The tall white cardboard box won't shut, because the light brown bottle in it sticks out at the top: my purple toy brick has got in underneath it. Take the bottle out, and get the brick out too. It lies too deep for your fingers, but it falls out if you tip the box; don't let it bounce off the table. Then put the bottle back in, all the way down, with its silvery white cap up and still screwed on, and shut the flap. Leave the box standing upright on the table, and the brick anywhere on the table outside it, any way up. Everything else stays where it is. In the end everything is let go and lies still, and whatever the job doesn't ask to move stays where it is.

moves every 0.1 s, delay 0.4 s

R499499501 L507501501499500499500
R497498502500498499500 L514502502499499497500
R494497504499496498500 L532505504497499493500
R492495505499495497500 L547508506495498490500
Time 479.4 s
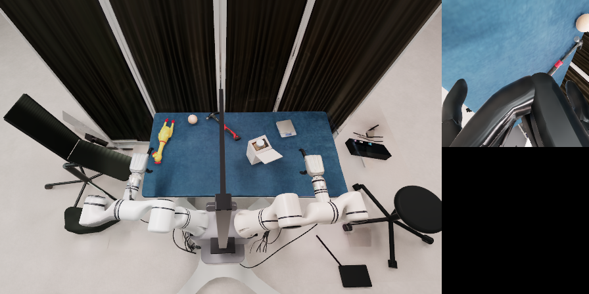C561 R602780384444571543494444583105e619714304 L406782387551575541509448585104e383714307

R488493508498492496500 L559509508495498487500
R485492510498491495500 L563509508494498486500
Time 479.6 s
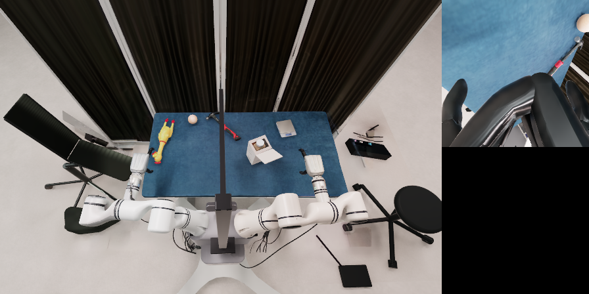C561 R602780384444570543494444583105e619714304 L407782387551576541508448585104e383714307

R481489512498489493500 L565510508494498486500
R479488512497487493500 L565509508494498486500
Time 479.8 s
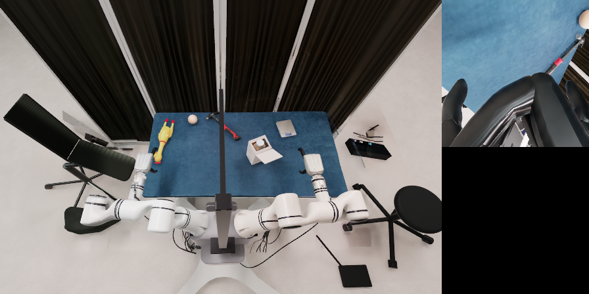C561 R601779385444572541490445583105e619713305 L414784388554574540504450587104e383716308

R478486514497486492500 L566509508494498485500
R478487514497487492500 L565508508495498485500
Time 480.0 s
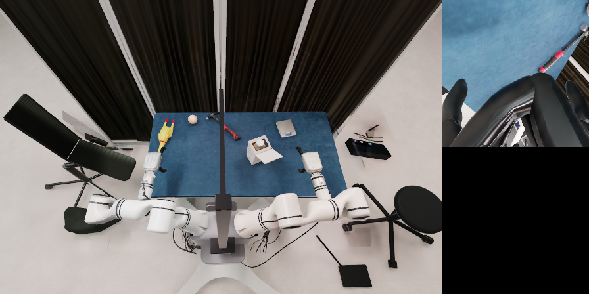C561 R598778386444574537484446583105e619710307 L426786390559571538499453588104e384721310

R477487514497487492500 L565508507494498486500
R478487514497486492500 L565508507494498486500
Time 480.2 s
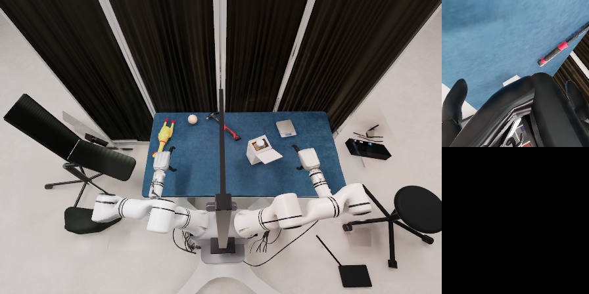C561 R595776388444576533477448582105e619707309 L435788391563569537495456590104e385727313

R478487514497486493500 L565508508494497485500
R479488514497487492500 L563510508494497486500
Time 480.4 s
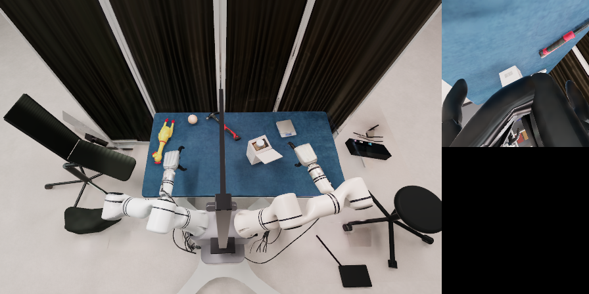C561 R589773392446581524464452580105e618700314 L451790393570563535488462592104e391738318

R481489512497488492500 L564509507494498487500
R482489512498488493500 L563509507494498487500
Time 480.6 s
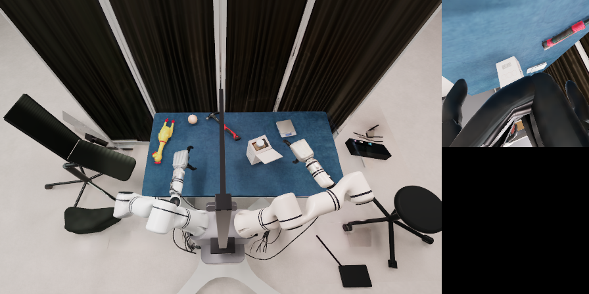C561 R585770394448584517454456577105e616696317 L464792395575558533483468593104e398748322

R485490511499490494500 L563509507494497487500
R486491509499491494500 L563510507494497487500e560497539
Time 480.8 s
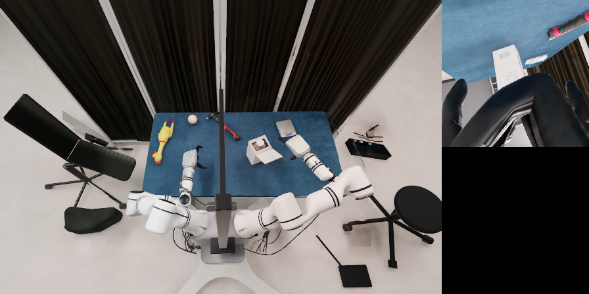C561 R580768397451587510445460573105e614691320 L476794397579551533478473594104e407756325

R488493507498493495500 L562509505494498488500e562473560
R489494507499493496500 L556507507496499493500
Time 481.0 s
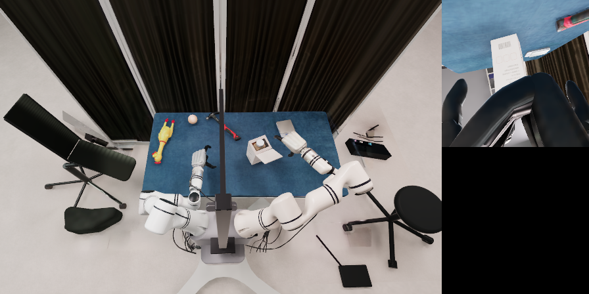C561 R576765400455589504437465569105e612687323 L489796398583545532475479595104e418762328

R492495506499495497500 L545506506497499494500
R494496505499496497500 L536506504497499495500
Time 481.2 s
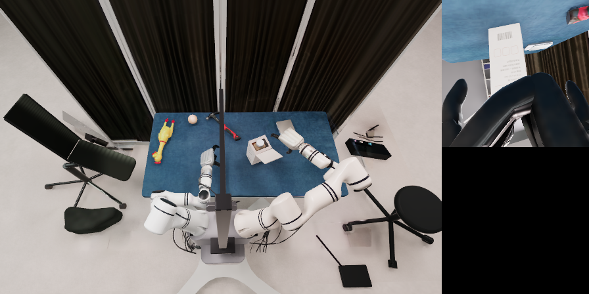C561 R573763402458591500431468565105e610685325 L502798400587538533470487595104e429765332

R496498503500497498500 L523504503498500497500
R498498502 L516502501499501498500
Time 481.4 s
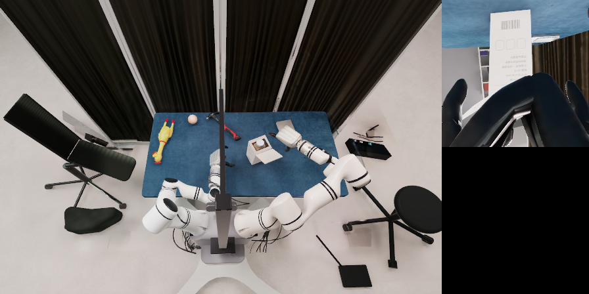C561 R571762403461592497427471562105e609683327 L514800401589531533468494594104e441759343

L507501501e512492504
L503500499e508494503
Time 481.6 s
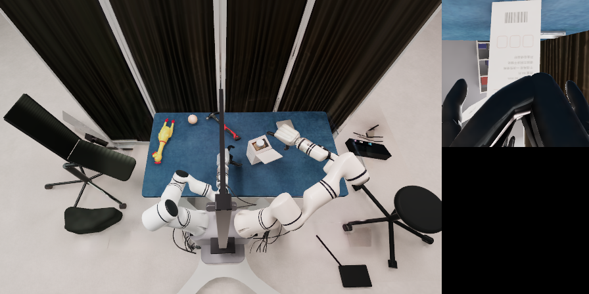C561 R569761404463593495424473559105e608682328 L522802403590528533466498594104e452754349

hold
hold
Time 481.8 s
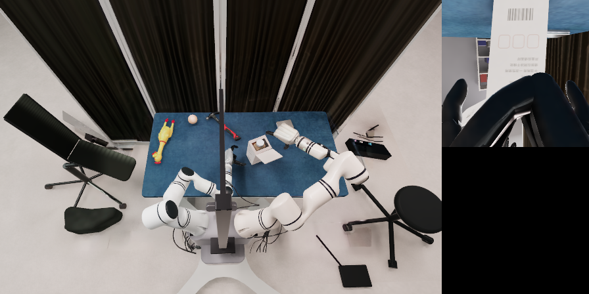C561 R569761405464593494423474558105e607681329 L527802403591526533466500594104e457751350

hold
hold
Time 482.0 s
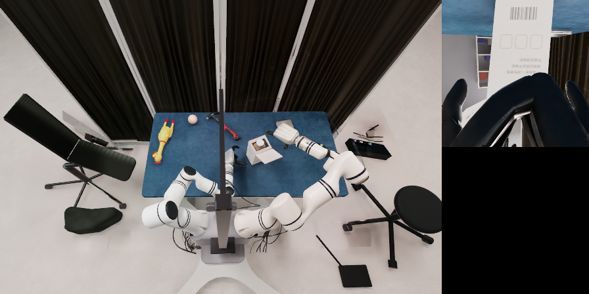C561 R568761405464593494423474558105e607681329 L528803403591525532467501594104e459750351

hold
hold
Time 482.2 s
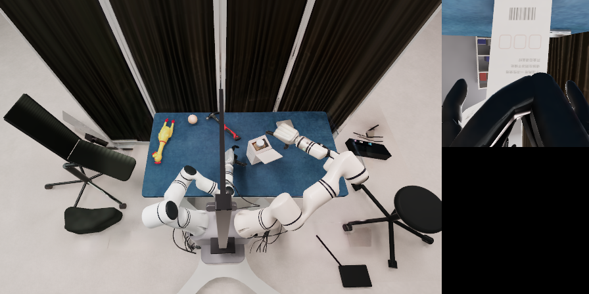C561 R568761405464593494423474558105e607681329 L528803403591526532466500594104e459749351

R497503502499497498461 L508500503500499500500
R493505504498494497461 L516499506500498500500
R484511508497488493488 L526499507e539479499
R477517511496483490500 L530499509500498501500e546474495
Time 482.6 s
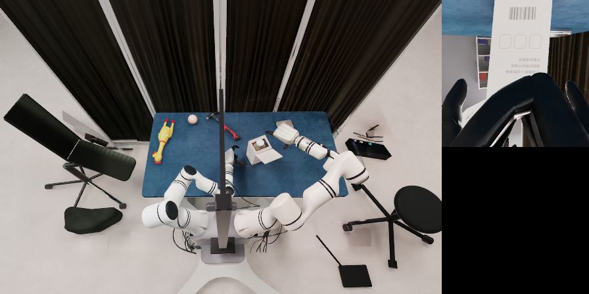C561 R568761405464593494423474558105e607681329 L528802403591526532467500594104e459749351

R472519514496480489500 L528498511
R472520513496480489500 L526499509
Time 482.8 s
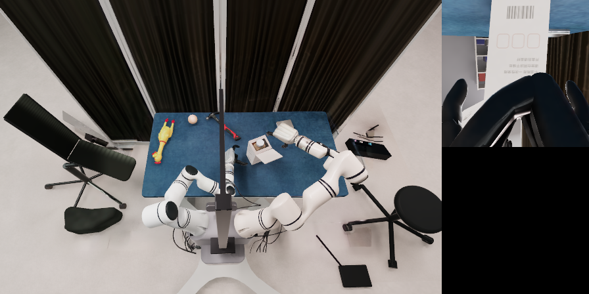C561 R568761405465593493422475557083e607681329 L528802404591526533466500594104e460749351

R475517510497483491500 L519501506
R479514507498486493500 L515500505
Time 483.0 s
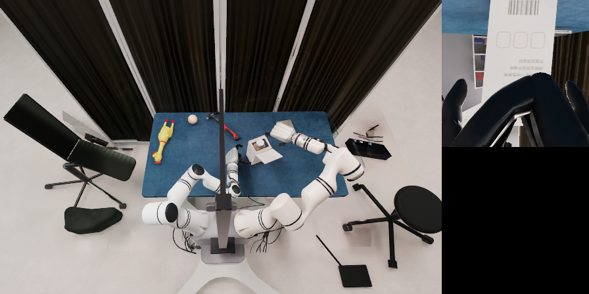C561 R564764407472595487415481549065e604683335 L535802406590525535464501593104e470744351

R487510505498490495500 L507501503500501500460
R491506502498494497500 L503501500500501500460
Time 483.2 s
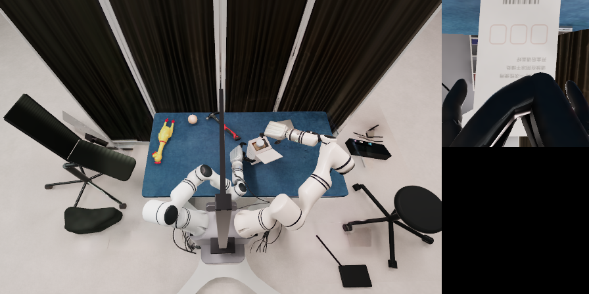C561 R561766410479596482410488541065e600685340 L539802408590526536463500593104e476740350

R496503500499497498500 L500501500500500500484
R498502500 L499501500500500500485e504497498
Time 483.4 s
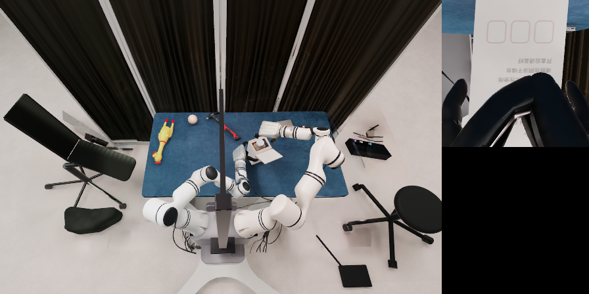C561 R555770413489597477404496528065e594689347 L544802410590526536463500593104e483737347

L499501500500500500485e504497498
hold
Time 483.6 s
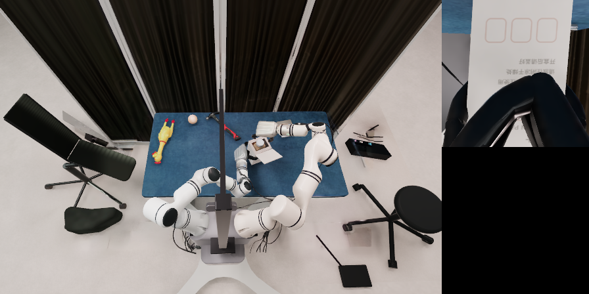C561 R552772414494597475402500522065e591692350 L545802410590526535464500593083e485736346

hold
hold
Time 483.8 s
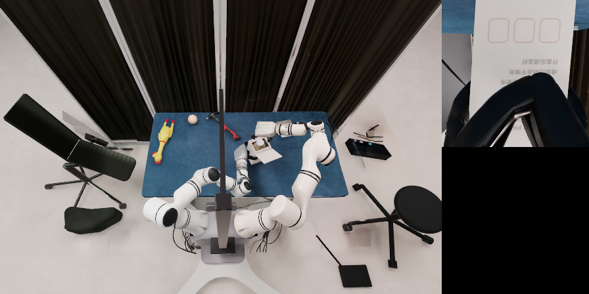C561 R552772414495597474402501520065e590692351 L545802410590526535464500593083e485736346

R500507500500501501500
R500513501
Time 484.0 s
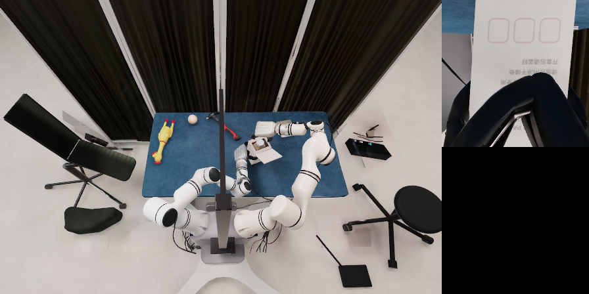C561 R552773414496597474402501520065e590693351 L545802410590525535464500593083e485735346

R501519501500502500500
R500519502
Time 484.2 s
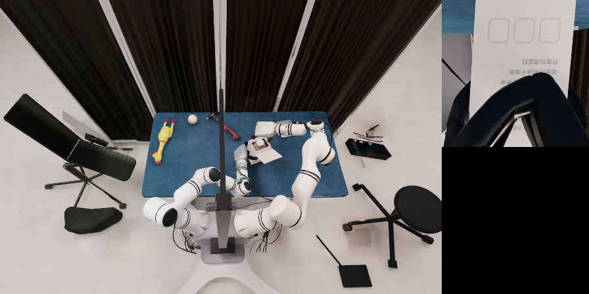C561 R552773414496597474402501520065e590693351 L545802410590526535464500593083e485735346

R500516501
R500512501
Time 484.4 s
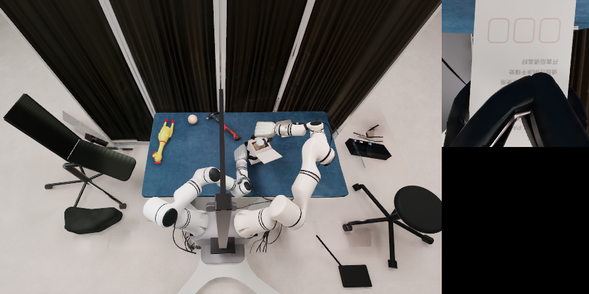C561 R551774414495596474402500520065e590694351 L545802410590525535464500593083e485735346

R500506501501501500460
R500502501501500500460
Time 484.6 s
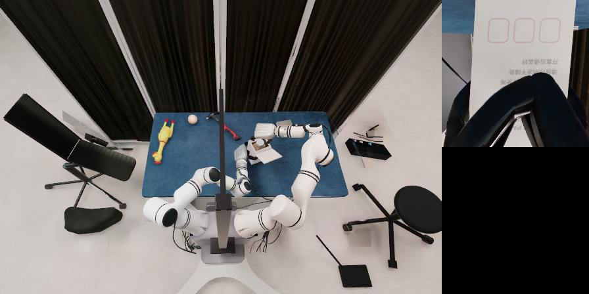C561 R551778414495597474402501521065e590696352 L545802410590525535464500593083e485735346

R501499502501500501483
R501499501500501501488
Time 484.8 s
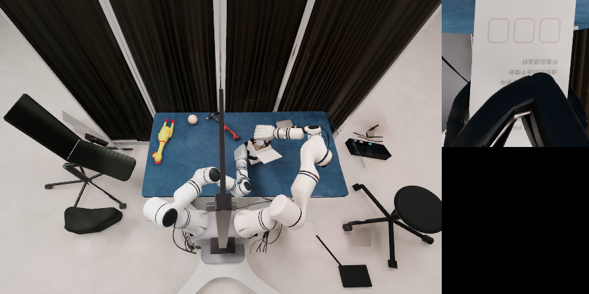C561 R551781414495596474402501521065e590699352 L545802410590525535464500593083e485735346

R500499500500501500488
R500499501500500500488
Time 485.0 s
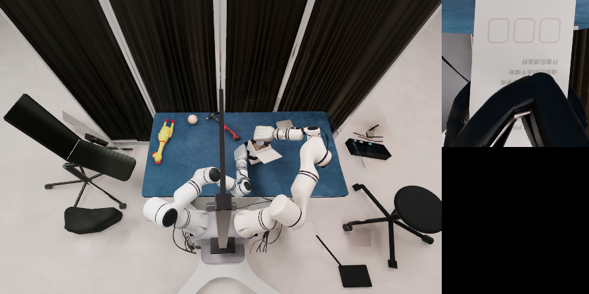C561 R551782414495597474402501521041e590699352 L545802410590526535464500593083e485735346

hold
hold
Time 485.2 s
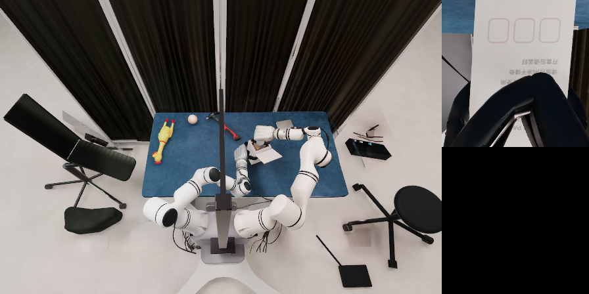C561 R552782414495597475402501521040e590700352 L545802410590526535464500593083e485735346

hold
hold
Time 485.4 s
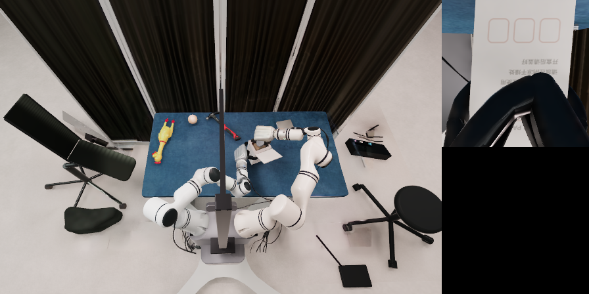C561 R552782414495597475402501522040e590700352 L545802410590526535464500593083e485735346

hold
hold
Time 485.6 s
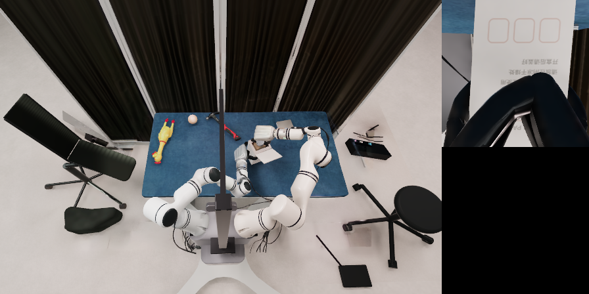C561 R552782414495597475402501522040e590700352 L545802410590526535464500593083e485735346

R500493500
R500486500
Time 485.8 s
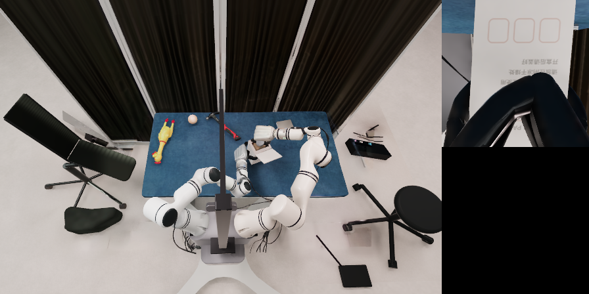C561 R551782414495597475402500521040e590700352 L545802410590526535464500593083e485735346

R500474502
R500467502
R500455502
R500446501
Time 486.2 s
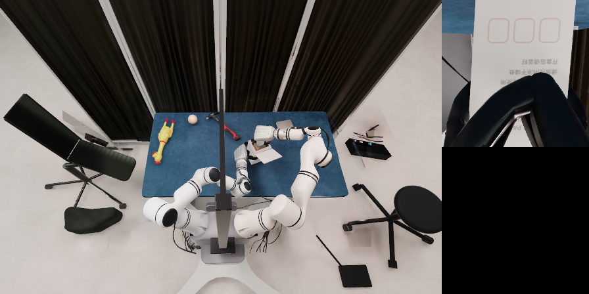C561 R551781413495596474402500522040e590698352 L545802410590526535464500593083e485735346

R499443502
R500447501
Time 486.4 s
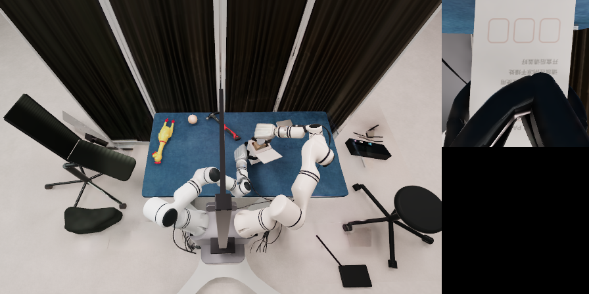C561 R552776414494596474402500522040e590694351 L545802410590526535464500593083e485735346

R500457500
R500465501
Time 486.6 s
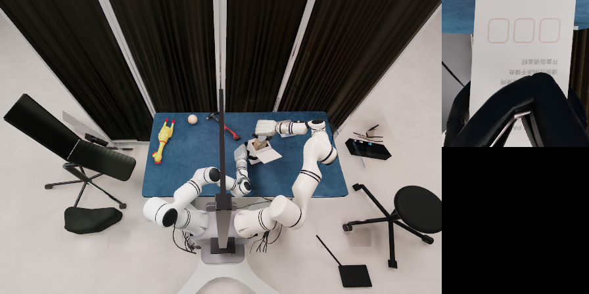C561 R552766414494596473402500522040e590688350 L545802410590526535464500593083e485735346

R500477501
R500485501
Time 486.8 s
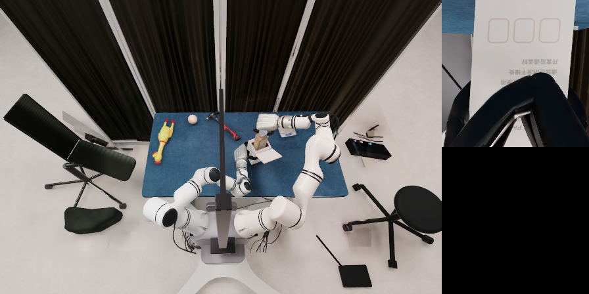C561 R551755414494596474403500522040e589681348 L545802410590526535464500593083e485735346

R500493500
R500496500
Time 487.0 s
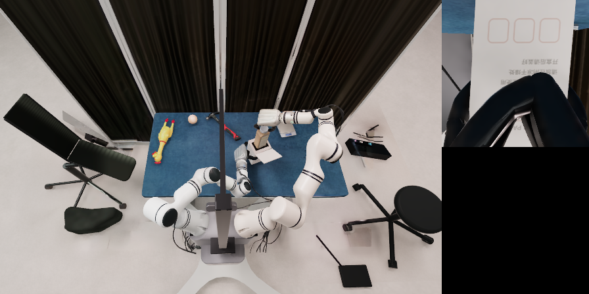C561 R552747414494596474402500522040e588677346 L545802410590526535464500593083e485735346

hold
hold
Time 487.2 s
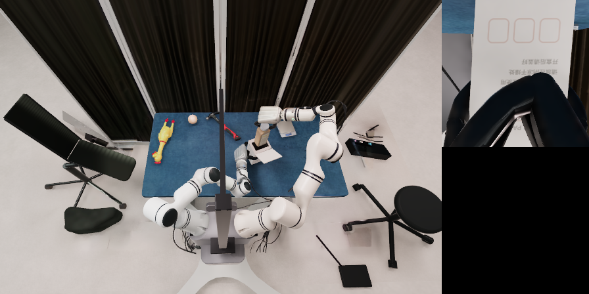C561 R551743414494596474402500522040e588676346 L545802410590526535464500593083e485735346

hold
hold
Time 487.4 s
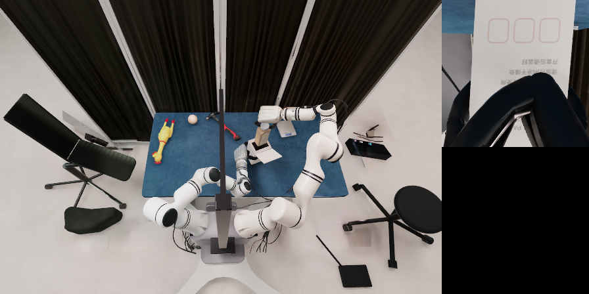C561 R551742414495596474402500522040e588675345 L545802410590526535464500593083e485735346

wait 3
R500495500 L497495499
R500491500 L494489498
R500489501 L481487498499501502490
R500491501 L470487500499502503490
R500495501 L461487502499503504490
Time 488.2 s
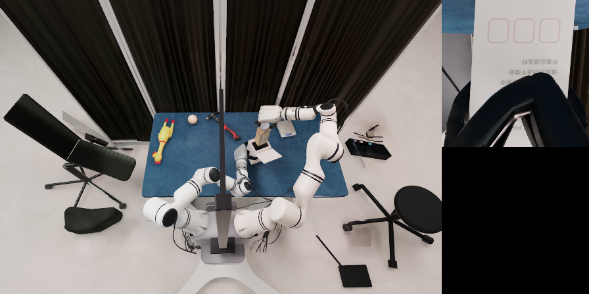C561 R551741414495596474402500522040e588675345 L545802410590526535464500593083e485734347

L459487500499504505490
L460485504498506509490e471465520
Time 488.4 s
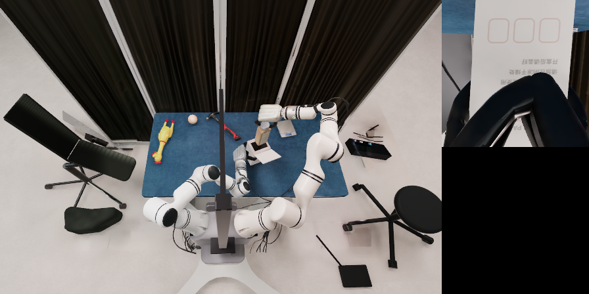C561 R551739414495596474402500522040e587674345 L543801408590528534464501593083e483732349

L464483507496508512490e470458517
L469480511495511515490
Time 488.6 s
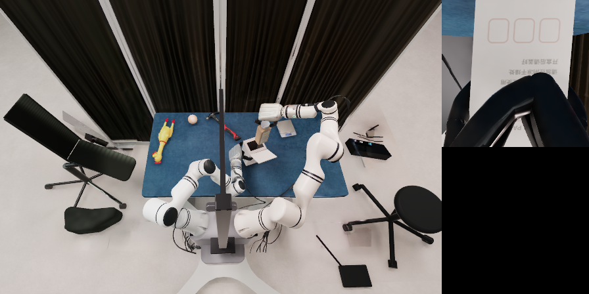C561 R551738414495597474402500522040e587674345 L535799408590531532466502594083e478728354

L472480513494513518490
L477480514495515518490
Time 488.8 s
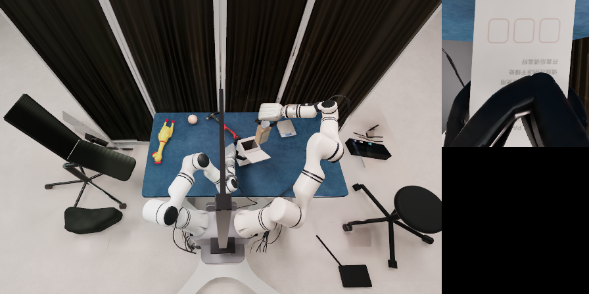C561 R551738414495597474402500522040e587674345 L527798407589536528469503595083e472722358

L481482513496515517490
L486488510497517518490
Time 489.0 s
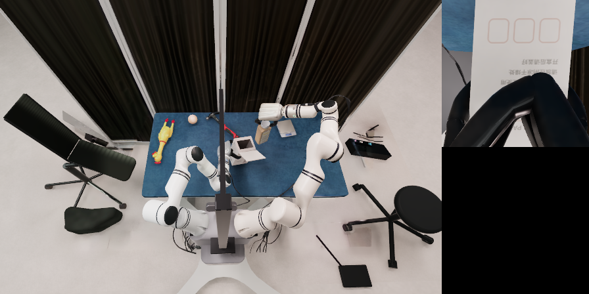C561 R551738414495597475402500522040e587674345 L519796408586547520475504597083e466713362

L490491508499519517490
L492493508500520517490
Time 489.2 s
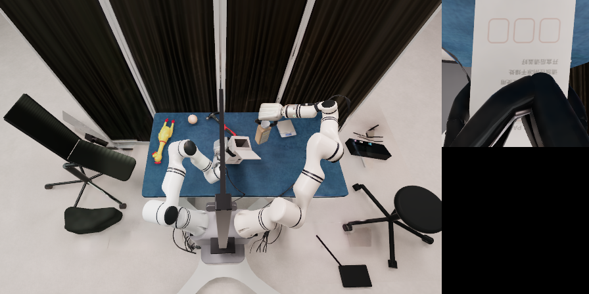C561 R551738414495597475402500522040e587674345 L513793410579560509485506599083e460703363

L492495508501520518490
L494498507503521517490
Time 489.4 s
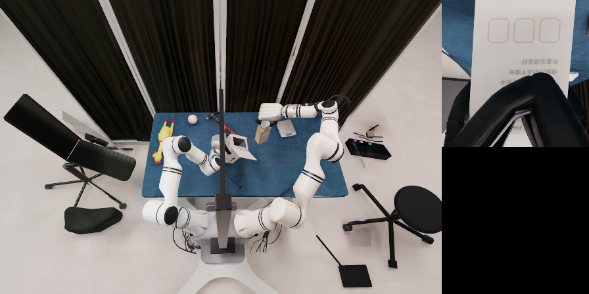C561 R551738414495597475402500522040e587674345 L508791412570571497496508600083e457695362

L494501506505521517490e502496498
L494504505507522518490
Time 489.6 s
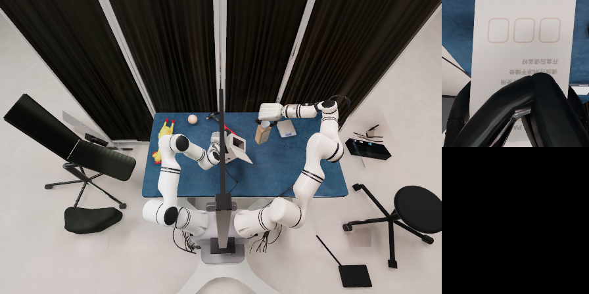C561 R551738414495597475402500522040e587674345 L506790413558580487509510599083e456691361

L496506505509523518490
L497510503510525518490
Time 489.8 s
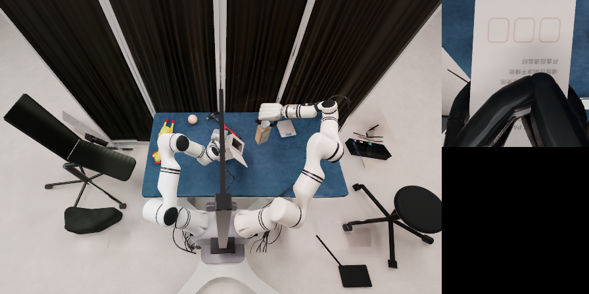C561 R551738414495597475402500522040e587674345 L504790414544587480522512597083e456688359

L497512502511525518490
L496512501511525519490
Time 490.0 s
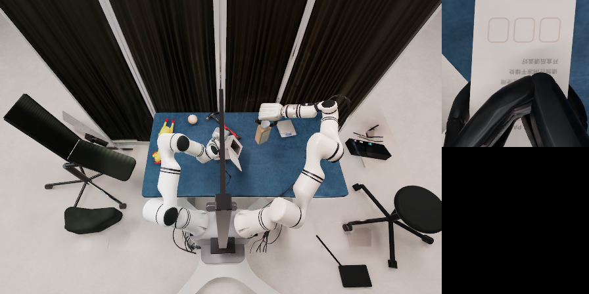C561 R551738414495597475402500522040e587674345 L501791415529593477535512593083e457687359

L495512502512524519490
L496509502515522518490
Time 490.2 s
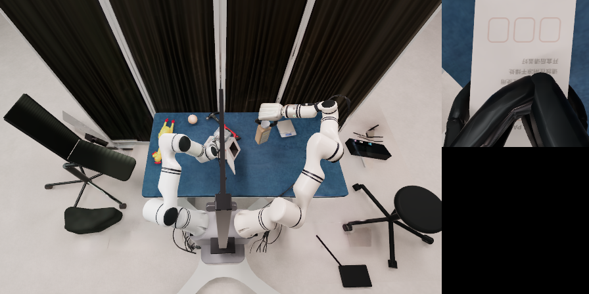C561 R551738414495597475402500522040e587674345 L500792416517596479545512588083e458688359

L497507501517521517490
L498504501520520516490
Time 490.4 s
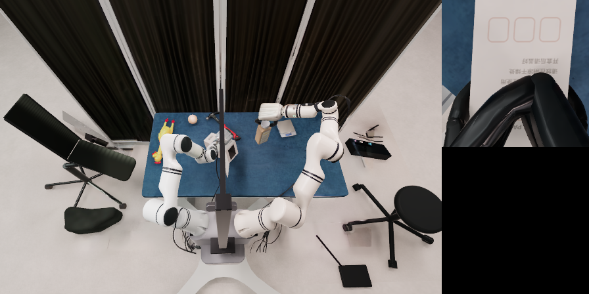C561 R551738414495597475402500522040e587674345 L499795416496599487562513577083e459690360

L498502501523519515490
L500501499521515513490
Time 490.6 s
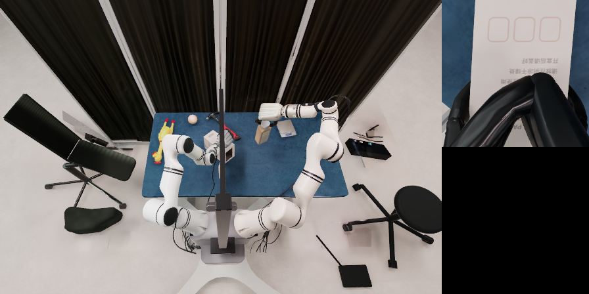C561 R551738414495597475402500522040e587674345 L497798417481598498572516568083e461693360

L501501498518512511490
L503498499517510509490
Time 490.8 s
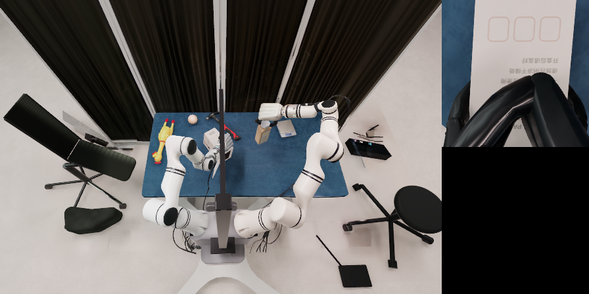C561 R551738414495597475402500522040e587674345 L496799418469594514579517559083e464697361

L503498500517509507490
L504497499516508506490
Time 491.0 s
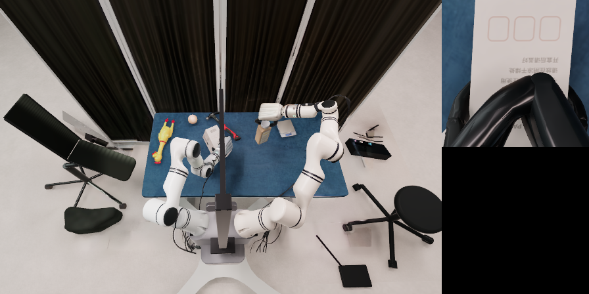C561 R551738414495597475402500522040e587674345 L495799418463588529583517553083e466701361

L503498498515506506490
L504497499512504503490
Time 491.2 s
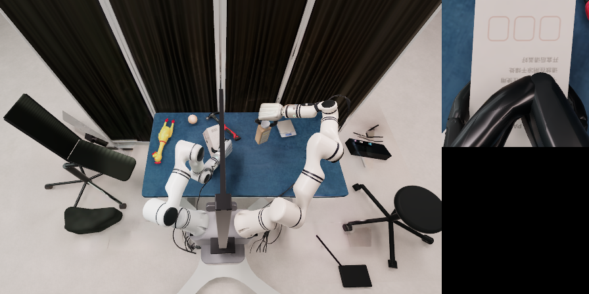C561 R551738414495597475402500522040e587674345 L494799418458578546586518548083e470709360

L503498499508503502490
L503498499504502501490
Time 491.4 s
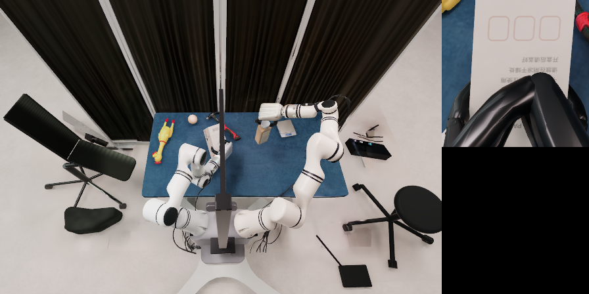C561 R551738414495597475402500522040e587674345 L494799419456569557587517545083e473715359

L503499499e495503502
L503498500e494501503
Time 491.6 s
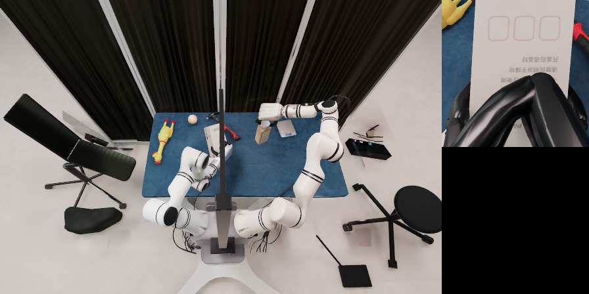C561 R551738414495597475402500522040e587674345 L494798418456563564588517544083e474720358

L503498501
L503497501
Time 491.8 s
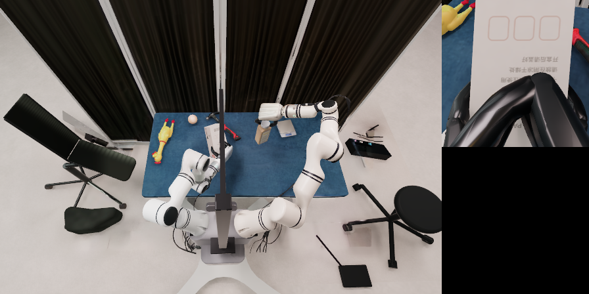C561 R551738414495597475402500522040e587674345 L494798418456558568588516544083e474723357

L503498500
L502498500
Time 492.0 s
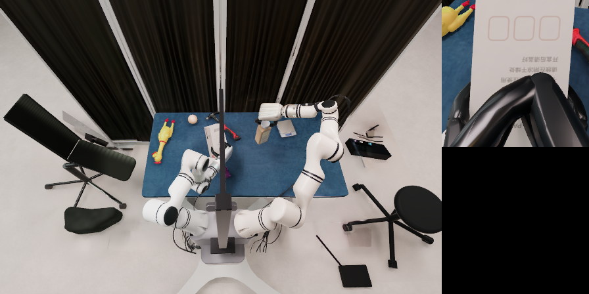C561 R551738414495597475402500522040e587674345 L494799418455557569588517543083e474724357

hold
hold
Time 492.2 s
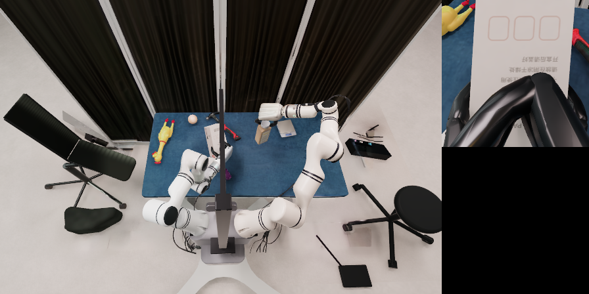C561 R551738414495597475402500522040e587674345 L494798418456557569589516544083e473724358

hold
hold
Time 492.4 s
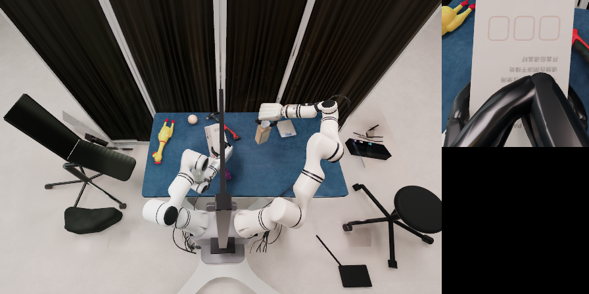C561 R551738414495597475402500522040e587674345 L495798418456557569589516543083e473724358

hold
L501500500496499498490
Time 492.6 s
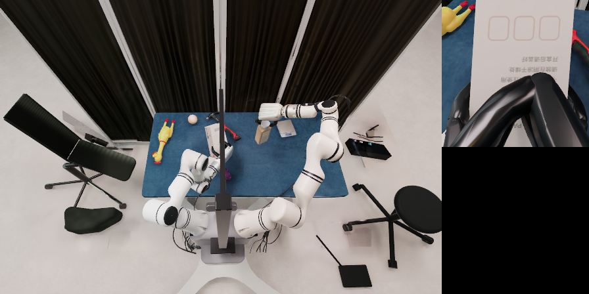C561 R551738414495597475402500522040e587674345 L495798418456557569589516543083e473724358

L502499499492498497490
L506497499484496494490
L509497499477494490490
L511496501476491488490
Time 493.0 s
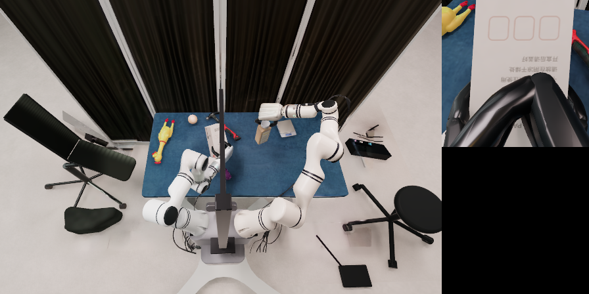C561 R551738414495597475402500522040e587674345 L495798418456558569589516543083e473723358

L511498500475488487490
L510499498476486486490
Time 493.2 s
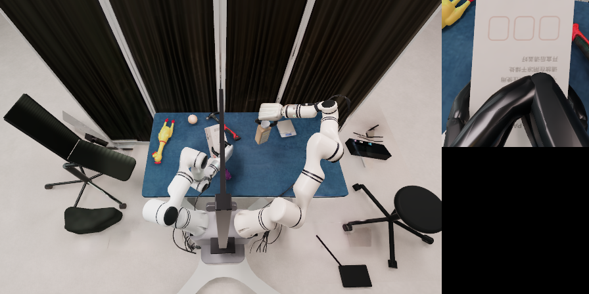C561 R551738414495597475402500522040e587674345 L495798417457565562588517544083e472718359

L510497500477485486490
L509495500480484484490
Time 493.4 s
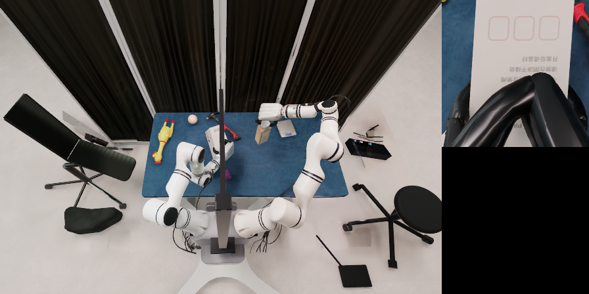C561 R551738414495597475402500522040e587674345 L497798417460578547587517546083e470709360

L508494500482482483490
L507492500485480483490
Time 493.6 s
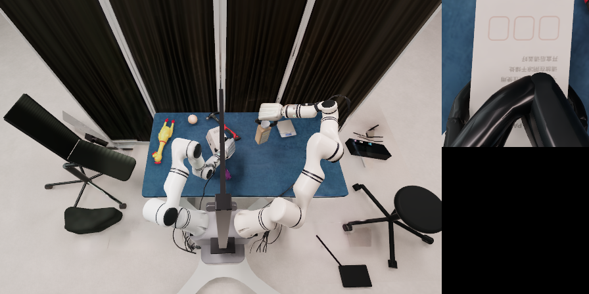C561 R551738414495597475402500522040e587674345 L499799417465589528584517551083e466701361

L508488500487479483490
L508487499488479483490
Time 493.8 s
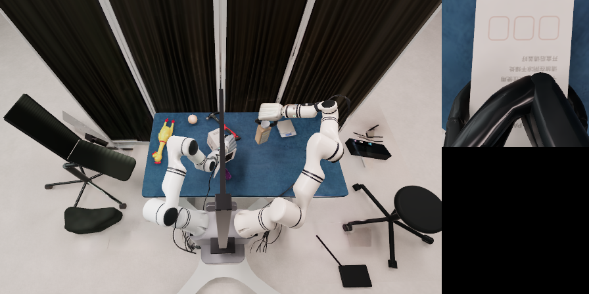C561 R551738414495597475402500522040e587674345 L501798416473596510580517557083e463695361

L509486499489479483490
L509488499490479483490
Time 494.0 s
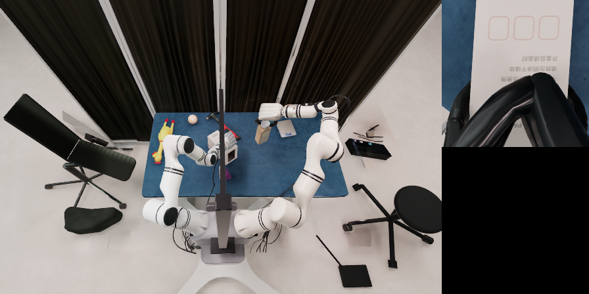C561 R551738414495597475402500522040e587674345 L503797416485599495574515566083e460693360

L509489499490479482490
L508492498492480481490
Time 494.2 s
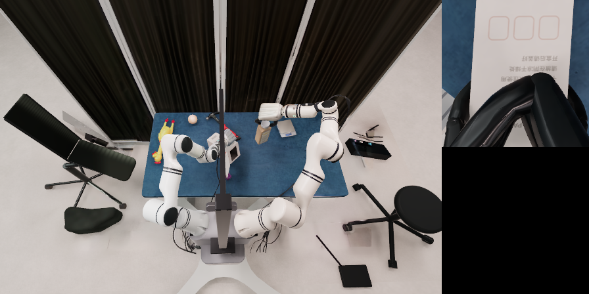C561 R551738414495597475402500522040e587674345 L504795416499599484564513576083e459690360

L507494500494480481490
L506498498495481481490
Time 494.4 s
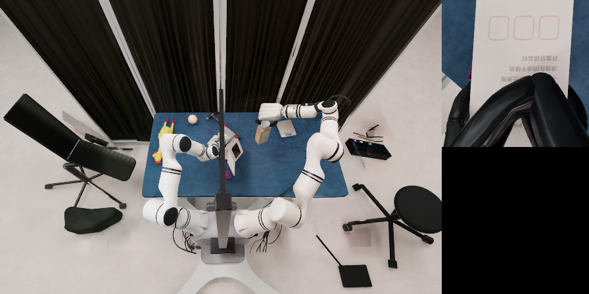C561 R551738414495597475402500522040e587674345 L505792416514596478553512584083e458689359

L507500497497481480490
L506505496498482480490
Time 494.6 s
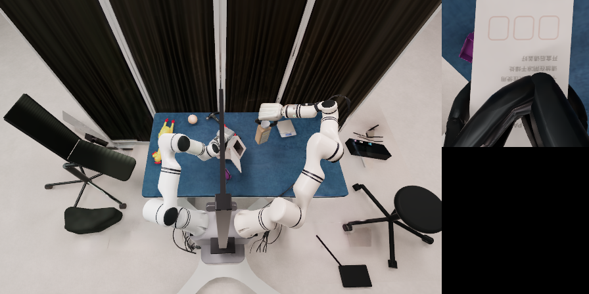C561 R551738414495597475402500522040e587674345 L507790415530592475541511590083e456688359

L507507495499483480490
R493500500500502500490 L507510496501485480490
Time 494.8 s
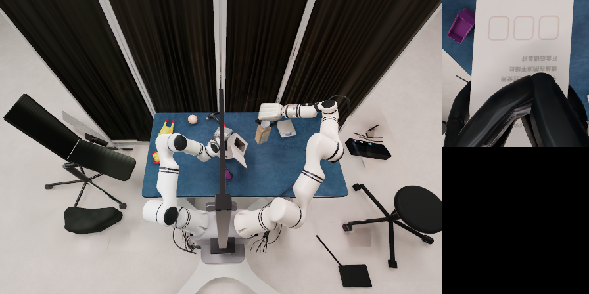C561 R551738414495597475402500522040e587674345 L509789416547585477529510595083e453689360

R486501500500504500490 L508512495502486479490
R469499502502507500490 L508517494503488479490
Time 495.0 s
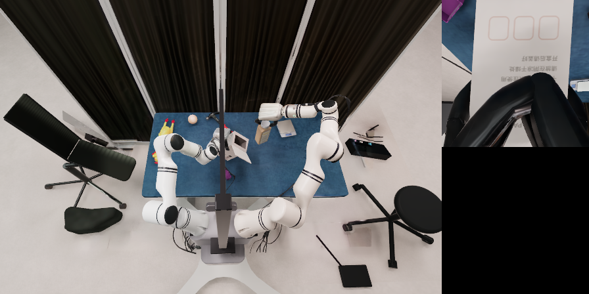C561 R551738414495597475402500522040e587674345 L510788416562577484516508598083e450693362

R457498504502511500490 L509520494504490479490
R452496504502511500490 L508520495504492481490
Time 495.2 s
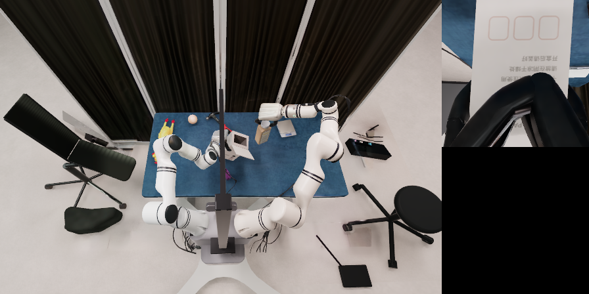C561 R551738414495596474402500522040e587673345 L511789416574566493504506600083e448700364

R456496505503510499490 L506518495504493484490
R467501504502507499490 L505514496503495489490
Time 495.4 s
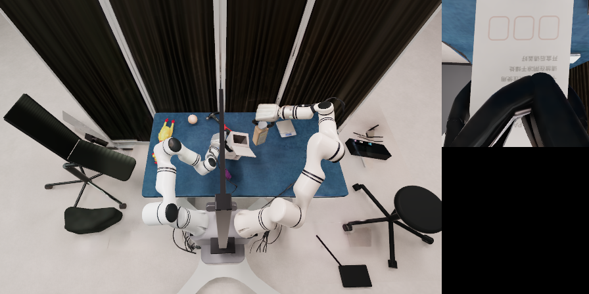C561 R547739413494596474403501525040e586670343 L512791415584554503495503600083e446709365

R476504503501505500490 L504513496501497494490
R487508503 L502510499501499497490
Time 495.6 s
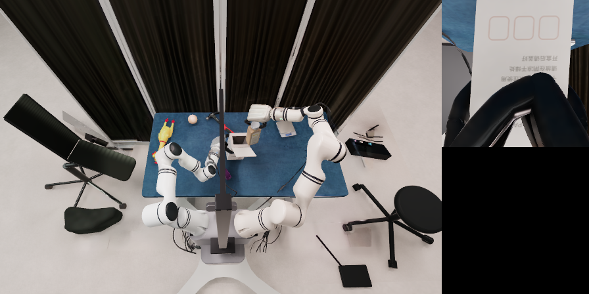C561 R537739413492596475406500533040e583664340 L514795415591540510488501599083e445720364

R490509500 L501510499
R496505500 L501506499
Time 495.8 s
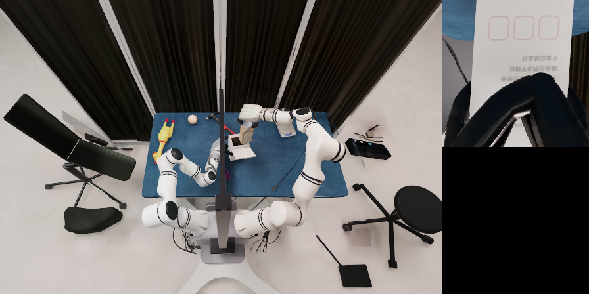C561 R528739414491597477408500539040e581661338 L515798414594530516483500599083e445728363

R499502500 L502503498
L501503498
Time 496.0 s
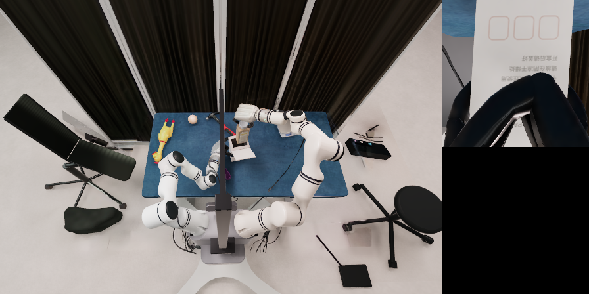C561 R524740415490597478409500542040e580661338 L516800414595527518481499598083e446732362

L501503498
L501503498
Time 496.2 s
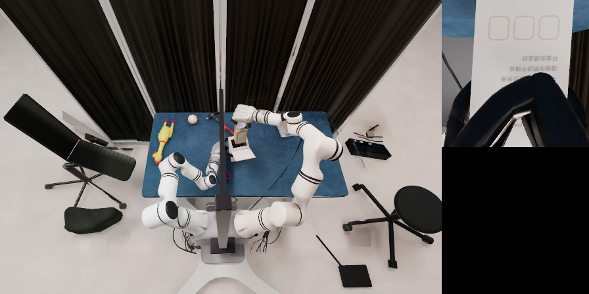C561 R523741415490597478409500542040e579661339 L515801414595526518481498598083e446734361

L501502498
L501502498
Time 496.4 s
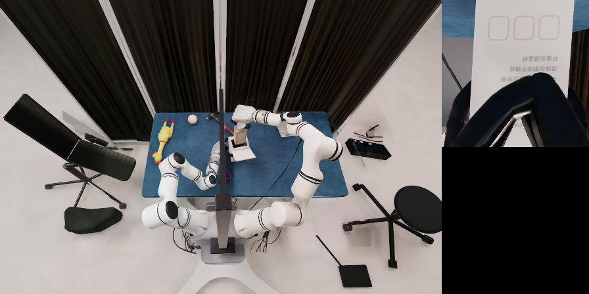C561 R522742415490597478409500542040e579661339 L516801414595526518481498598083e446734361

L501502498
L501502498
L501502498
L500502498
R500506500501499500490 L500502498
R500512501502498499490 L500502498
R501518500 L500502499
R500520500 L500501499
R500523499 L500501499
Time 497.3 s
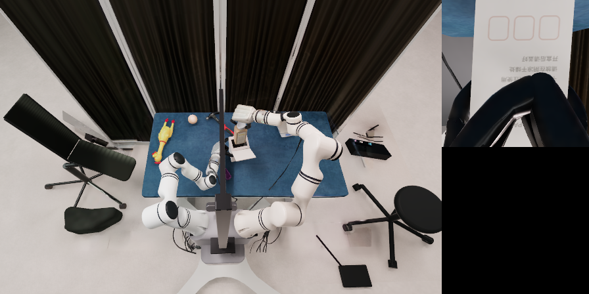C561 R522742415490597478409500542040e579661339 L516801414595525518481498598083e446734361

R500526499 L500502499
R500535499 L500501499
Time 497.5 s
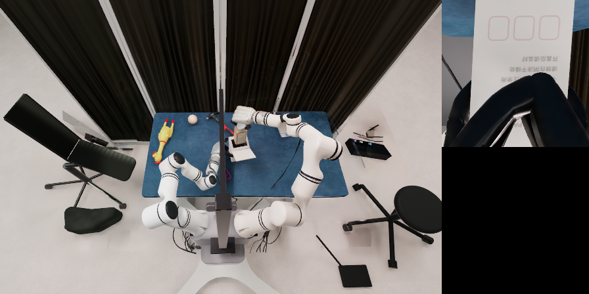C561 R523744415491597480409500540040e580663340 L516801414595525518481498598083e446734361

R500544499
R500549499 L500501499
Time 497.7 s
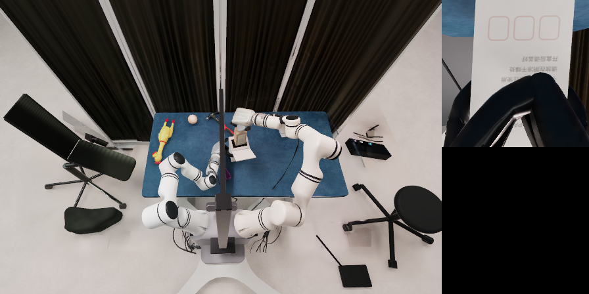C561 R523749416492598480408500540040e581666342 L516801414595525518481498598083e446734361

R500548500 L500501499
R500538499
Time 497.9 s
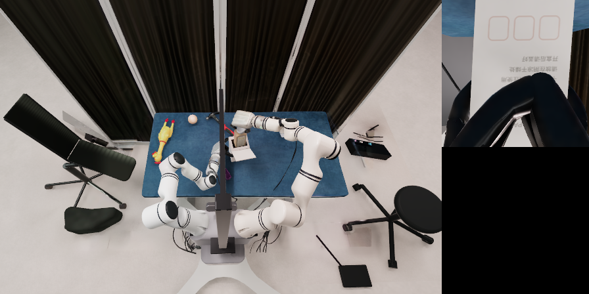C561 R523754416492598480408500540040e582670345 L516801414595525518481498598083e446734361

R499529498 L500501499
R498524499
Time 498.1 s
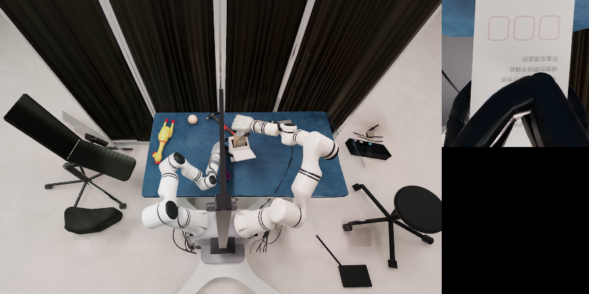C561 R523764416492598480408500540040e584676348 L516801414595525518481498598083e446734361

R499524499
R500518499
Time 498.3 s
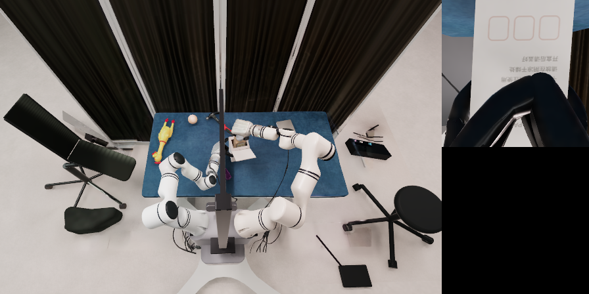C561 R523773416492598480408501540040e586683351 L516801414595525518481498598083e446734361

R498512498
R497504499500499501523
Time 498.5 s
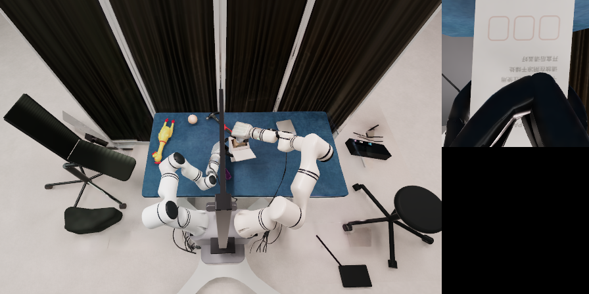C561 R523779416492598480409500540040e586688352 L516801414595525518481498598083e446734361

R498501499500499501523
R499500499501499500511
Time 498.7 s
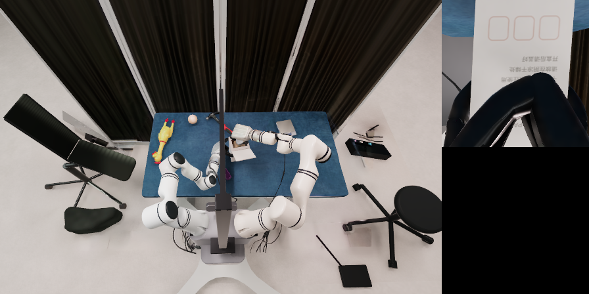C561 R524784416492598479409501541040e586692353 L516801414595525518481498598083e446734361

R500501498
R500502498
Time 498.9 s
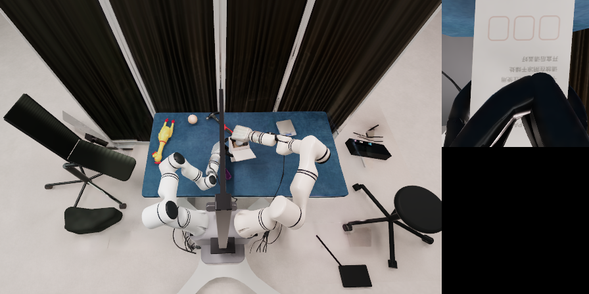C561 R523785416491597479409500541040e586693353 L516801414595525518481498598083e446734361

R501502498
R500501499
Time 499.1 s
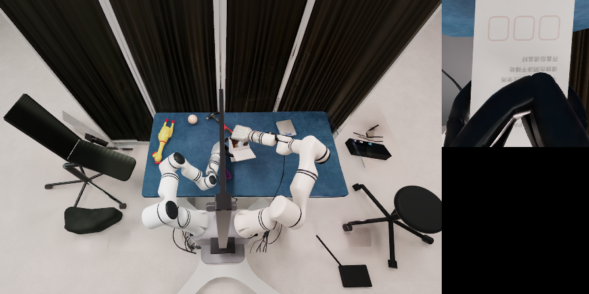C561 R523785417491598480408500540050e586694353 L516801414595525518481498598083e446734361

hold
hold
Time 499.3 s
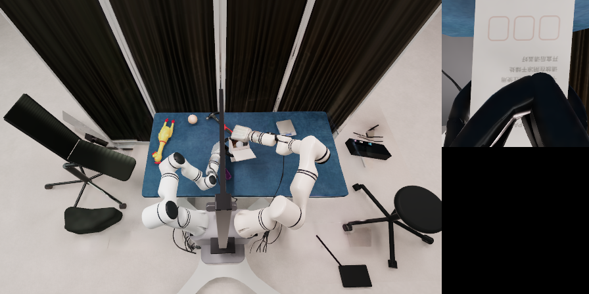C561 R523785416491598480408499540050e587694353 L516801414595525518481498598083e446734361

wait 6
R500493500
R500485500
R506476498503500501500
R511473495506500502500
R524472486514500504500
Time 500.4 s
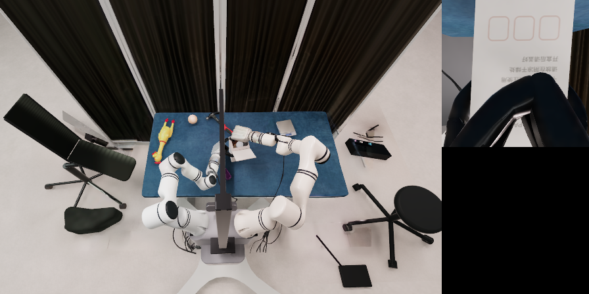C561 R523785416491598480408500540050e587693353 L516801414595525518481499598083e446734361

R534472478521500506500
R535480469521502509500
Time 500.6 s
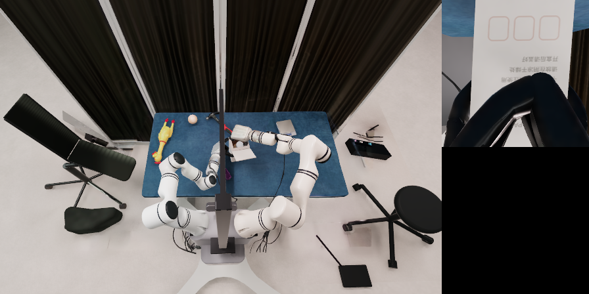C561 R523782415491598480408500539050e587691352 L516801414595525518481499598083e446734361

R529485465521502509500
R522492458521501509500
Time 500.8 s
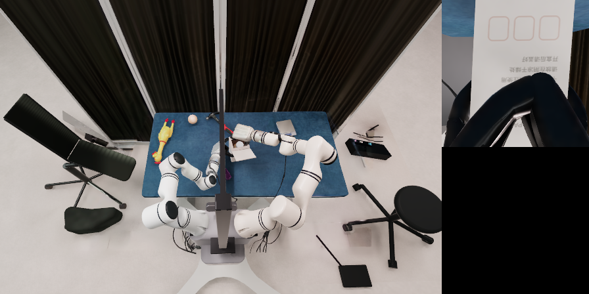C561 R524778414491598484408498538050e590689350 L516801414595525518481499598083e446734361

R519496455522500508500
R513502455519500507500
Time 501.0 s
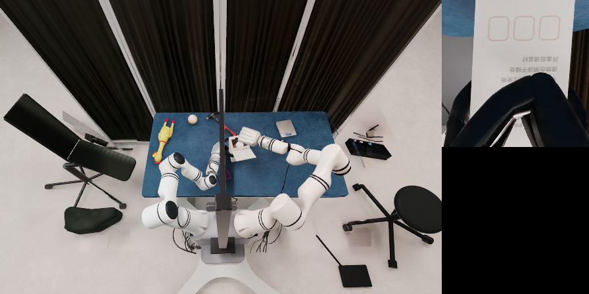C561 R531771408487599504407486534050e603691339 L516801414595525518481499598083e446734361

R511504461518500507500
R509513470516499506500
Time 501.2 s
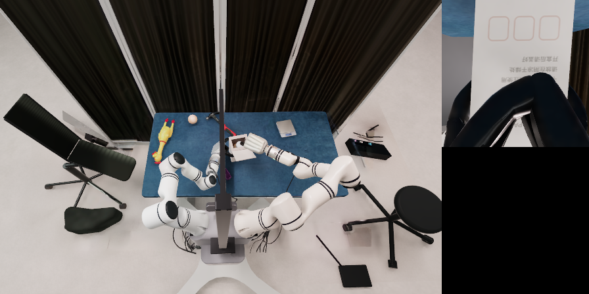C561 R536768400481596521408475530050e611697329 L516801414595525518481499598083e446734361

R506521476515499505500
R502523486513499505500
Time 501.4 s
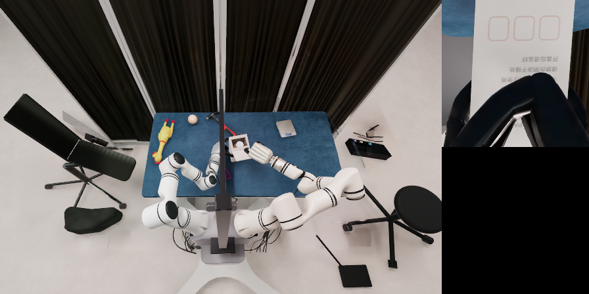C561 R540768391477590536409467525050e616704321 L516801414595525518481499598083e446734361

R499524492511499505500
R497520504508500503500
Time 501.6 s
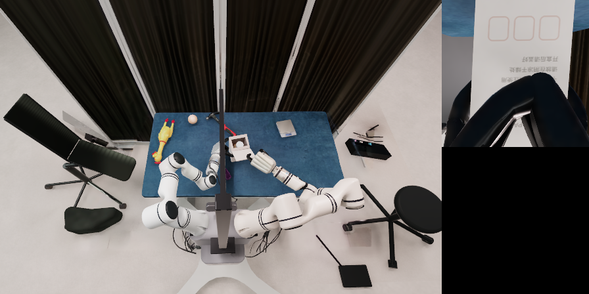C561 R542770384473584547411460520050e617713315 L516801414595525518481499598083e446734361

R495517512505500502500
R495505520503500502500
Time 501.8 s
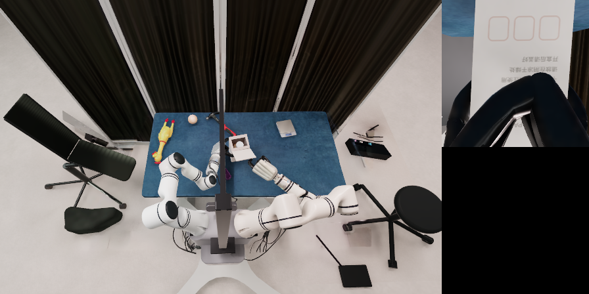C561 R543775380470578555411456515051e615723312 L516801414595525518481499598083e446734361

R494495523
R496482524497500500500
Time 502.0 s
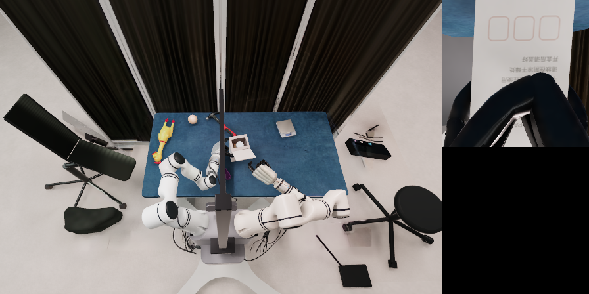C561 R543780379468573561412453511051e612732312 L516801414595525518481499598083e446734361

R497476523494500498500
R499474529492501497500
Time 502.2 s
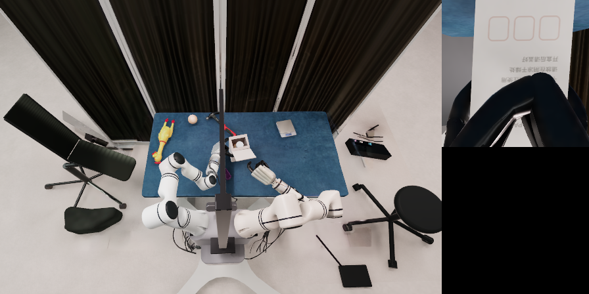C561 R542783382468571562413452510051e609737314 L516801414595525518481499598083e446734361

R498476533489501497500
R496484540487500497500
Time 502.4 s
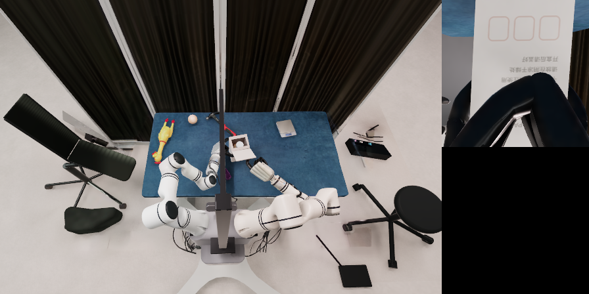C561 R541781386466571562413451510051e608736316 L516801414595525518481499598083e446734361

R495492545487500496500
R493505545487501495500
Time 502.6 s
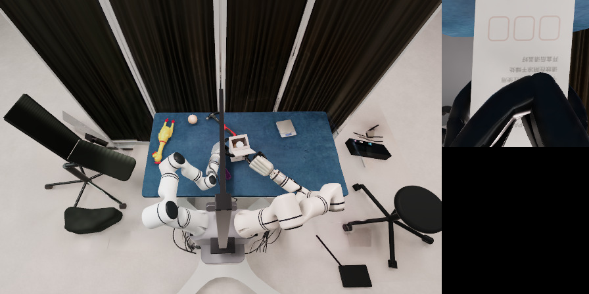C561 R539776391467575558413452512051e611729319 L516801414595525518481499598083e446734361

R494514543486501496500
R495520532488500497500
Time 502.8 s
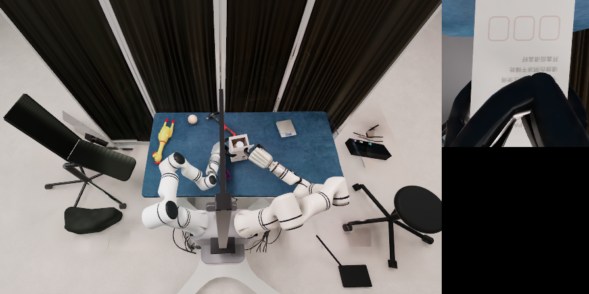C561 R538772398468580550412455516051e612722324 L516801414595525518481499598083e446734361

R495521522492500497500
R496521512495500498500
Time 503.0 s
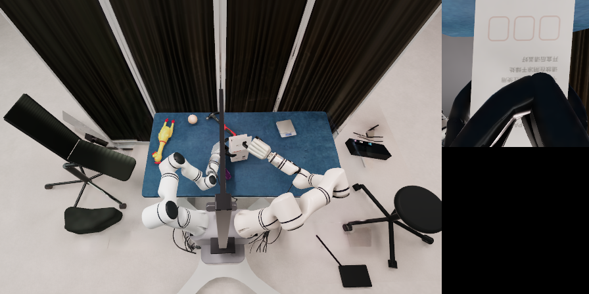C561 R537772407470586541411459521051e610717330 L516801414595525518481499598083e446734361

R498517508
R499514504
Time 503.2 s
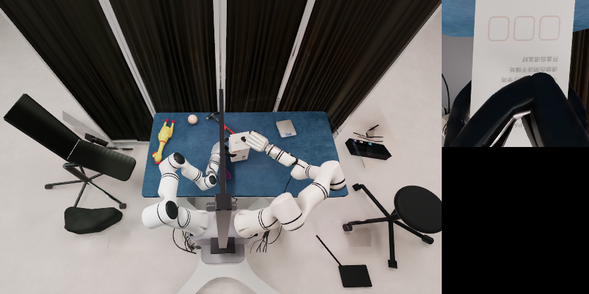C561 R536774413472590534411463525051e607714335 L516801414595525518481499598083e446734361

R498511503
R499505501
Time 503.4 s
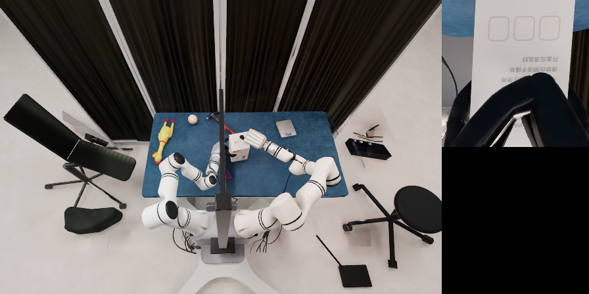C561 R535779418474592528410466527051e604715340 L516801414595525518481499598083e446734361

R500502500
R500502499
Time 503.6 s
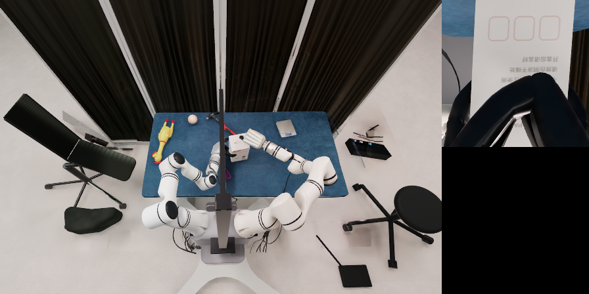C561 R535783420475593527410467528051e601718341 L516801414595525518481499598083e446734361

R500502499
R501502499
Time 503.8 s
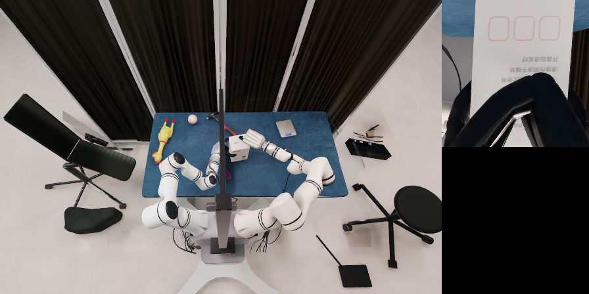C561 R534785421474593527410467528051e600720342 L516801414595525518481499598083e446734361

R501502499
R500502499
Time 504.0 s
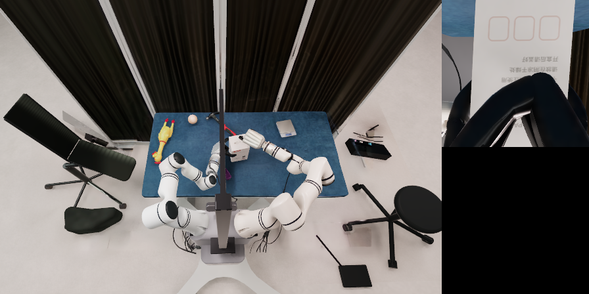C561 R534785421474593527410467528051e600720342 L516801414595525518481499598083e446734361

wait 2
R500497499 L500501499499500500526
R500493499 L500501499499500500526
R503486501 L500501499500500500514
R506480503 L500497503501500500505
R514479504 L492497502
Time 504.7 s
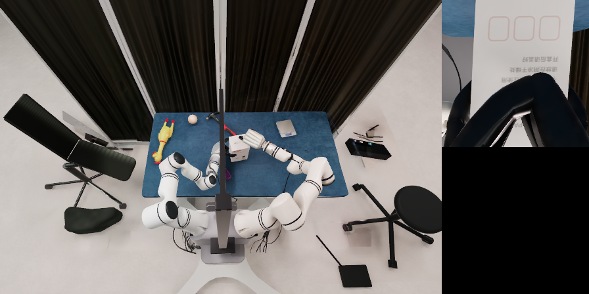C561 R534785421474593527410467528051e600720342 L516801414595526518481499598084e446734361

R520482503 L485497501
R526485502 L474497498
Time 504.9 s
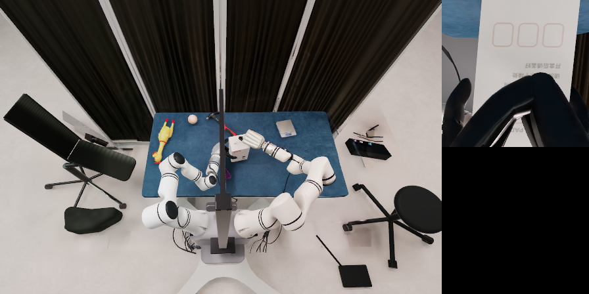C561 R534784420474593526409468527051e601718342 L516803413595526517482500598097e446734361

R529486502 L467495496
R530486502 L460489496
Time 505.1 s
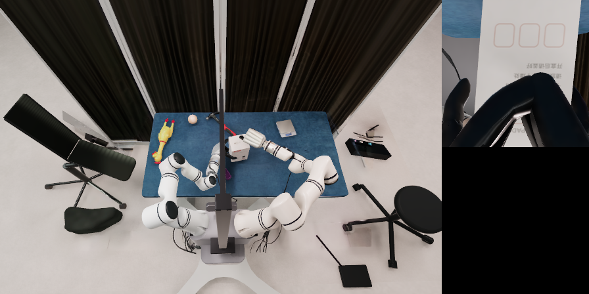C561 R536781420475593526409468527051e602715341 L516802413595526517482500598098e446734361

R529486502 L457484495
R525488501 L459483495
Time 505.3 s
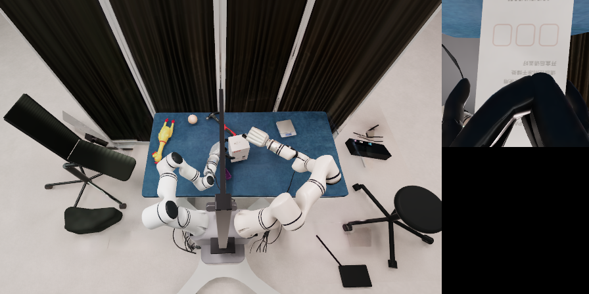C561 R540778420474593526410467528051e603713340 L512802412595526517482500598098e443733361

R521489501 L463485495
R514491501 L475489497
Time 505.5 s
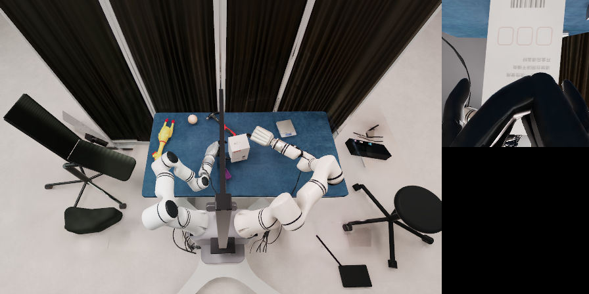C561 R544777420474593525410468528051e604711340 L507802411595526517482501598098e439732361

R509492501 L483492500
R504494501 L493495500
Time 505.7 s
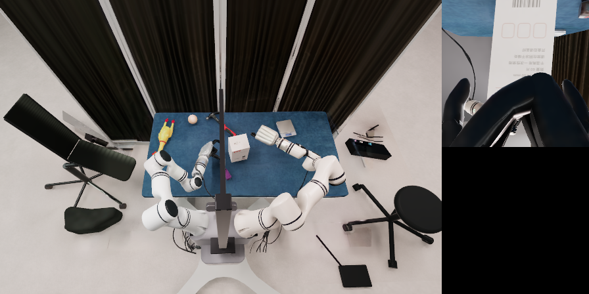C561 R550775420474593526410468528051e605710339 L499799410595526517483501598098e432729361

R503495502 L496498501
R501496502 L499498501
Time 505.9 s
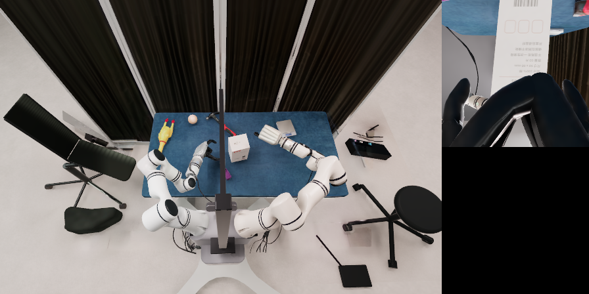C561 R555773420475593526410468528051e606709338 L491796408595526517482500598098e425725360

R501496501 L499498502
R501496501 L499498502
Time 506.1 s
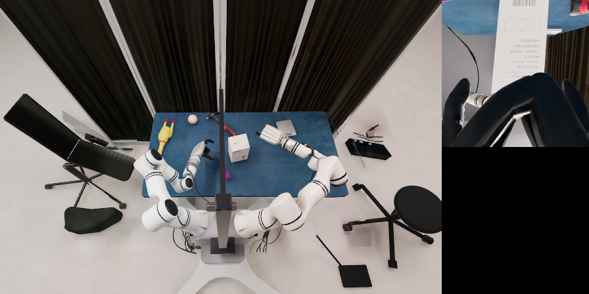C561 R556772420475593526409468528051e606709338 L488795408595526517482500598098e423724359

R501496502 L499498502
R500497501 L499499502
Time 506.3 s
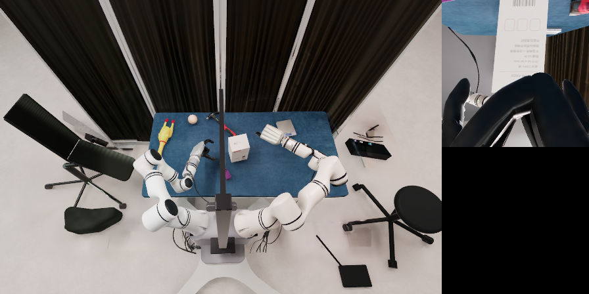C561 R556772420475593526409468528051e606708337 L488795407595526517482500598098e423723359

R500498501
hold
hold
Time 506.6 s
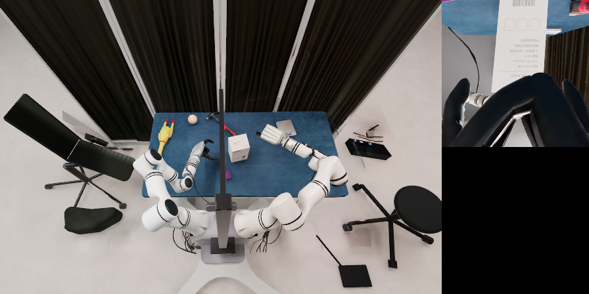C561 R556772420475593526410468528051e606708337 L488795408595526517482500598098e423723359

hold
hold
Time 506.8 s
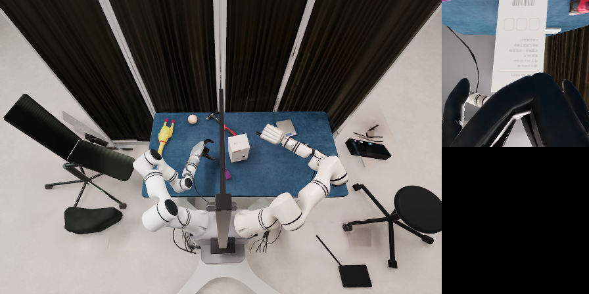C561 R556772420474593527410467528051e606708337 L488794408595526517482500598098e423723359

hold
hold
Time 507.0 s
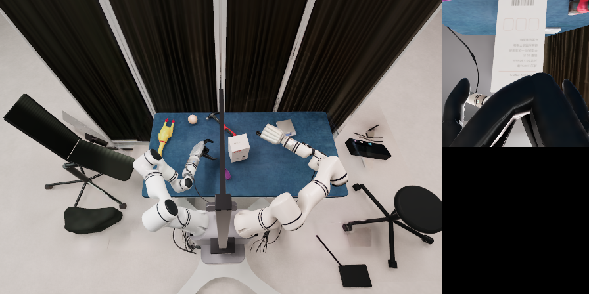C561 R556772420474593527410467528051e606708337 L488794408595526518482500598098e423723359

hold
hold
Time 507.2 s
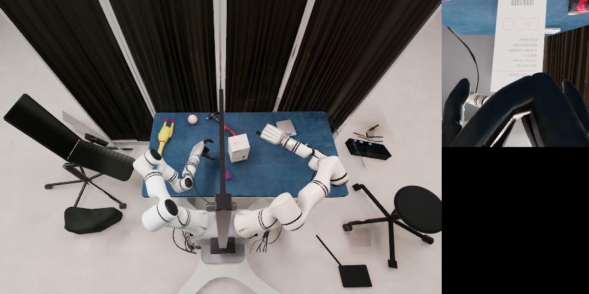C561 R556771420474593527410467528051e606708337 L488794408595526518482500598098e423723359

hold
hold
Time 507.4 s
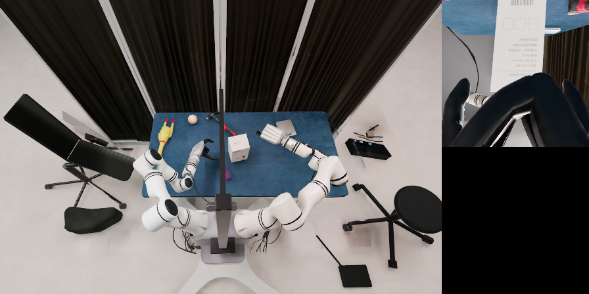C561 R556771420474593527410467528051e606708337 L488794408595526518482500598098e423723359

hold
hold
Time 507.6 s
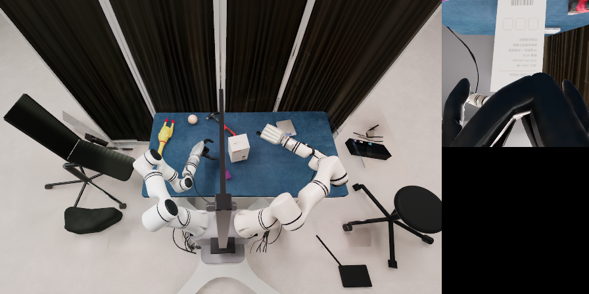C561 R556771420474593527410467528051e606708337 L488794408595526518482500598098e423723359

hold
hold
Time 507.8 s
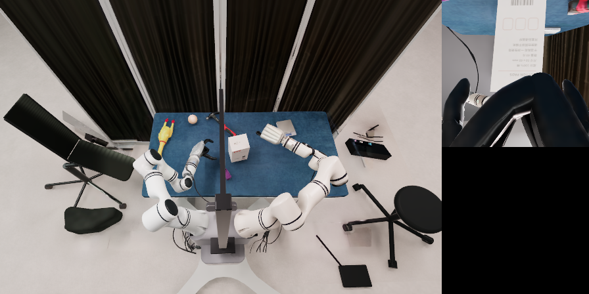C561 R556771420474593527410467528051e606708337 L488794408595526518482500598098e423723359

done
